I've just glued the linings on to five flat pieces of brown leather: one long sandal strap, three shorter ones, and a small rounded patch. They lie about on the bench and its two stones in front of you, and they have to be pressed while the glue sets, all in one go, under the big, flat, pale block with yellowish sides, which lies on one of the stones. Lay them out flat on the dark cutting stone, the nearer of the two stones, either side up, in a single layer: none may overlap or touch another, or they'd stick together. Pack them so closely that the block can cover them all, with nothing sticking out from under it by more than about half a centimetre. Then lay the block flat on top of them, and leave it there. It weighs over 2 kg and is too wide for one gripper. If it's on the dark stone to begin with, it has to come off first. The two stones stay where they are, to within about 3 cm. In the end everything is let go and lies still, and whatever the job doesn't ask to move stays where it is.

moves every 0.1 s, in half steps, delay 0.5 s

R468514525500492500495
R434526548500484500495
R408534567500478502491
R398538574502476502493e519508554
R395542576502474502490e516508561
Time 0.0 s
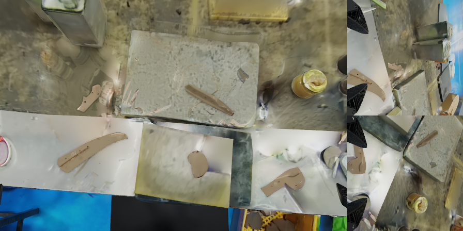C580 R616661241477583550592502539092e603638145 L396661242532557575592498462092e431642132

R396542572500474500493
R397540576500476500490
R395538576500474502493
R395538576500474502490
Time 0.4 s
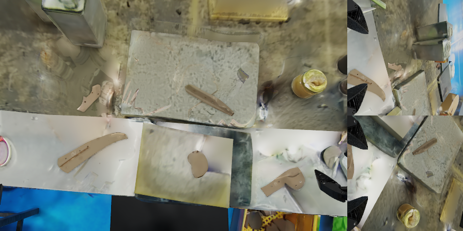C580 R601668253471583548587501550084e604639152 L396661242532557575592498462092e431642132

R397538576502476500493
R397538576502476500491e458520584
R395540576500476502493e452516585
R395540576500476502490
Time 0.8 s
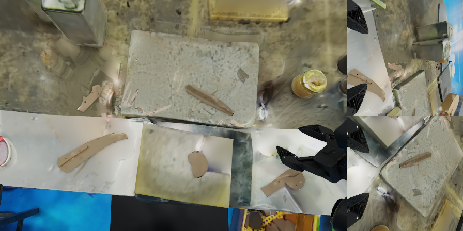C580 R580676268463583542576501565074e604642167 L396661242532557575592498462092e431642132

R399538576500476502493
R402546571500476502491
R408554571500478500494
R442558544500488500495
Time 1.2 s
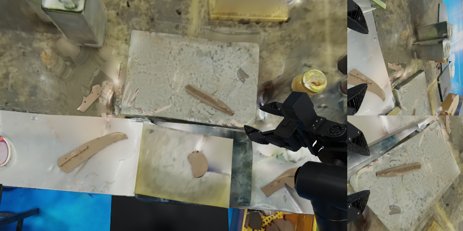C580 R557686286455582535563501578063e597645186 L396661242532557575592498462092e431642132

R472558521500494500500
R492538505
R496512500
R496496504
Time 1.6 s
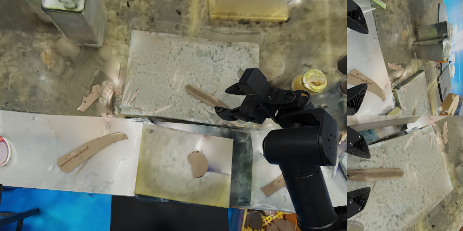C580 R539696300450582528549500587053e588646198 L396661242532557575592498462092e431642132

R496498502
hold
hold
hold
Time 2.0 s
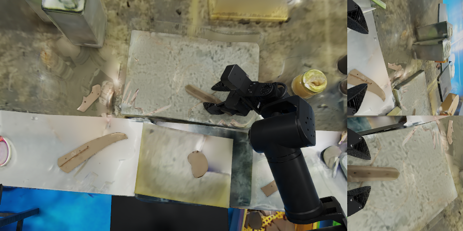C580 R537702301449582527548501588052e585646202 L396661242532557575592498462092e431642132

R500516500
R502534500
R504540496
R503538494
R502524498
R502512498
R502504498500500500471e510496503
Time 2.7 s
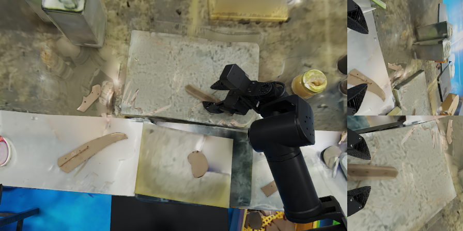C580 R536705302449581528547500588052e584646202 L396661242532557575592498462092e431642132

R502502500500500500471e510496503
R506502499500500498478
R506504497498500498489
R506504497498500498489
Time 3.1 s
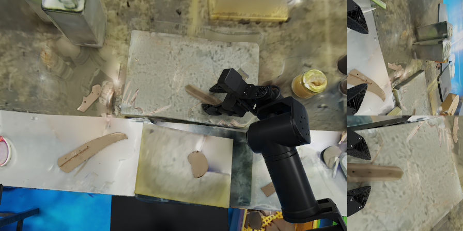C580 R537710301449582527548501588052e583646202 L396661242532557575592498462092e431642132

R504504500500502500489
R504504500
R504504498
R504504498
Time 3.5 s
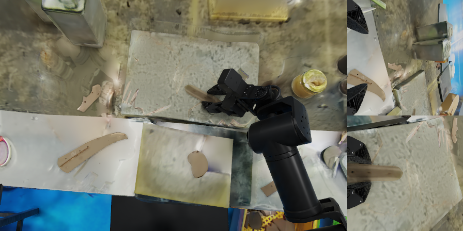C580 R536709302449581527547501588035e584646202 L396661242532557575592498462092e431642132

R504504498
R504504498
R504504498
R504504498
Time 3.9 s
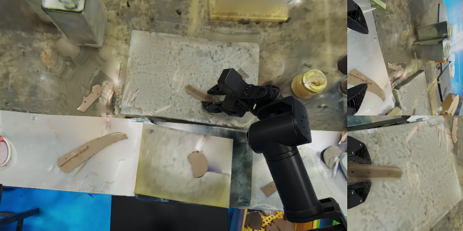C580 R536709302449581527548501588035e584646202 L396661242532557575592498462092e431642132

R504504498
R504474498
R506446497
R529422483500494500490
R557416468502492500490
R592450453502492500490
R603484438500490502490
R614502431498490500490
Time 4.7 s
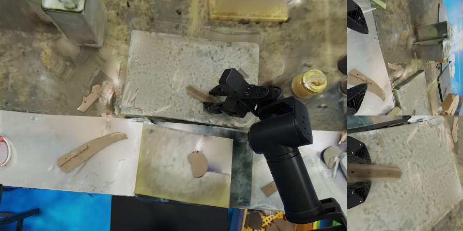C580 R537706300449582527548502587035e587645200 L396661242532557575592498462092e431642132

R612500433498490500490
R612500433498490500490
R614502433498492500490
R616504431498492500490
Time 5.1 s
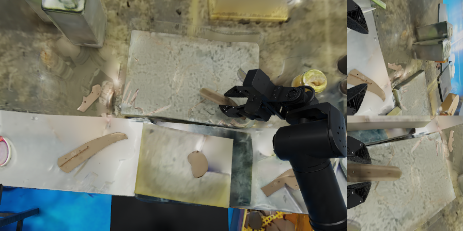C580 R553695292447582523542501591035e599642194 L396661242532557575592498462092e431642132

R614502431496492500490
R610522435496492500490
R605542440498492500490
R568574455
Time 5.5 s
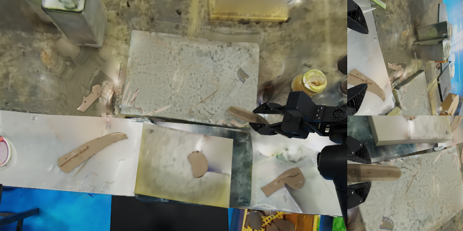C580 R578695276445581518533502594035e613635180 L396661242532557575592498462092e431642132

R536594477
R505586491
R500566498
R496536504
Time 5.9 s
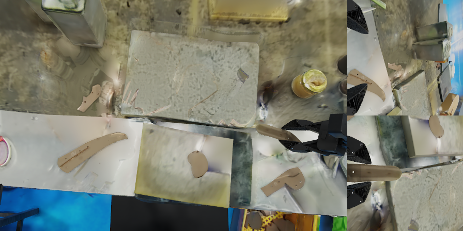C580 R599701264444582514527503596035e617632174 L396661242532557575592498462092e431642132

R496518502
R497504506
R496500504
R496496504
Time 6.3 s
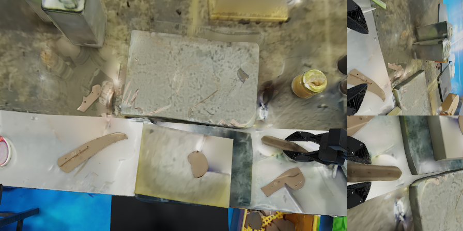C580 R602716262444582513527503596035e616633175 L396661242532557575592498462092e431642132

R496496502
R496498502
R496498502
R496498502
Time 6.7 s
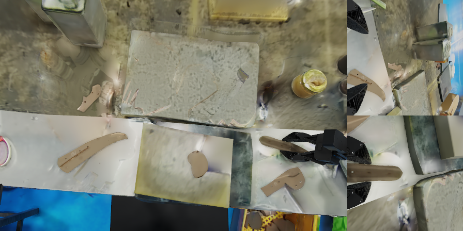C580 R602718262444582513528504596035e615634177 L396661242532557575592498462092e431642132

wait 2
R498498500500498500514 L538514500498510496500
R498498500500498500510 L576526501495518492500
R500470500500500500507 L608538500493524489500
R500442498 L622542499493528489500e485474469
R485412487496504502505 L628544498491530489500e471470471
R466396475493510507505 L626548494489530489500
R436414458491518515513 L628544498491530487500
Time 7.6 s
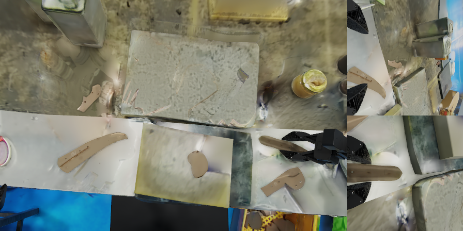C580 R601718262443581513527504596042e616633176 L403663242538557572590496456092e430640130

R414440444488524521511 L626544498491530489500e463494510
R397472431486526525518 L624544498491530489500e456496520
R393488434490526527513 L628546494489530487500
R393498430493526529519 L626544498489530487500
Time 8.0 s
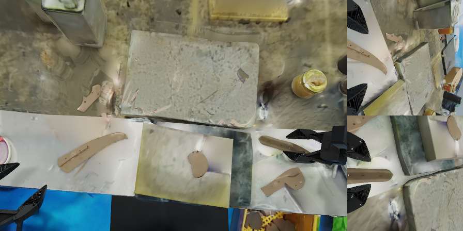C580 R597702261441580513531508595047e617632169 L427672242556557560579486440092e428637128

R393500432493528529513 L626542498491530489500
R395500432496528526519 L622542499491528489500
R395500434500526526513 L622544499489528489500
R423510447500518520513 L591542502493522493500
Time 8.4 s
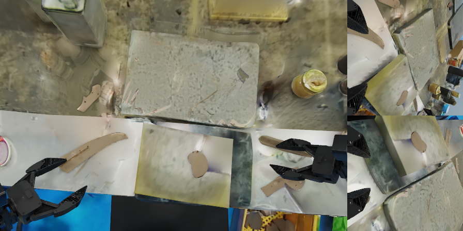C580 R577694249431570519546522586065e610634153 L453680242571556543564476427092e422638132

R446520459499512514508 L560538500495514494500
R476516480501506506500 L526524500498506498500
R493510487e505492491 L510508501
R502502498e514494499
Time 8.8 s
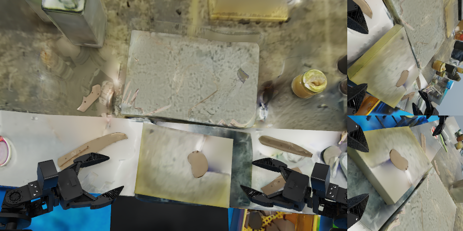C580 R556693236424556533556533576085e594637136 L477689242582552524546465418092e420643141

R499504494
R500504496
hold
hold
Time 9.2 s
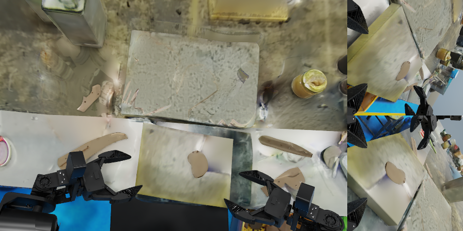C580 R549695232422550537558536573092e585636127 L485694242584550518540463416092e420646148

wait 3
R494522503 L506522499
R486546503500498500500 L510544501
R480548506 L518550496
R478542506e520504516 L522544496
R482522506e525498512 L520524496
R486510499 L516510497
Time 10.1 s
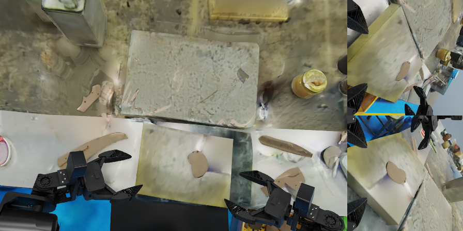C580 R549698231422551537558536573092e586636128 L485696243584551519540464416092e421646148

R488500503 L510500499
R492500505 L508500499
R490498505e516496504 L510500499
R488496503e518494504 L512498497
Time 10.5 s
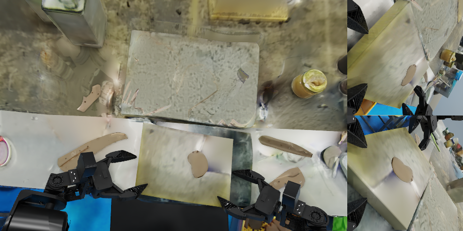C580 R545706232422551536558536573092e587637130 L488704242584551518540463416092e423647149

R490496499 L510496495e492496501
R490496499 L510496495e490496501
R490496499 L510496495
R490496499 L510496495
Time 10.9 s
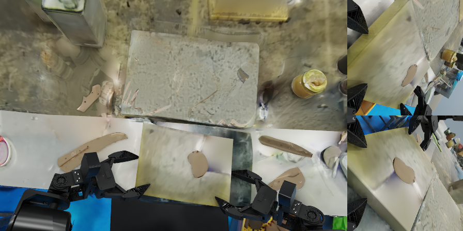C580 R544707232423552537558536573093e589637130 L489705243584551519541464416092e423647149

R490496499 L510496495
R490494499 L510496495
R490496499 L510496495
R490496499 L510496495
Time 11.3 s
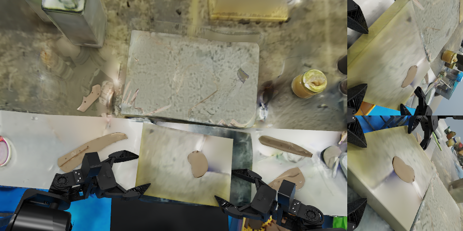C580 R544707232423552536558536573093e591636131 L489705243584552519541464416093e422647149

R485490495500498504500 L515492491500502496500
R479488492501496506500 L523486486499504494500
R471482493501494508500 L531482483499506492500
R465476493501494510500 L538476480499508488500
R459472492501492512500 L544472478499510488500
R453466492503492514500e508496503 L552466475499510486500
R449462495503492514500e510496503 L556462475499510484500
R447460495505490514500 L558458474500512484500
R445454497505490516500 L558454476500512482500e498500502
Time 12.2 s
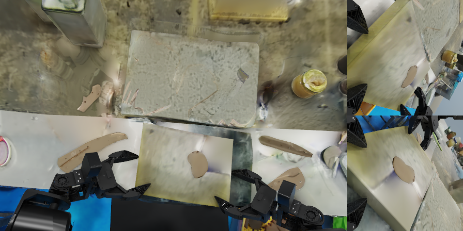C580 R544707232423552536558536573093e591636131 L489705243583552519541464416093e422647149

R446450499505492516500 L560448476500512482500
R448440499505492516500 L560440476502512482500
R450430501507492515500 L560432476502512482500
R452424506509492515500 L556428477502512482500
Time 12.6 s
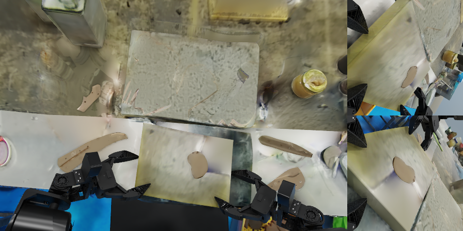C580 R544707232423553535558536573093e593635131 L489705242583552519542464417093e422647149

R454424506509492515500 L552430477500510482500
R456430506509494515500 L550436475500510484500
R460438506507494513500 L548444475500510484500
R460446506507494513500 L548452477500512484500
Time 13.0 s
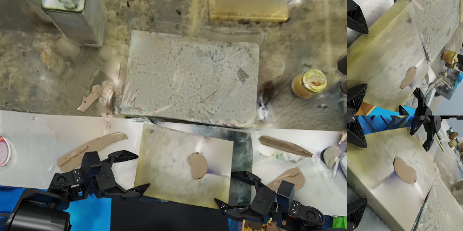C580 R544705230423554534558537573093e593634130 L489702243583553519541464416093e421647149

R458452506509492513500 L548458477500512484500
R458456506507492513500 L548458477500510484500
R458456506507494513500 L548460477500510484500
R458456506507494513500 L548460477500510484500
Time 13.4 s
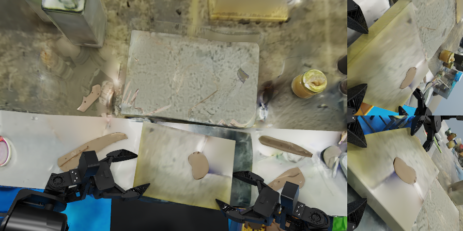C580 R544701231423553535558537573093e594633129 L489698243583553519542465416093e420646149

R458456506509494513500 L548460477500510484500
R458456506509494513500 L548460477500510484500
R458456506507492513500 L548460477500510484500
R458456506507492513500 L548460477502510484500
R458454506507494513500 L548460477502510484500
R458454506507494515500 L548462479500510484500
R458454506509494515500 L548462479500510484500
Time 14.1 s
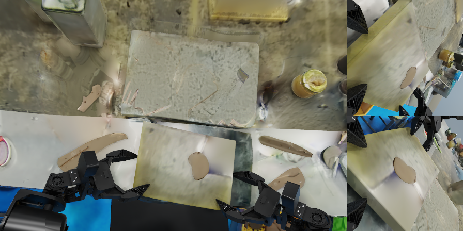C580 R544700231423553535558537573093e594633129 L489697243583553519542464416093e420646149

R458456506509492513500 L548462479500510484500
R458456506507492513500 L548462479500510484500
R458458506507492513500 L548462479500510484500
R458458506507494513500 L548462479500510484500
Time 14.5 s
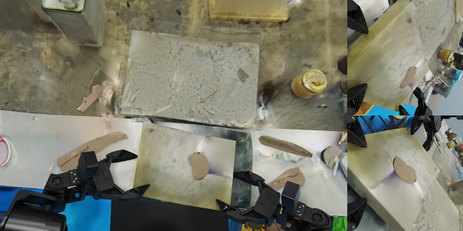C580 R544700231423553535558537573093e594633129 L489697243583552519541464416093e420646149

R458458504507494513500 L548462477500510484500
R458458504507494513500 L548462477500510484500
R457456508507492513500 L548462481500510484500
R457456512507492513500 L551462485500510484500
R456454522507492515500 L552462495500510484500
R457454530507492515500 L554462501500510484500
R456456540507490513500 L555462509500510484500
R456456546507490513500 L556464517500510484500
R457454556507488515500 L557464527500510484500
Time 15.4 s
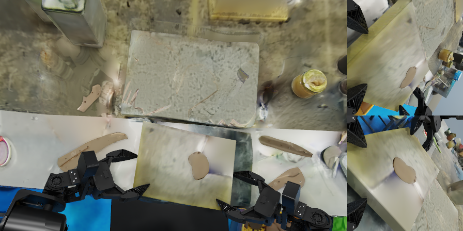C580 R544700231423553535558537573093e594633130 L489697244583552519541465416093e420647150

R458454562507488515500 L559462531500510484500
R456454570509488513500 L560462539500508484500
R457456574507488513500 L560462545500508484500
R455456579507488515500 L561462551500510484500
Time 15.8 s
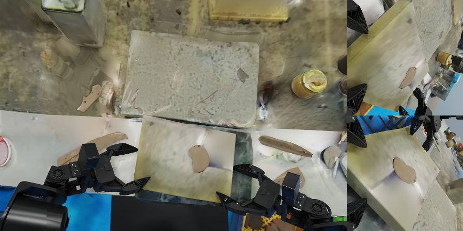C580 R544700240422553534557537573093e596638138 L490697251583552520543465417093e421649157

R455454581507488515500 L561462552502510484500
R454454583507488515500 L561462554503510486500
R454454585507486513500 L564462556503510486500
R454452585507486513500 L564460556503510486500
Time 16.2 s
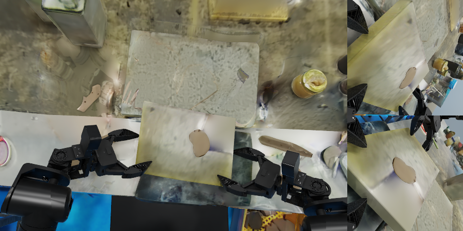C580 R545700252422553533556537574093e598642149 L491697262582552522544464418093e423651167

R454452583507486513500e479512594 L565462554503510486500e517492573
R453454579507486513500e474508591 L567460552503510486500e515488571
R449452579507488513500 L565460552503510486500
R447452575509486513500 L565460548505510485500
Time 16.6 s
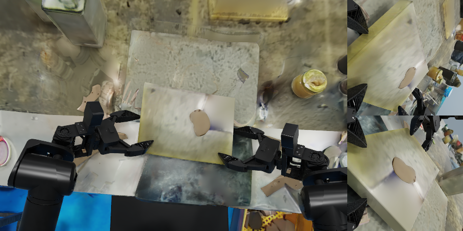C580 R546700268421553531554537575093e598646166 L491697278582552524546464419093e426651180

R448452571509486513500 L566460544504510484500
R448454561509488515500 L566462536503510486500
R445454553509488515500 L565462532503510486500
R446454543507488513500 L567460524505512485500e510482543
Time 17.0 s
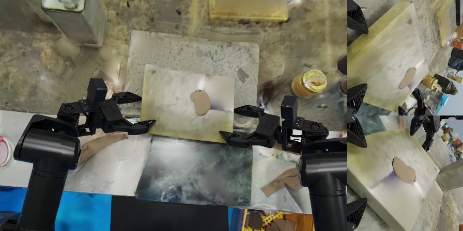C580 R547700284421553529553538576093e596646182 L492697293581552525548465420093e428649194

R445454539507488513500 L564462516505512485500e505482536
R442454528509488513500 L561462504505512487500
R444456519509488513500 L556464499503510488500
R445460511509488513500 L558466495503510486500
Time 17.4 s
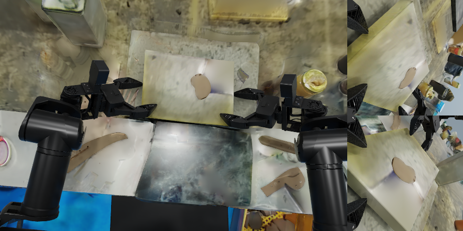C580 R548700296420553528552537577093e594644195 L493698304581552527549464421093e431646204

R447464509507490513500 L558470493505510485500
R450468507507490513500 L557470491505510485500
R450468507507490511500 L555470491505510485500e499496508
R452468506507492511500 L555470491505510487500e497494508
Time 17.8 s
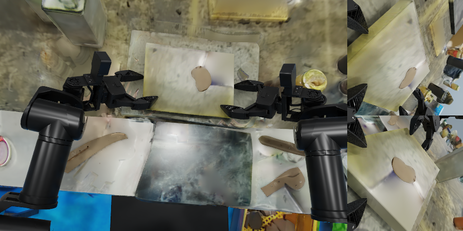C580 R548701301420553528551537578093e593642201 L493699308581553527550465421093e431644209

R452466506507492511500 L551468491505510489500
R454470504507492511500 L547470492503508488500
R458476504507494509500 L543474490503508488500
R466480503505494508500 L535480491501506490500
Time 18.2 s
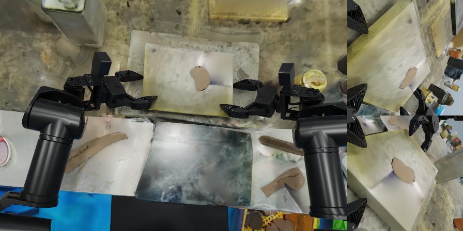C580 R548702302420553527551537578093e592642203 L493701309581552528550464421093e431643209

R474484500503496508500 L527484491501506492500
R482490502503498506500 L519490492501504494500
R490496501502500504500 L509496493500502496500
R500496502500500502500 L500498496500500498500e486496501
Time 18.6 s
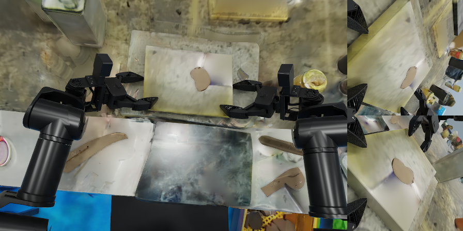C580 R548704302420553527551536578093e592642203 L493703308581553527550464421093e430643210

R510498503500502500500 L490502499e484494501
R520486504 L480492500
R526476504 L472478503
R532452503 L468452505
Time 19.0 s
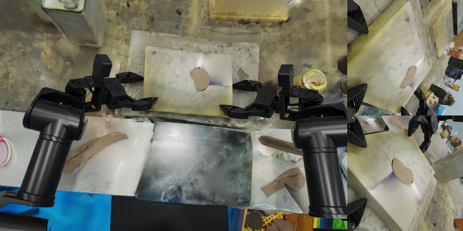C580 R548704302419552528550536578093e592642203 L493703308581552527549464421093e429643210

R534436501 L466434505
R530436503 L472434505
R522446504 L478444502
R510470501 L488468501
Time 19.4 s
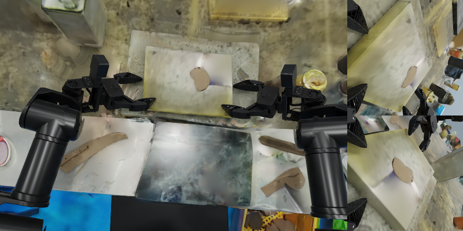C580 R551701302419552528551536578092e594641202 L490701308582551527549464421093e426642210

R504488502 L494488501
hold
hold
hold
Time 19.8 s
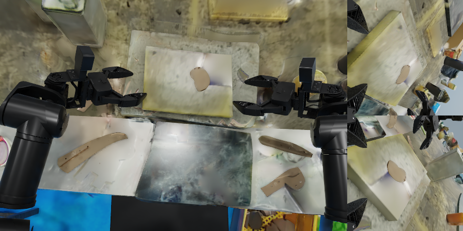C580 R557690302419552528551537578092e598640201 L484690308582551527549464421093e421640209

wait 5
R477500514499512488500 L478506476499500508500
R454502526498524478500 L455514450499500514500
R419494538501532468489 L435522430500502518491
R408500543498540460489 L426526417500504522491
R392492546500538460485 L420526413500504524487
R394488550500536458490 L419526411502504524491
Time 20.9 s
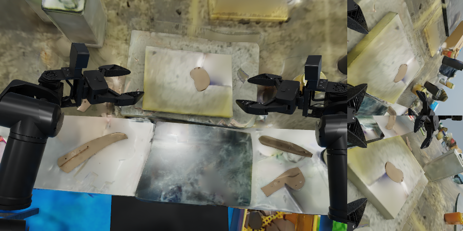C580 R557690303423556532556535575092e596641201 L482689307581553526549464421092e417640206

R411494540501526468492 L419526411504504526490
R431504531500516478495 L419528409504504526493
R473512513497508488500 L419526409506506526490e455470410
R482498504 L419526409506506526493e459464407
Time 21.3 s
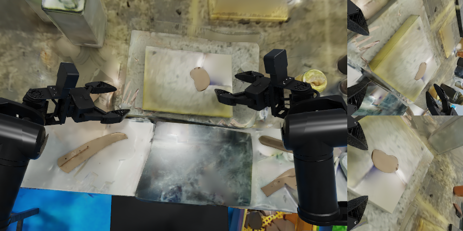C580 R543692311455575548583516553081e581645203 L468693291573564525552472420084e407638194

R502498504 L426534415506506522491
Re518498504 L426544421508506521493
Re520498504 L451552444505504514495
R504494504 L477554470501502506500
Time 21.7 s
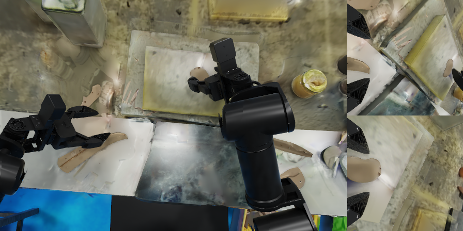C580 R530693317476582552591501540073e563644211 L450699271559576526554487417072e395632175

R498496502 L491534489
R496498500 L499516494
hold
hold
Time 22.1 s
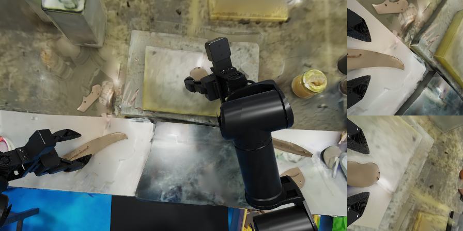C580 R530693317476582552592501540073e563644211 L439706259552581528551497414065e390627163

hold
hold
hold
hold
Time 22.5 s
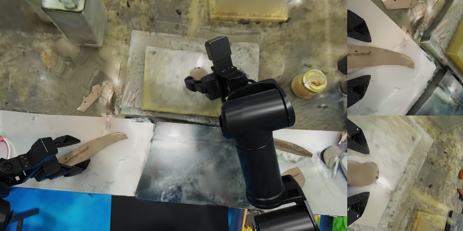C580 R530692317476582553591501541073e563644212 L437710257551582527551497414064e390627161

R500518500 L498518504
R500536498 L499534506
R501546492 L498540502
R501542492 L500536502
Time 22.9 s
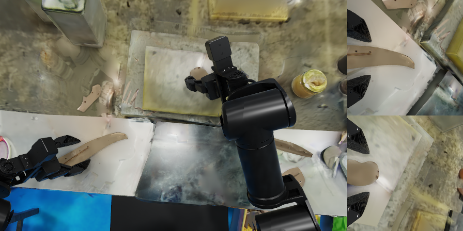C580 R530692317476582553591501540073e564644212 L437710257551582527551497414064e390627161

R500526496 L500524502
R500516496e520500500 L500512500
R498506498500502500471e520498502 L498504500500500502470
R506502501502500498471 L498504498500500502470
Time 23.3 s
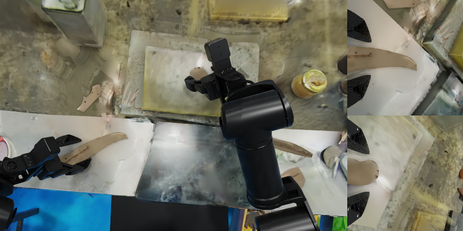C580 R530697318476581553591500541073e564644211 L437715258551582528551497414064e392629162

R502502500500500500477 L497504494498500502476
R504506496498500500489 L493506495498498502488
R502508496498500500489 L493506495498498502488
R504506496498500500489 L493506495498498500488
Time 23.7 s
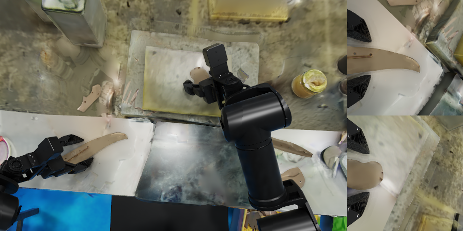C580 R530700317476581553592501540067e565645210 L438718259551581528551498414059e393630163

R504506496 L493506495
R502506496 L493506495
R502506498 L495506494
R502506498 L495506494
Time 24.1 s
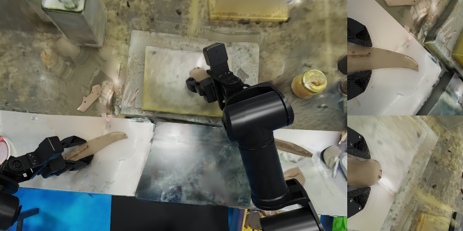C580 R530699318476581554591500541055e566645210 L438717259551581528551498414047e393630163

R502506496 L495506494
R502506496 L495506494
R502506496 L495506494
R502506496 L495506494
R501478492 L495506494
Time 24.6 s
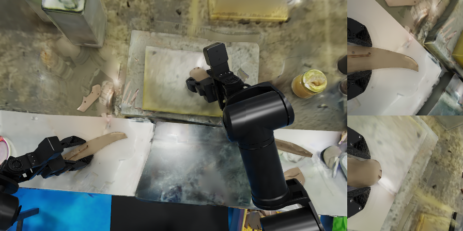C580 R530699318476581553591501541055e567645210 L438717259551581528551498414047e393630163

R499452488500498500490 L495506494
R477452450504476500490 L495506494
R457470410504458500490 L495506494
R453498380502450498490 L495506494
R450500376502448498490 L495506494
R452500376502450498490 L495506494
R448500376502450500490 L495506494
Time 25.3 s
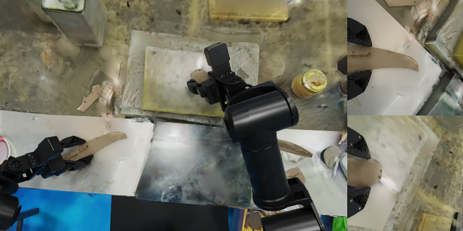C580 R529693313473581552589501546055e571645209 L438717259551581528551498414047e393630163

R450500374502448500490 L495506494
R452500372502448498490 L495506494
R450502372502448500490 L495506494
R448504372502448500490 L495506494
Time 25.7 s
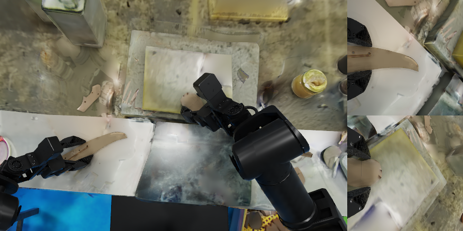C580 R519693288458582539567499574055e587645201 L438717259551581528551498414047e393630163

R460538393502458500490 L495506494
R466568413500464500490 L497506494
R487584443498480498490 L497506494
R494574474498492498490 L495506494
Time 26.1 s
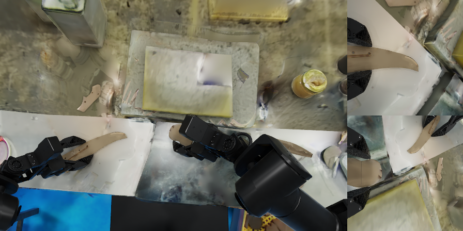C580 R509693263446581522536498593055e600641197 L438717259551581528551498414047e393630163

R499546492 L495506494
R495522494 L495506494
R494504499 L497506494
R494500499 L497506494
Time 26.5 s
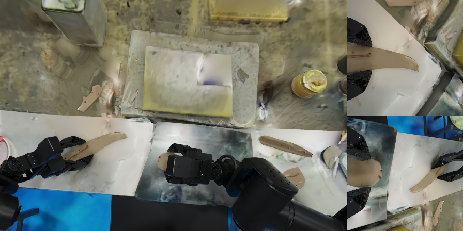C580 R503706246443582509512497599055e605638195 L438717259551581528551498414047e393630163

R494498497 L495506494
R494498497 L495506494
R496498496 L495506494
R496498496 L497506494
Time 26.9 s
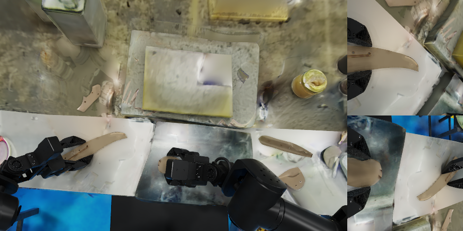C580 R503711246444582509512498599055e605639194 L438717259551581528551498414047e393630163

R496498498 L497506494
L495506494
L495506494
L495506494
L497506494
L497506494
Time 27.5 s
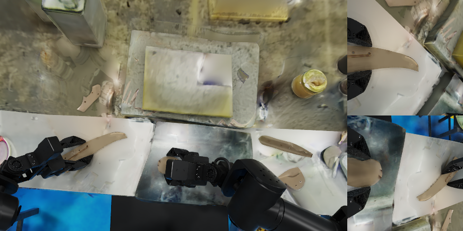C580 R503711245443582508511498599055e605639194 L438717259551581528551498414047e392630162

R500498500500500502514 L495476494
R500498500500500502510 L497446494
R512476503500500500508 L508400503
R520448504 L513374507504504500490
R566456518502504500500 L549386511504512500490
R611480526500506500500 L586406512504518500490
R639500527498506498500 L620444511504524500490
R637502525498506498500 L634474512506526499490e523536574
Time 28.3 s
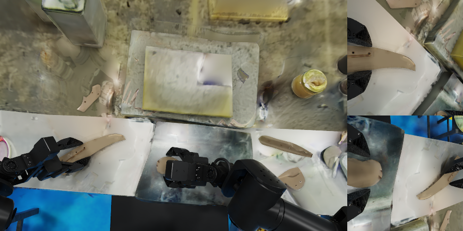C580 R503710244443582508511498599064e607637193 L437708257550582527553496415047e390627162

R641504525498508498495e556442453 L639490509504528498490e538546579
R641504525498508498495e548444455 L645492506502528496490
R641504525498508498494 L641492509504526498490
R641504525498506498500 L639494507504526498490
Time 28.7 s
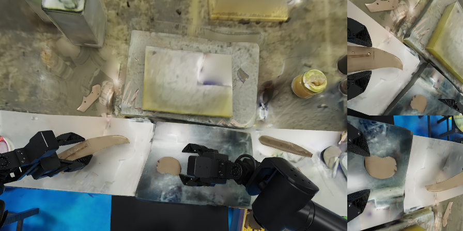C580 R521703248442581509513499599064e617629189 L450691259551583523544498410047e389625169

R641504525498506498500 L639494507502528498490
R641504523498508498500 L637494507502526500490
R641502523498508498500 L637494507502526500490
R643504523498506498500e505492489 L637494505502528498490
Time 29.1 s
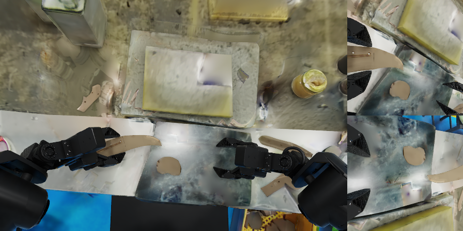C580 R548703253442581510517500599060e628616181 L477691261554582516528500404047e397633185

R639510525498506498494e495516494 L627508508502524500490
R633516526498508500494 L619522507502522500490
R588534520500506500495 L572550501502516498490e559516512
R548548518 L528572499500506500490e529522485
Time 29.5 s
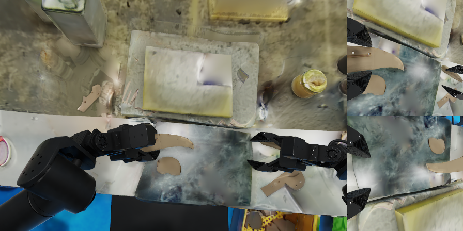C580 R575703258442581511521502598058e633608179 L504691263556582507511501401047e411638201

R513532505 L501580494
R504508504 L503564494
R501494506 L502540496
R500496502 L502520496
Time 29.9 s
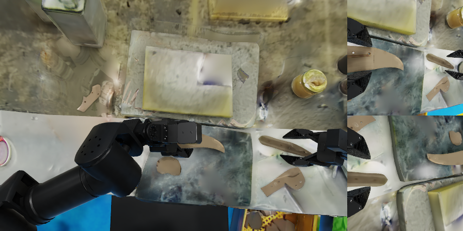C580 R601707262444582512524503597053e631610179 L526695265558582501496504400047e425640211

L506504499
L504500500
L504498498
L504498498
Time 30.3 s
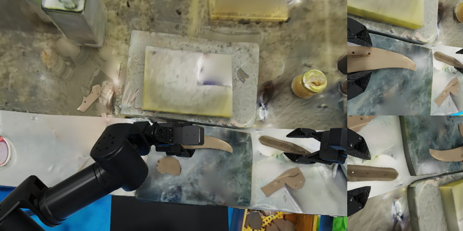C580 R602712262443581512525503597052e629615181 L525709264556583499497502400047e428643209

L504498498
L504498498
L504498498
hold
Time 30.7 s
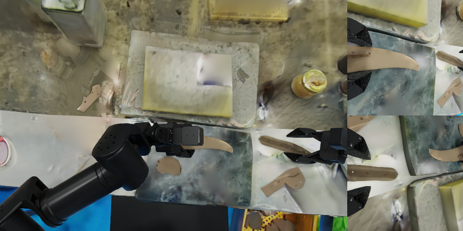C580 R602711262443581512524503597052e629615181 L525710265557582500497502400047e429643209

R502518500 L504496498500506498490
R504534500498502498500 L504494496500512496490
R502540498 L498496500500508498514
R500534498 L494500505500502500509
R500522498 L496470502500500500507
R500512498 L494438503
R500506500500500500471 L468412523502490500500
R498504498500500500471 L435408540502480500500
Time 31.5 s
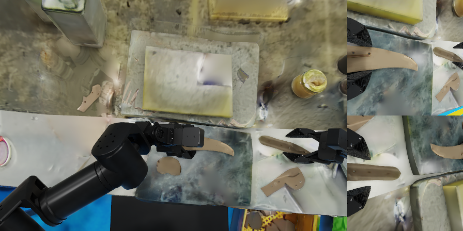C580 R603716262444582512525503597052e627618182 L526709264558581497492502400048e428642209

R498504498498500500478 L403440553502472498500
R500506496498500500488 L387474561502468498500
R500506496498500500488 L375498558500464500500
R500506496498500500488 L377496558500462500500e464502455
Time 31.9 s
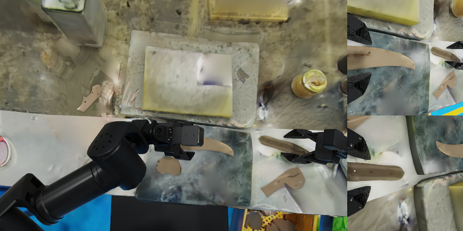C580 R603719262444582512525503597045e626620183 L523700264557582497495500400055e424641210

R500504496 L375496558498462500500e472504458
R500504496 L377496560498464498500
R500506496 L375498562500464498500
R500506496 L373500560500462500500
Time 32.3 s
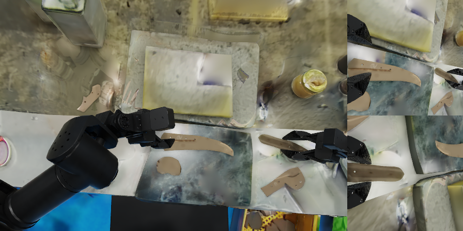C580 R602719263443582512525503597035e626620183 L502693275557582511517501401055e415639205

R500504496 L375500558500462500496
R501504494 L375498558500464498495
R501506494 L375502558498464498495
R500504496 L373506560498462500500
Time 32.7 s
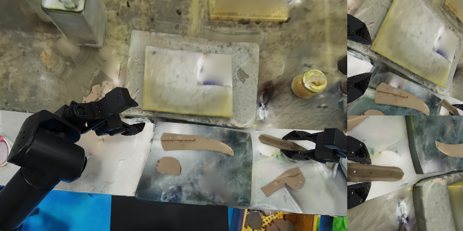C580 R602719263443581512525503597035e625620183 L474693288552582526545500411055e409639198

R500504496 L406546547500472500500
R502504496 L439586532502482498500
R502504496 L472596507498492498500
R500504496 L490578499
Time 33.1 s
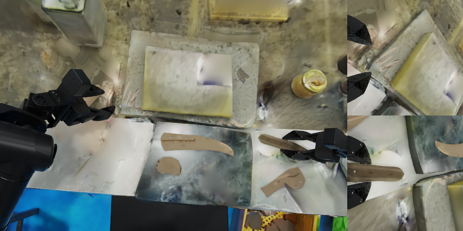C580 R602719263443581512525503597035e625620183 L452694298545582536564499424051e408639196

R500504496 L500538502
R502504496 L502512500e512508499
R502504496 L500496504e508506499
R500504496 L502496502
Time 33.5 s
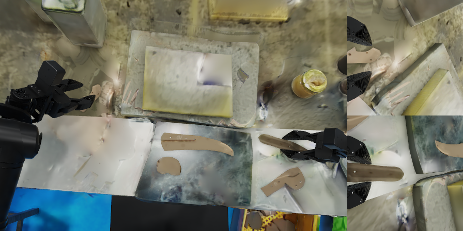C580 R602719263443581512525503597035e625620183 L437707305539582543575499434050e410640196

R500504496
R502504496
R502504496
R500504496
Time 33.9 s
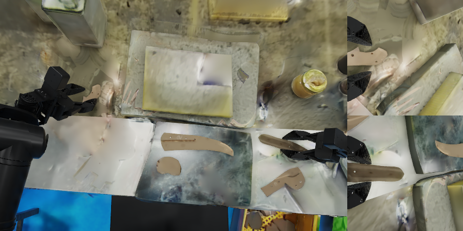C580 R602719263443581512525503597035e625620183 L438712305538582542575499434050e412642196

R500504496
R502504496
R502504496
R500478496 L498516502
R500452496 L496534502
R492412499 L494540499
R482390500502498500490 L498536498
R443408489504492498490 L498522500
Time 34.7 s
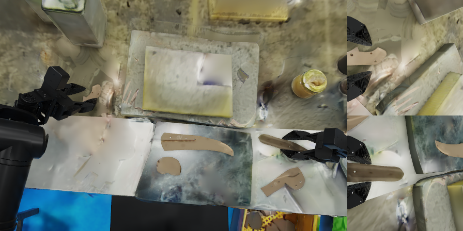C580 R602719263443581512525503597035e627619183 L438712305539582542575499434050e413642196

R410436480504492498490 L500512500
R385468469502490502490e509476487 L500504502500498500470
R381486471502490500490e497514488 L500502502500498500470
R373494476502492502490 L500504498500500500477
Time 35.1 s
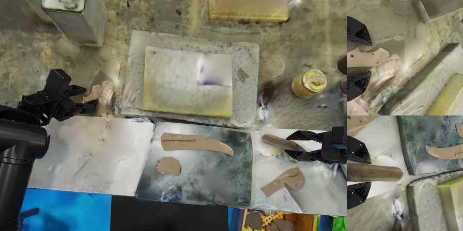C580 R601704262443582512526504596035e632610180 L437718305539581543575499434050e414643197

R372492480504490504490 L502506496498500500489
R374492480504490504490 L502506496498500500489
R373492478504492502490 L500506496498500500489
R372490480504492502490 L500506496
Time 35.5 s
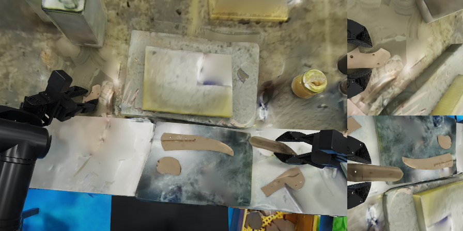C580 R581697257445583510521502598035e635602177 L437719306539581543575499434031e414643197

R372490480504490504490 L500506496
R404520487504492504490e456570506 L500506496
R437552492502494504490e458562498 L500506496
R473566492 L500506496
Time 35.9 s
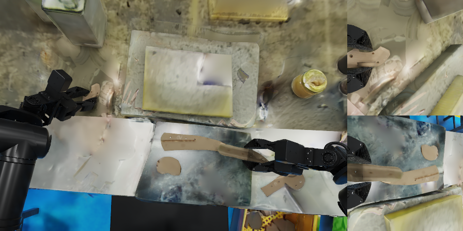C580 R557697253445583509517500599035e631611177 L437719306539581543575499434031e415643197

R491558495 L500506496
R502536502 L500506496
R500518502 L500506496
R498504504 L500506496
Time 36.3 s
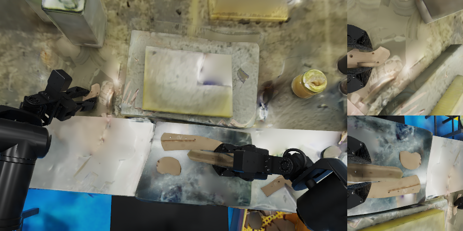C580 R538702250443582509511498599035e624623179 L437719306539581543575499434031e415643197

R498500504 L500506496
R498498504 L500506496
R498498504 L500506496
R498498504 L500506496
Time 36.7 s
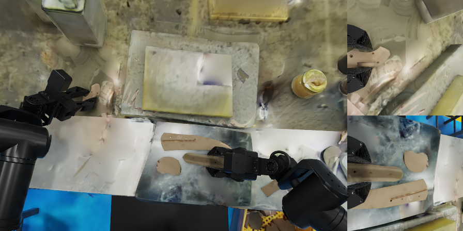C580 R537710249443582507511499599035e621628178 L437719306539581543575499434031e415643197

R500498504 L500506496
L500506496
L500506496
L500506496
L500506496
L500506496
L500506496
R500500500502502500514 L502476496
R500500500502502500509 L501446494
R503476494498498500507 L528422475502512500490
R510454495 L552416451504520500490
R551460489502484500500 L575450425504528502490
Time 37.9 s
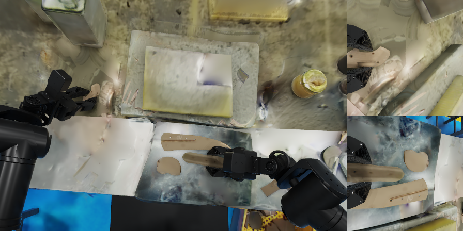C580 R537711249443582507511499599035e620628179 L437719306539581543575499434031e414643197

R590480473500472500500 L590482411502534502490
R622502468497470494500 L595502399500536500490
R619506467498468496500 L593500401502536500490
R619506467496470496505e519462492 L593500401502536502490
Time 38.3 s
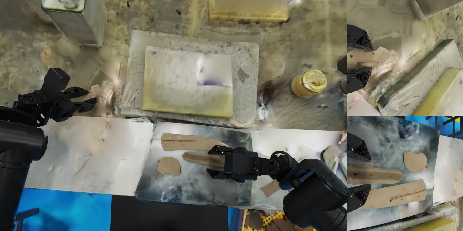C580 R537706249443582507511499599043e623624178 L442706300542582540571498430031e410642193

R621508466496470496505e512478495 L595498401502536502490
R620506469498470498505 L595498401500536500490
R622506470498470496500 L593500401500536500490
R614512473498472496500 L593498401502536500490e504506484
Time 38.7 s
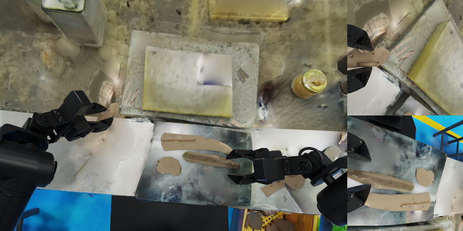C580 R557702242442581493486499599043e630613178 L461704281550581530552499415031e406641184

R608520476498474498500 L597498398502536500490e509508487
R567536484500484498500 L599498398500536498490
R532548499500494498500 L599498398500538498490
R504530498e479536508 L595496405502536498490
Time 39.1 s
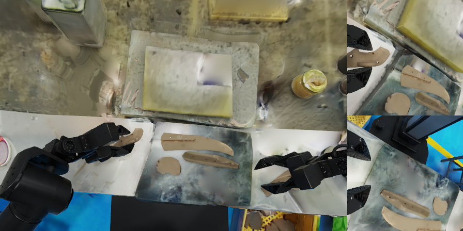C580 R581703234447581476461502592049e632610178 L479704262555582517529500404031e405641179

R498510502 L597494402502536498490
R498500504 L570514429500526498490
L542532460500514498490
L511532489
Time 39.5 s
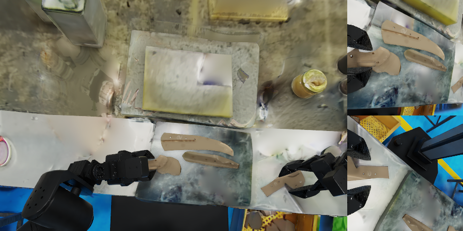C580 R596709230452582468449503586049e630614181 L498704242557582503504501400031e406642178

L504518496
L500508500
hold
hold
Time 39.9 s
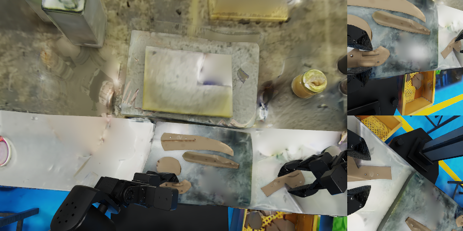C580 R596710231452582468449504586049e628617182 L512707227558581493487501401031e410644180

hold
hold
hold
R500518500 L502500500500500500514
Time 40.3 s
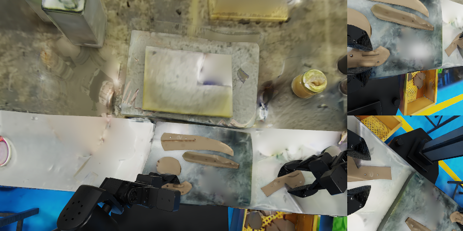C580 R596710231452582468449504586049e627618182 L512710227558581493486501401031e410645179

R500534498 L502500500500500500510
R498538500 L498468502500500500508
R500534502 L497438506
R500520502 L490412545496490496507
R502510502 L479406578489480493507
R502504504500500500473 L471436619487470489513
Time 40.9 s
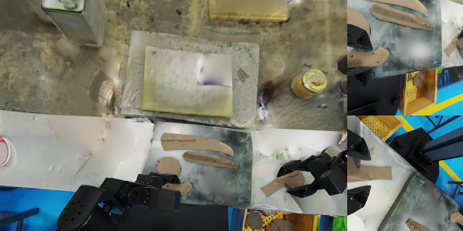C580 R596715230452582468449503586049e626620183 L512709226558581493486501401039e410645180

R500502502500500500473 L465470636483466488511
R502502498500500500480 L455492641483462486516
R502504498500500500489 L455494643484462483511
R502504496498500498489 L455496639484464481516
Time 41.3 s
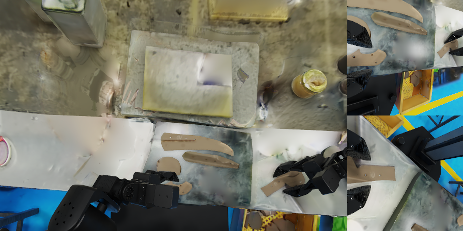C580 R596718230452582468449503586049e623623184 L510696232560580491492495400044e411645183

R502504496498500498489 L457494641488464479511
R502504496 L457494637490466479516e546504542
R502504496 L457494637490466479511
R502504496 L458494634494466476516
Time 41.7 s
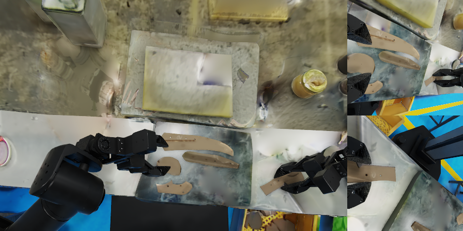C580 R596718231451582469448502586035e623623185 L503692258569572497515481403060e417646190

R502504496 L458494632498468478511
R502504496 L467506602499476484511
R502504496 L477514573499482488507
R502504496 L489510535499490492500
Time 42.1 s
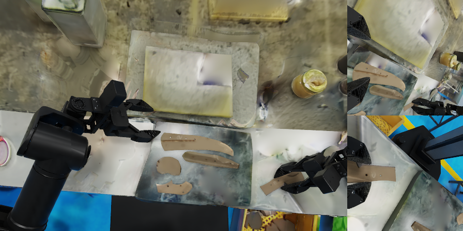C580 R596718231451582469449502586035e623623185 L495692285579561509533469411077e424646199

R502504496 L495500513
R502504496 L500496504
R502504496 L500496502
R502504496 L500496502
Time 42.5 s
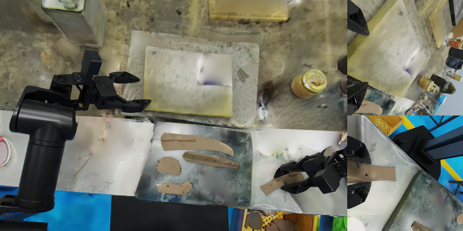C580 R596718231451582469449502586035e623623185 L488693306583551522544464418090e430644207

R502504496 Le492496505
R502504496 Le492496505
R502504496
R502504496
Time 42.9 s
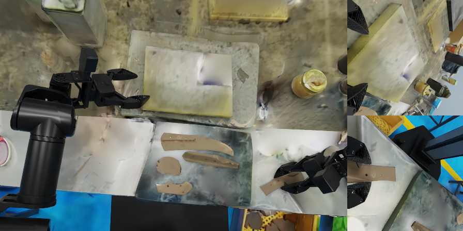C580 R596718231451582469448502586035e623623185 L488694307583550524545463419091e431644209

R502504496
R502504496
R502504496
R502504496
R502504496
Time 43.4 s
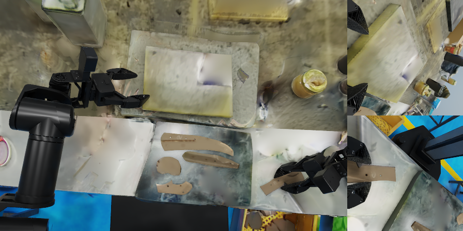C580 R596718231451582469448502586035e623623185 L488693307583550524545463419091e430644209

R502474496
R500446496
R476416500502508500490
R448404503502518500490
R411434498500526500490
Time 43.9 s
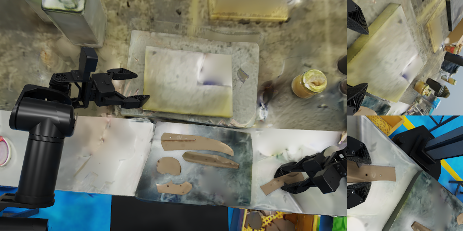C580 R596718231451582469448502586035e625621184 L488693307584550524545463419091e430644209

R385470497500532500490
R371490490500536502490
R369496494500538502490e500502476
R367498494500536502490e487542467
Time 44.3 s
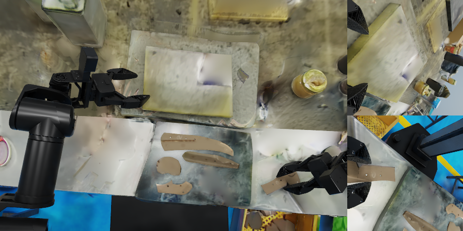C580 R591703233449582474456501590035e631611179 L488693307584550524545463419091e430644209

R361494501502538504490
R376508506504536502490
R384522503502530504490
R430540501500516504490
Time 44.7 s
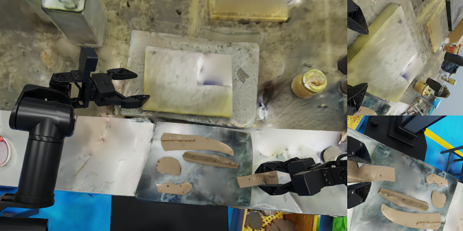C580 R567700235444583491484500599035e634603174 L488693307584550524545463419091e430644209

R472552499
R502544500
R500524498e489516493
R500508502e493510493
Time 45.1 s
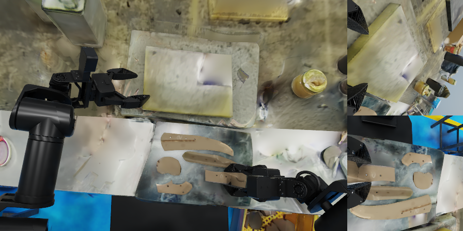C580 R543703236444583508512498599035e629615169 L488693307584550524545463419091e430644209

hold
hold
hold
hold
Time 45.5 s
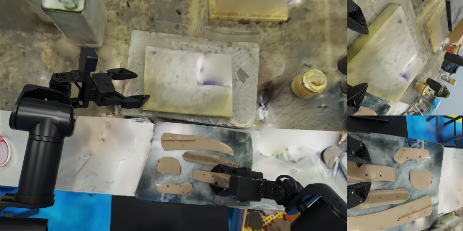C580 R539711236443582509513498599035e624623167 L488693307584550524545463419091e430644209

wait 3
R500500500500500500514
R500500500500500500510
R500500500500500500507
hold
hold
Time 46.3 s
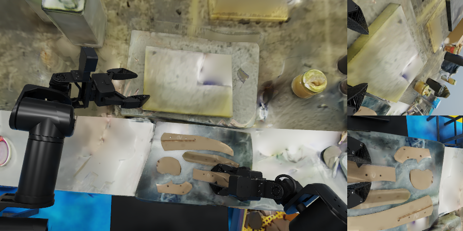C580 R539711236443582509513498599035e624624167 L488693307584550524545463419091e430644209

hold
hold
R500470502
R500440504
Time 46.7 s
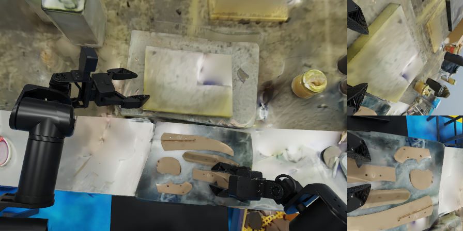C580 R539711236443582509513498599043e624623167 L488693307584550524545463419091e430644209

R505416536495508507506
R512408563489518511506
R522434608487526515515
R520464631486530521512
R529488640484534524518e447562553
R527490638486532525513e443556558
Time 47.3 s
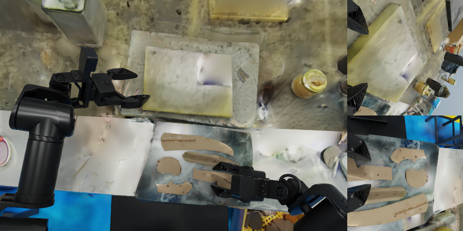C580 R540699239441580507518504598046e624624170 L488693307584550524545463419091e430644209

R527492638490532527518
R527490638492532527513
R529492634496530526517
R526492632500528526512
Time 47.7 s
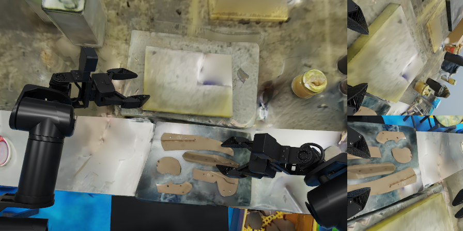C580 R544693259432573510533518593060e619629177 L488693307584550524545463419091e430644209

R521504598500522520512
R515512569501514514507e458510544
R505508536501506508500e474508525
R501500514
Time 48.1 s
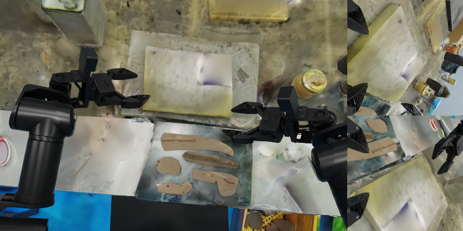C580 R549693286423560522548531582080e609637189 L488693307584550524545463419091e430644209

R501494506
R500496504
R500496504
R500496502
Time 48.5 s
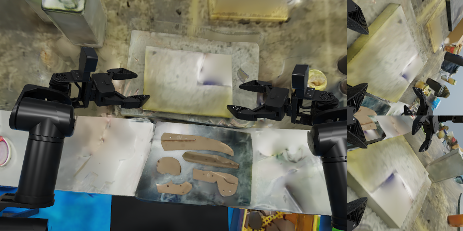C580 R552695300420551530553537577091e602639198 L488693307584550524545463419091e430644209

hold
hold
hold
R494520505 L506522501498500502500
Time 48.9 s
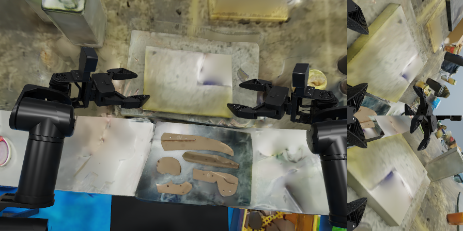C580 R552695301420551531553537577092e601639199 L488693307584550524545463419091e430644209

R491540509500498500500 L513544505498498502500
R482550504 L520552500
R478546502 L522548496
R480528500 L518528496
R484514498 L516512497e494496503
R490504501 L512502499e488496503
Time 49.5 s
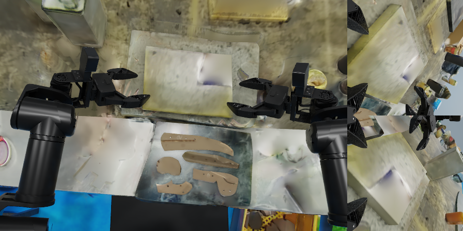C580 R552698302419550531552536577092e599640200 L489697308583550524546463419091e431644209

R490502499 L508504497
R490502499 L510502497
R488502497 L512502497
R488502497 L510500497
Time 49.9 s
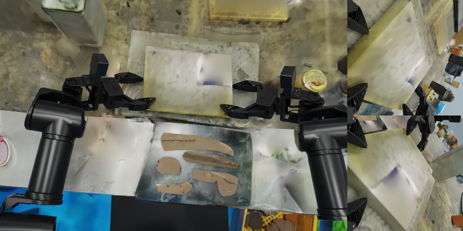C580 R548703302419550530552537577092e596641202 L492703308583550525547463420091e434644210

R490500497 L510500497
R490500497 L510500497
R490500497 L510500497
R490500497 L510500497
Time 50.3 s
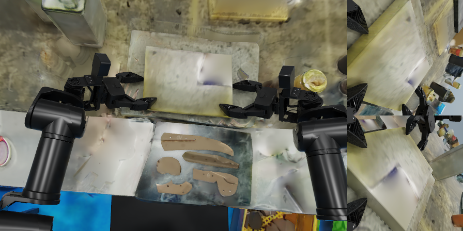C580 R548704303420551531552537577092e596641202 L493703308582551525547463420092e433643211

R490500497 L510500495
R490500497 L510500495
R490500497 L510500497
R482496496500496502500 L518492494500504498500
R473490494500494504500 L527486491500506496500
R465486493501494506500 L537482488499508494500
R455482494501492508500 L545476488501508490500
R457482494501492508500 L545476488501508490500
R449476493503492510500 L553470487503510488500e498496504
R441470493503490512500 L561462486503510488500e499496506
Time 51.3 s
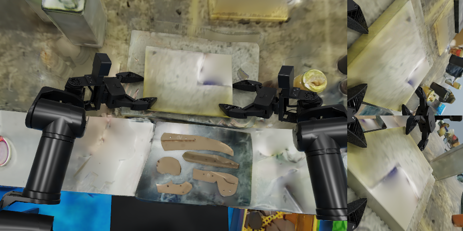C580 R548704303420552530553536577093e596641202 L493704308582552524547463420093e433643211

R437464496503490514500 L565458486503512488500
R435460496505488514500 L569452487505514485500
R433454496505488514500 L571446489504514484500
R434448498507488515500 L571438489506514483500
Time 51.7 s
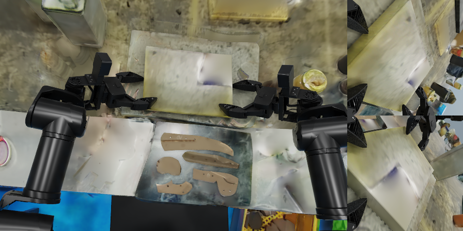C580 R548704303420552530553536577093e595641202 L493704308582552524547463420093e433643211

R436438498507488515500 L569430487506512483500
R436430498507488515500 L571424485506514483500
R442426497507490515500 L567422488506512483500e492494505
R443426497507490515500 L563422488504512484500e488494505
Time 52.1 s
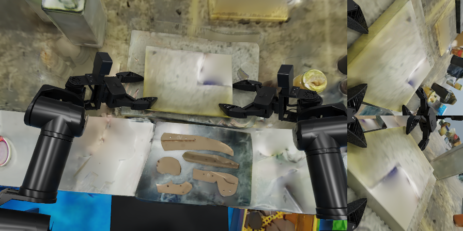C580 R548704303421553530553537576093e596641202 L493704308581553524548463420093e431642212

R448432499507490515500 L559430486505514485500
R454440500507490513500 L557436489507512485500
R454448498507490513500 L557444487505512485500
R452454499507490513500 L557452487504510484500
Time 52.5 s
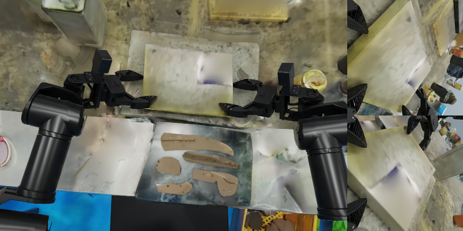C580 R548700303421553530553537576093e596640202 L493700309581553525548463421093e430642212

R449456497505490514500 L557454487505510485500
R449458497505492514500 L557454489505510485500
R450456499507490513500 L557452491505512485500
R450456499507490513500 L555454489505512485500
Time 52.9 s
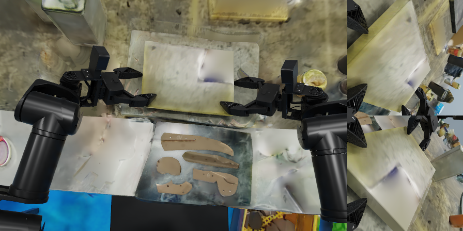C580 R548697303421553530553536577093e598640201 L493696309581553524548464420093e427641212

R450456499507490513500 L555454489505510485500
R450458499507490513500 L557456487505510485500
R450458499507490513500 L557456489505512485500
R450458499507490513500 L557454489504512484500
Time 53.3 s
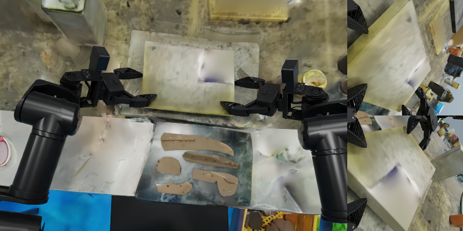C580 R548697303421553530553536576093e598640201 L493696309581553524548463420093e427641212

R452458499505490514500 L557454489504510484500
R451458497505490514500 L557454487505510485500
R450458499505490514500 L557454489505510485500
R450458499507490513500 L557454489505512485500
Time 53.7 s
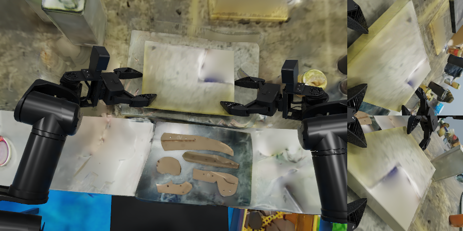C580 R548697303421553530553536577093e598640201 L493696309581553525548464420093e427641212

R450458499507490513500 L555454489505512485500
R449458493505490514500 L559452484504512484500
R449458489505490516500 L560454480504512484500
R450458479505490516500 L563452468504512484500
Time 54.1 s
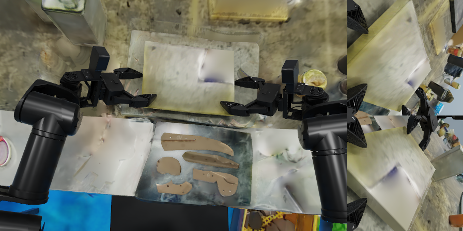C580 R548697303421553530553536577093e598640201 L493696309581553524548463420093e427641211

R449456471507490515500 L566450458504512484500
R450456461507488515500 L567450447504510484500
R451458450505488516500 L567450439504510484500
R454460440505488514500 L567450427504512482500
R456460434505490514500 L567450421504512482500
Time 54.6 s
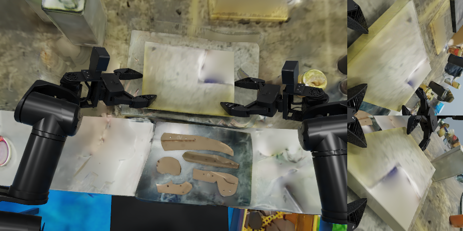C580 R548697300420553530553536577093e599641198 L493696306581553524548463420093e426642209

R457462428503490516500 L568452413502512482500
R458462422503488516500 L568452409502510482500
R462462417505488514500 L567452403502510482500
R462462413505488514500e503504425 L567452397502512482500
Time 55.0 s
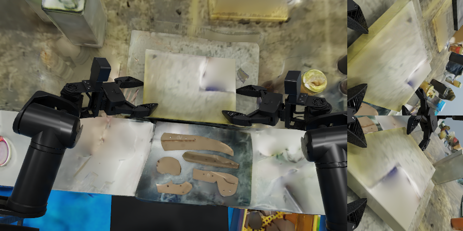C580 R549696293420553530552536577093e601641191 L494696299581553525548464420093e424645202

R464462411505490516500e499502424 L564452395502510484500
R464462411505490516500 L564452395502510484500
R464464411503488514500 L563452396502510482500
R466462413505488514500 L563452396502510482500
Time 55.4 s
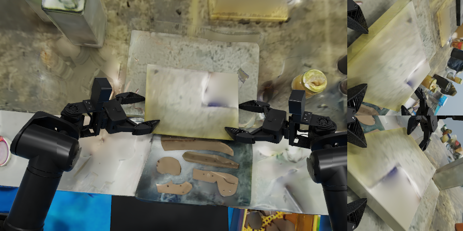C580 R551697279420553529552537577093e605641178 L496696285581553526549463421093e421648189

R466462417505490514500 L563452398502510482500
R466462419503490514500 L561452402502510482500
R465464425505490514500 L560454410502510482500
R465466431505490516500e485488443 L558454414502508482500
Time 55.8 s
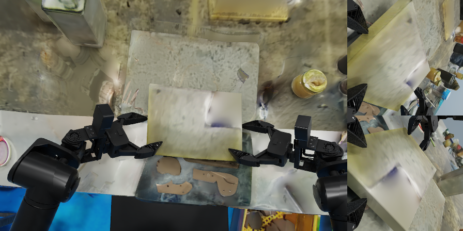C580 R553697263420553528551537578093e607640163 L498696269581552526550463421093e418649174

R462470437503490516500e481492452 L557458422502508484500e511492443
R461474445505490514500 L554462431502510484500e511492451
R462474455505490514500 L555462443502508482500
R462476461505490514500 L553462449500508482500
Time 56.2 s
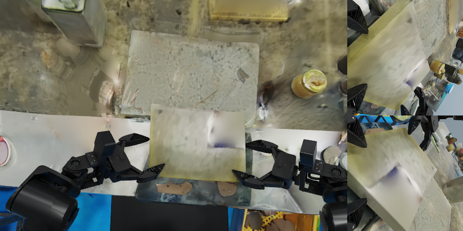C580 R555697249420553527550537578093e608636151 L500696253581552527549463421093e417648161

R461476474505492514500 L553462461502508484500
R460478480503492514500 L550462471504508484500
R463480487505492512500 L550464477502508484500
R463482491505492512500 L548472479500508484500
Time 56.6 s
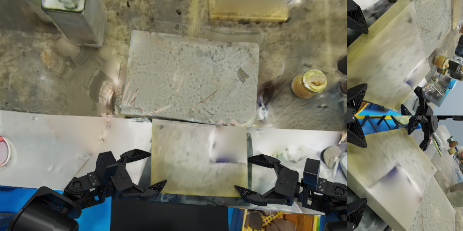C580 R556699239419552526549537579093e606633142 L501698243581552527550463422093e417645151

R461484494503492512500 L547474484503508486500
R461482496503492512500 L545472486503508486500
R462478498505492512500 L545470486503508486500
R464478497505492512500 L543470486503508486500
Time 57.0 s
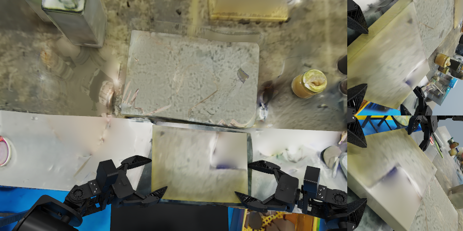C580 R556700236419552526549537579093e606633140 L501699240581552527550463422093e417644148

R468482497505494510500 L539472484501508488500
R471484495503494508500 L535476485501506488500
R476488496503496508500 L529482487501506490500
R482490498503498506500 L523488488499504492500
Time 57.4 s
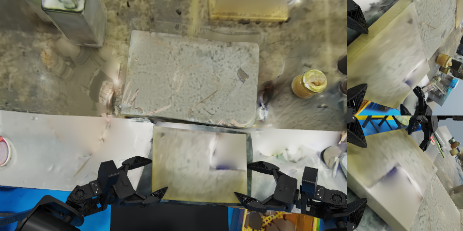C580 R556703236419552526549537579093e605633140 L501701240581552527550463422093e417644147

R490494501 L515492493500502496500
R496498502502500502500 L508498495
R504500504 L500500498500500498500
R513502505500502498500 L490504501500498502500
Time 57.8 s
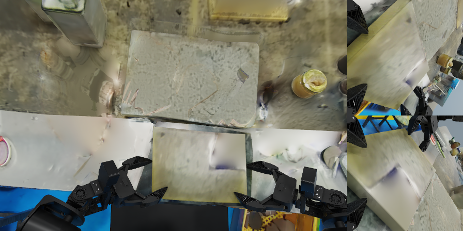C580 R556704236418552526549537579093e605633140 L501703240581552527550463422093e417644148

R522490504 L480492500
R528480503 L472480501
R534458501 L466458503
R538442498 L462442502
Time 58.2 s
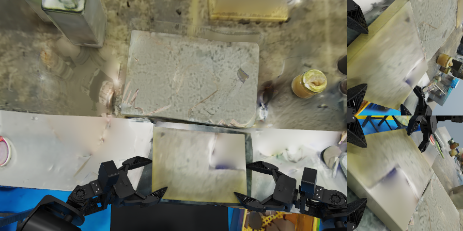C580 R556704236418551527549537579093e605633140 L501703240582551527550463422093e417644147

R534444499e509484485 L466440503
R528454497e503488488 L470450505
R516474500 L482474504
R508492499 L490492503
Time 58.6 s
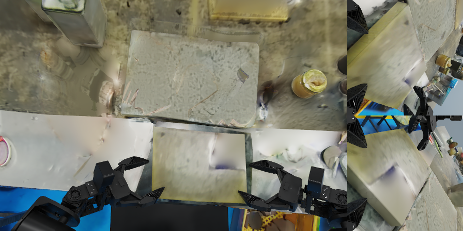C580 R561697237418551527549537579092e607631140 L496697240581551527550462422092e414642146

R504502498 L496502498
R504502498
hold
R502502500
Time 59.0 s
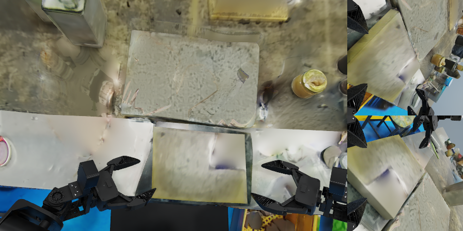C580 R566689237418551527549536579092e608629138 L492688241581551528550463422092e412641145

R502502500
hold
hold
hold
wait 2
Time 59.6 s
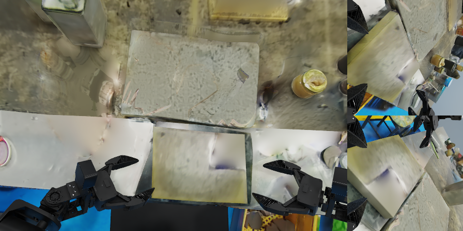C580 R566689237419551527549537579092e609629138 L492688241581551528550463422092e412640145

hold
hold
hold
hold
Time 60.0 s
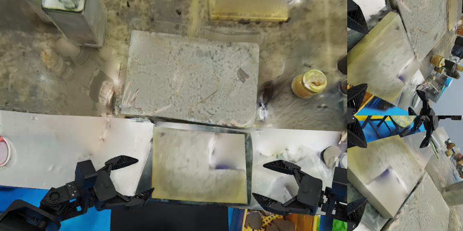C580 R566689237419551527549537579092e609629138 L492689240581552528550463422092e412640145

hold
hold
hold
hold
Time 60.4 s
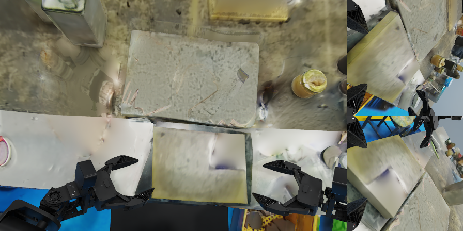C580 R566689237419551527549537579092e609629138 L492689240581552528551463422092e412640145

done
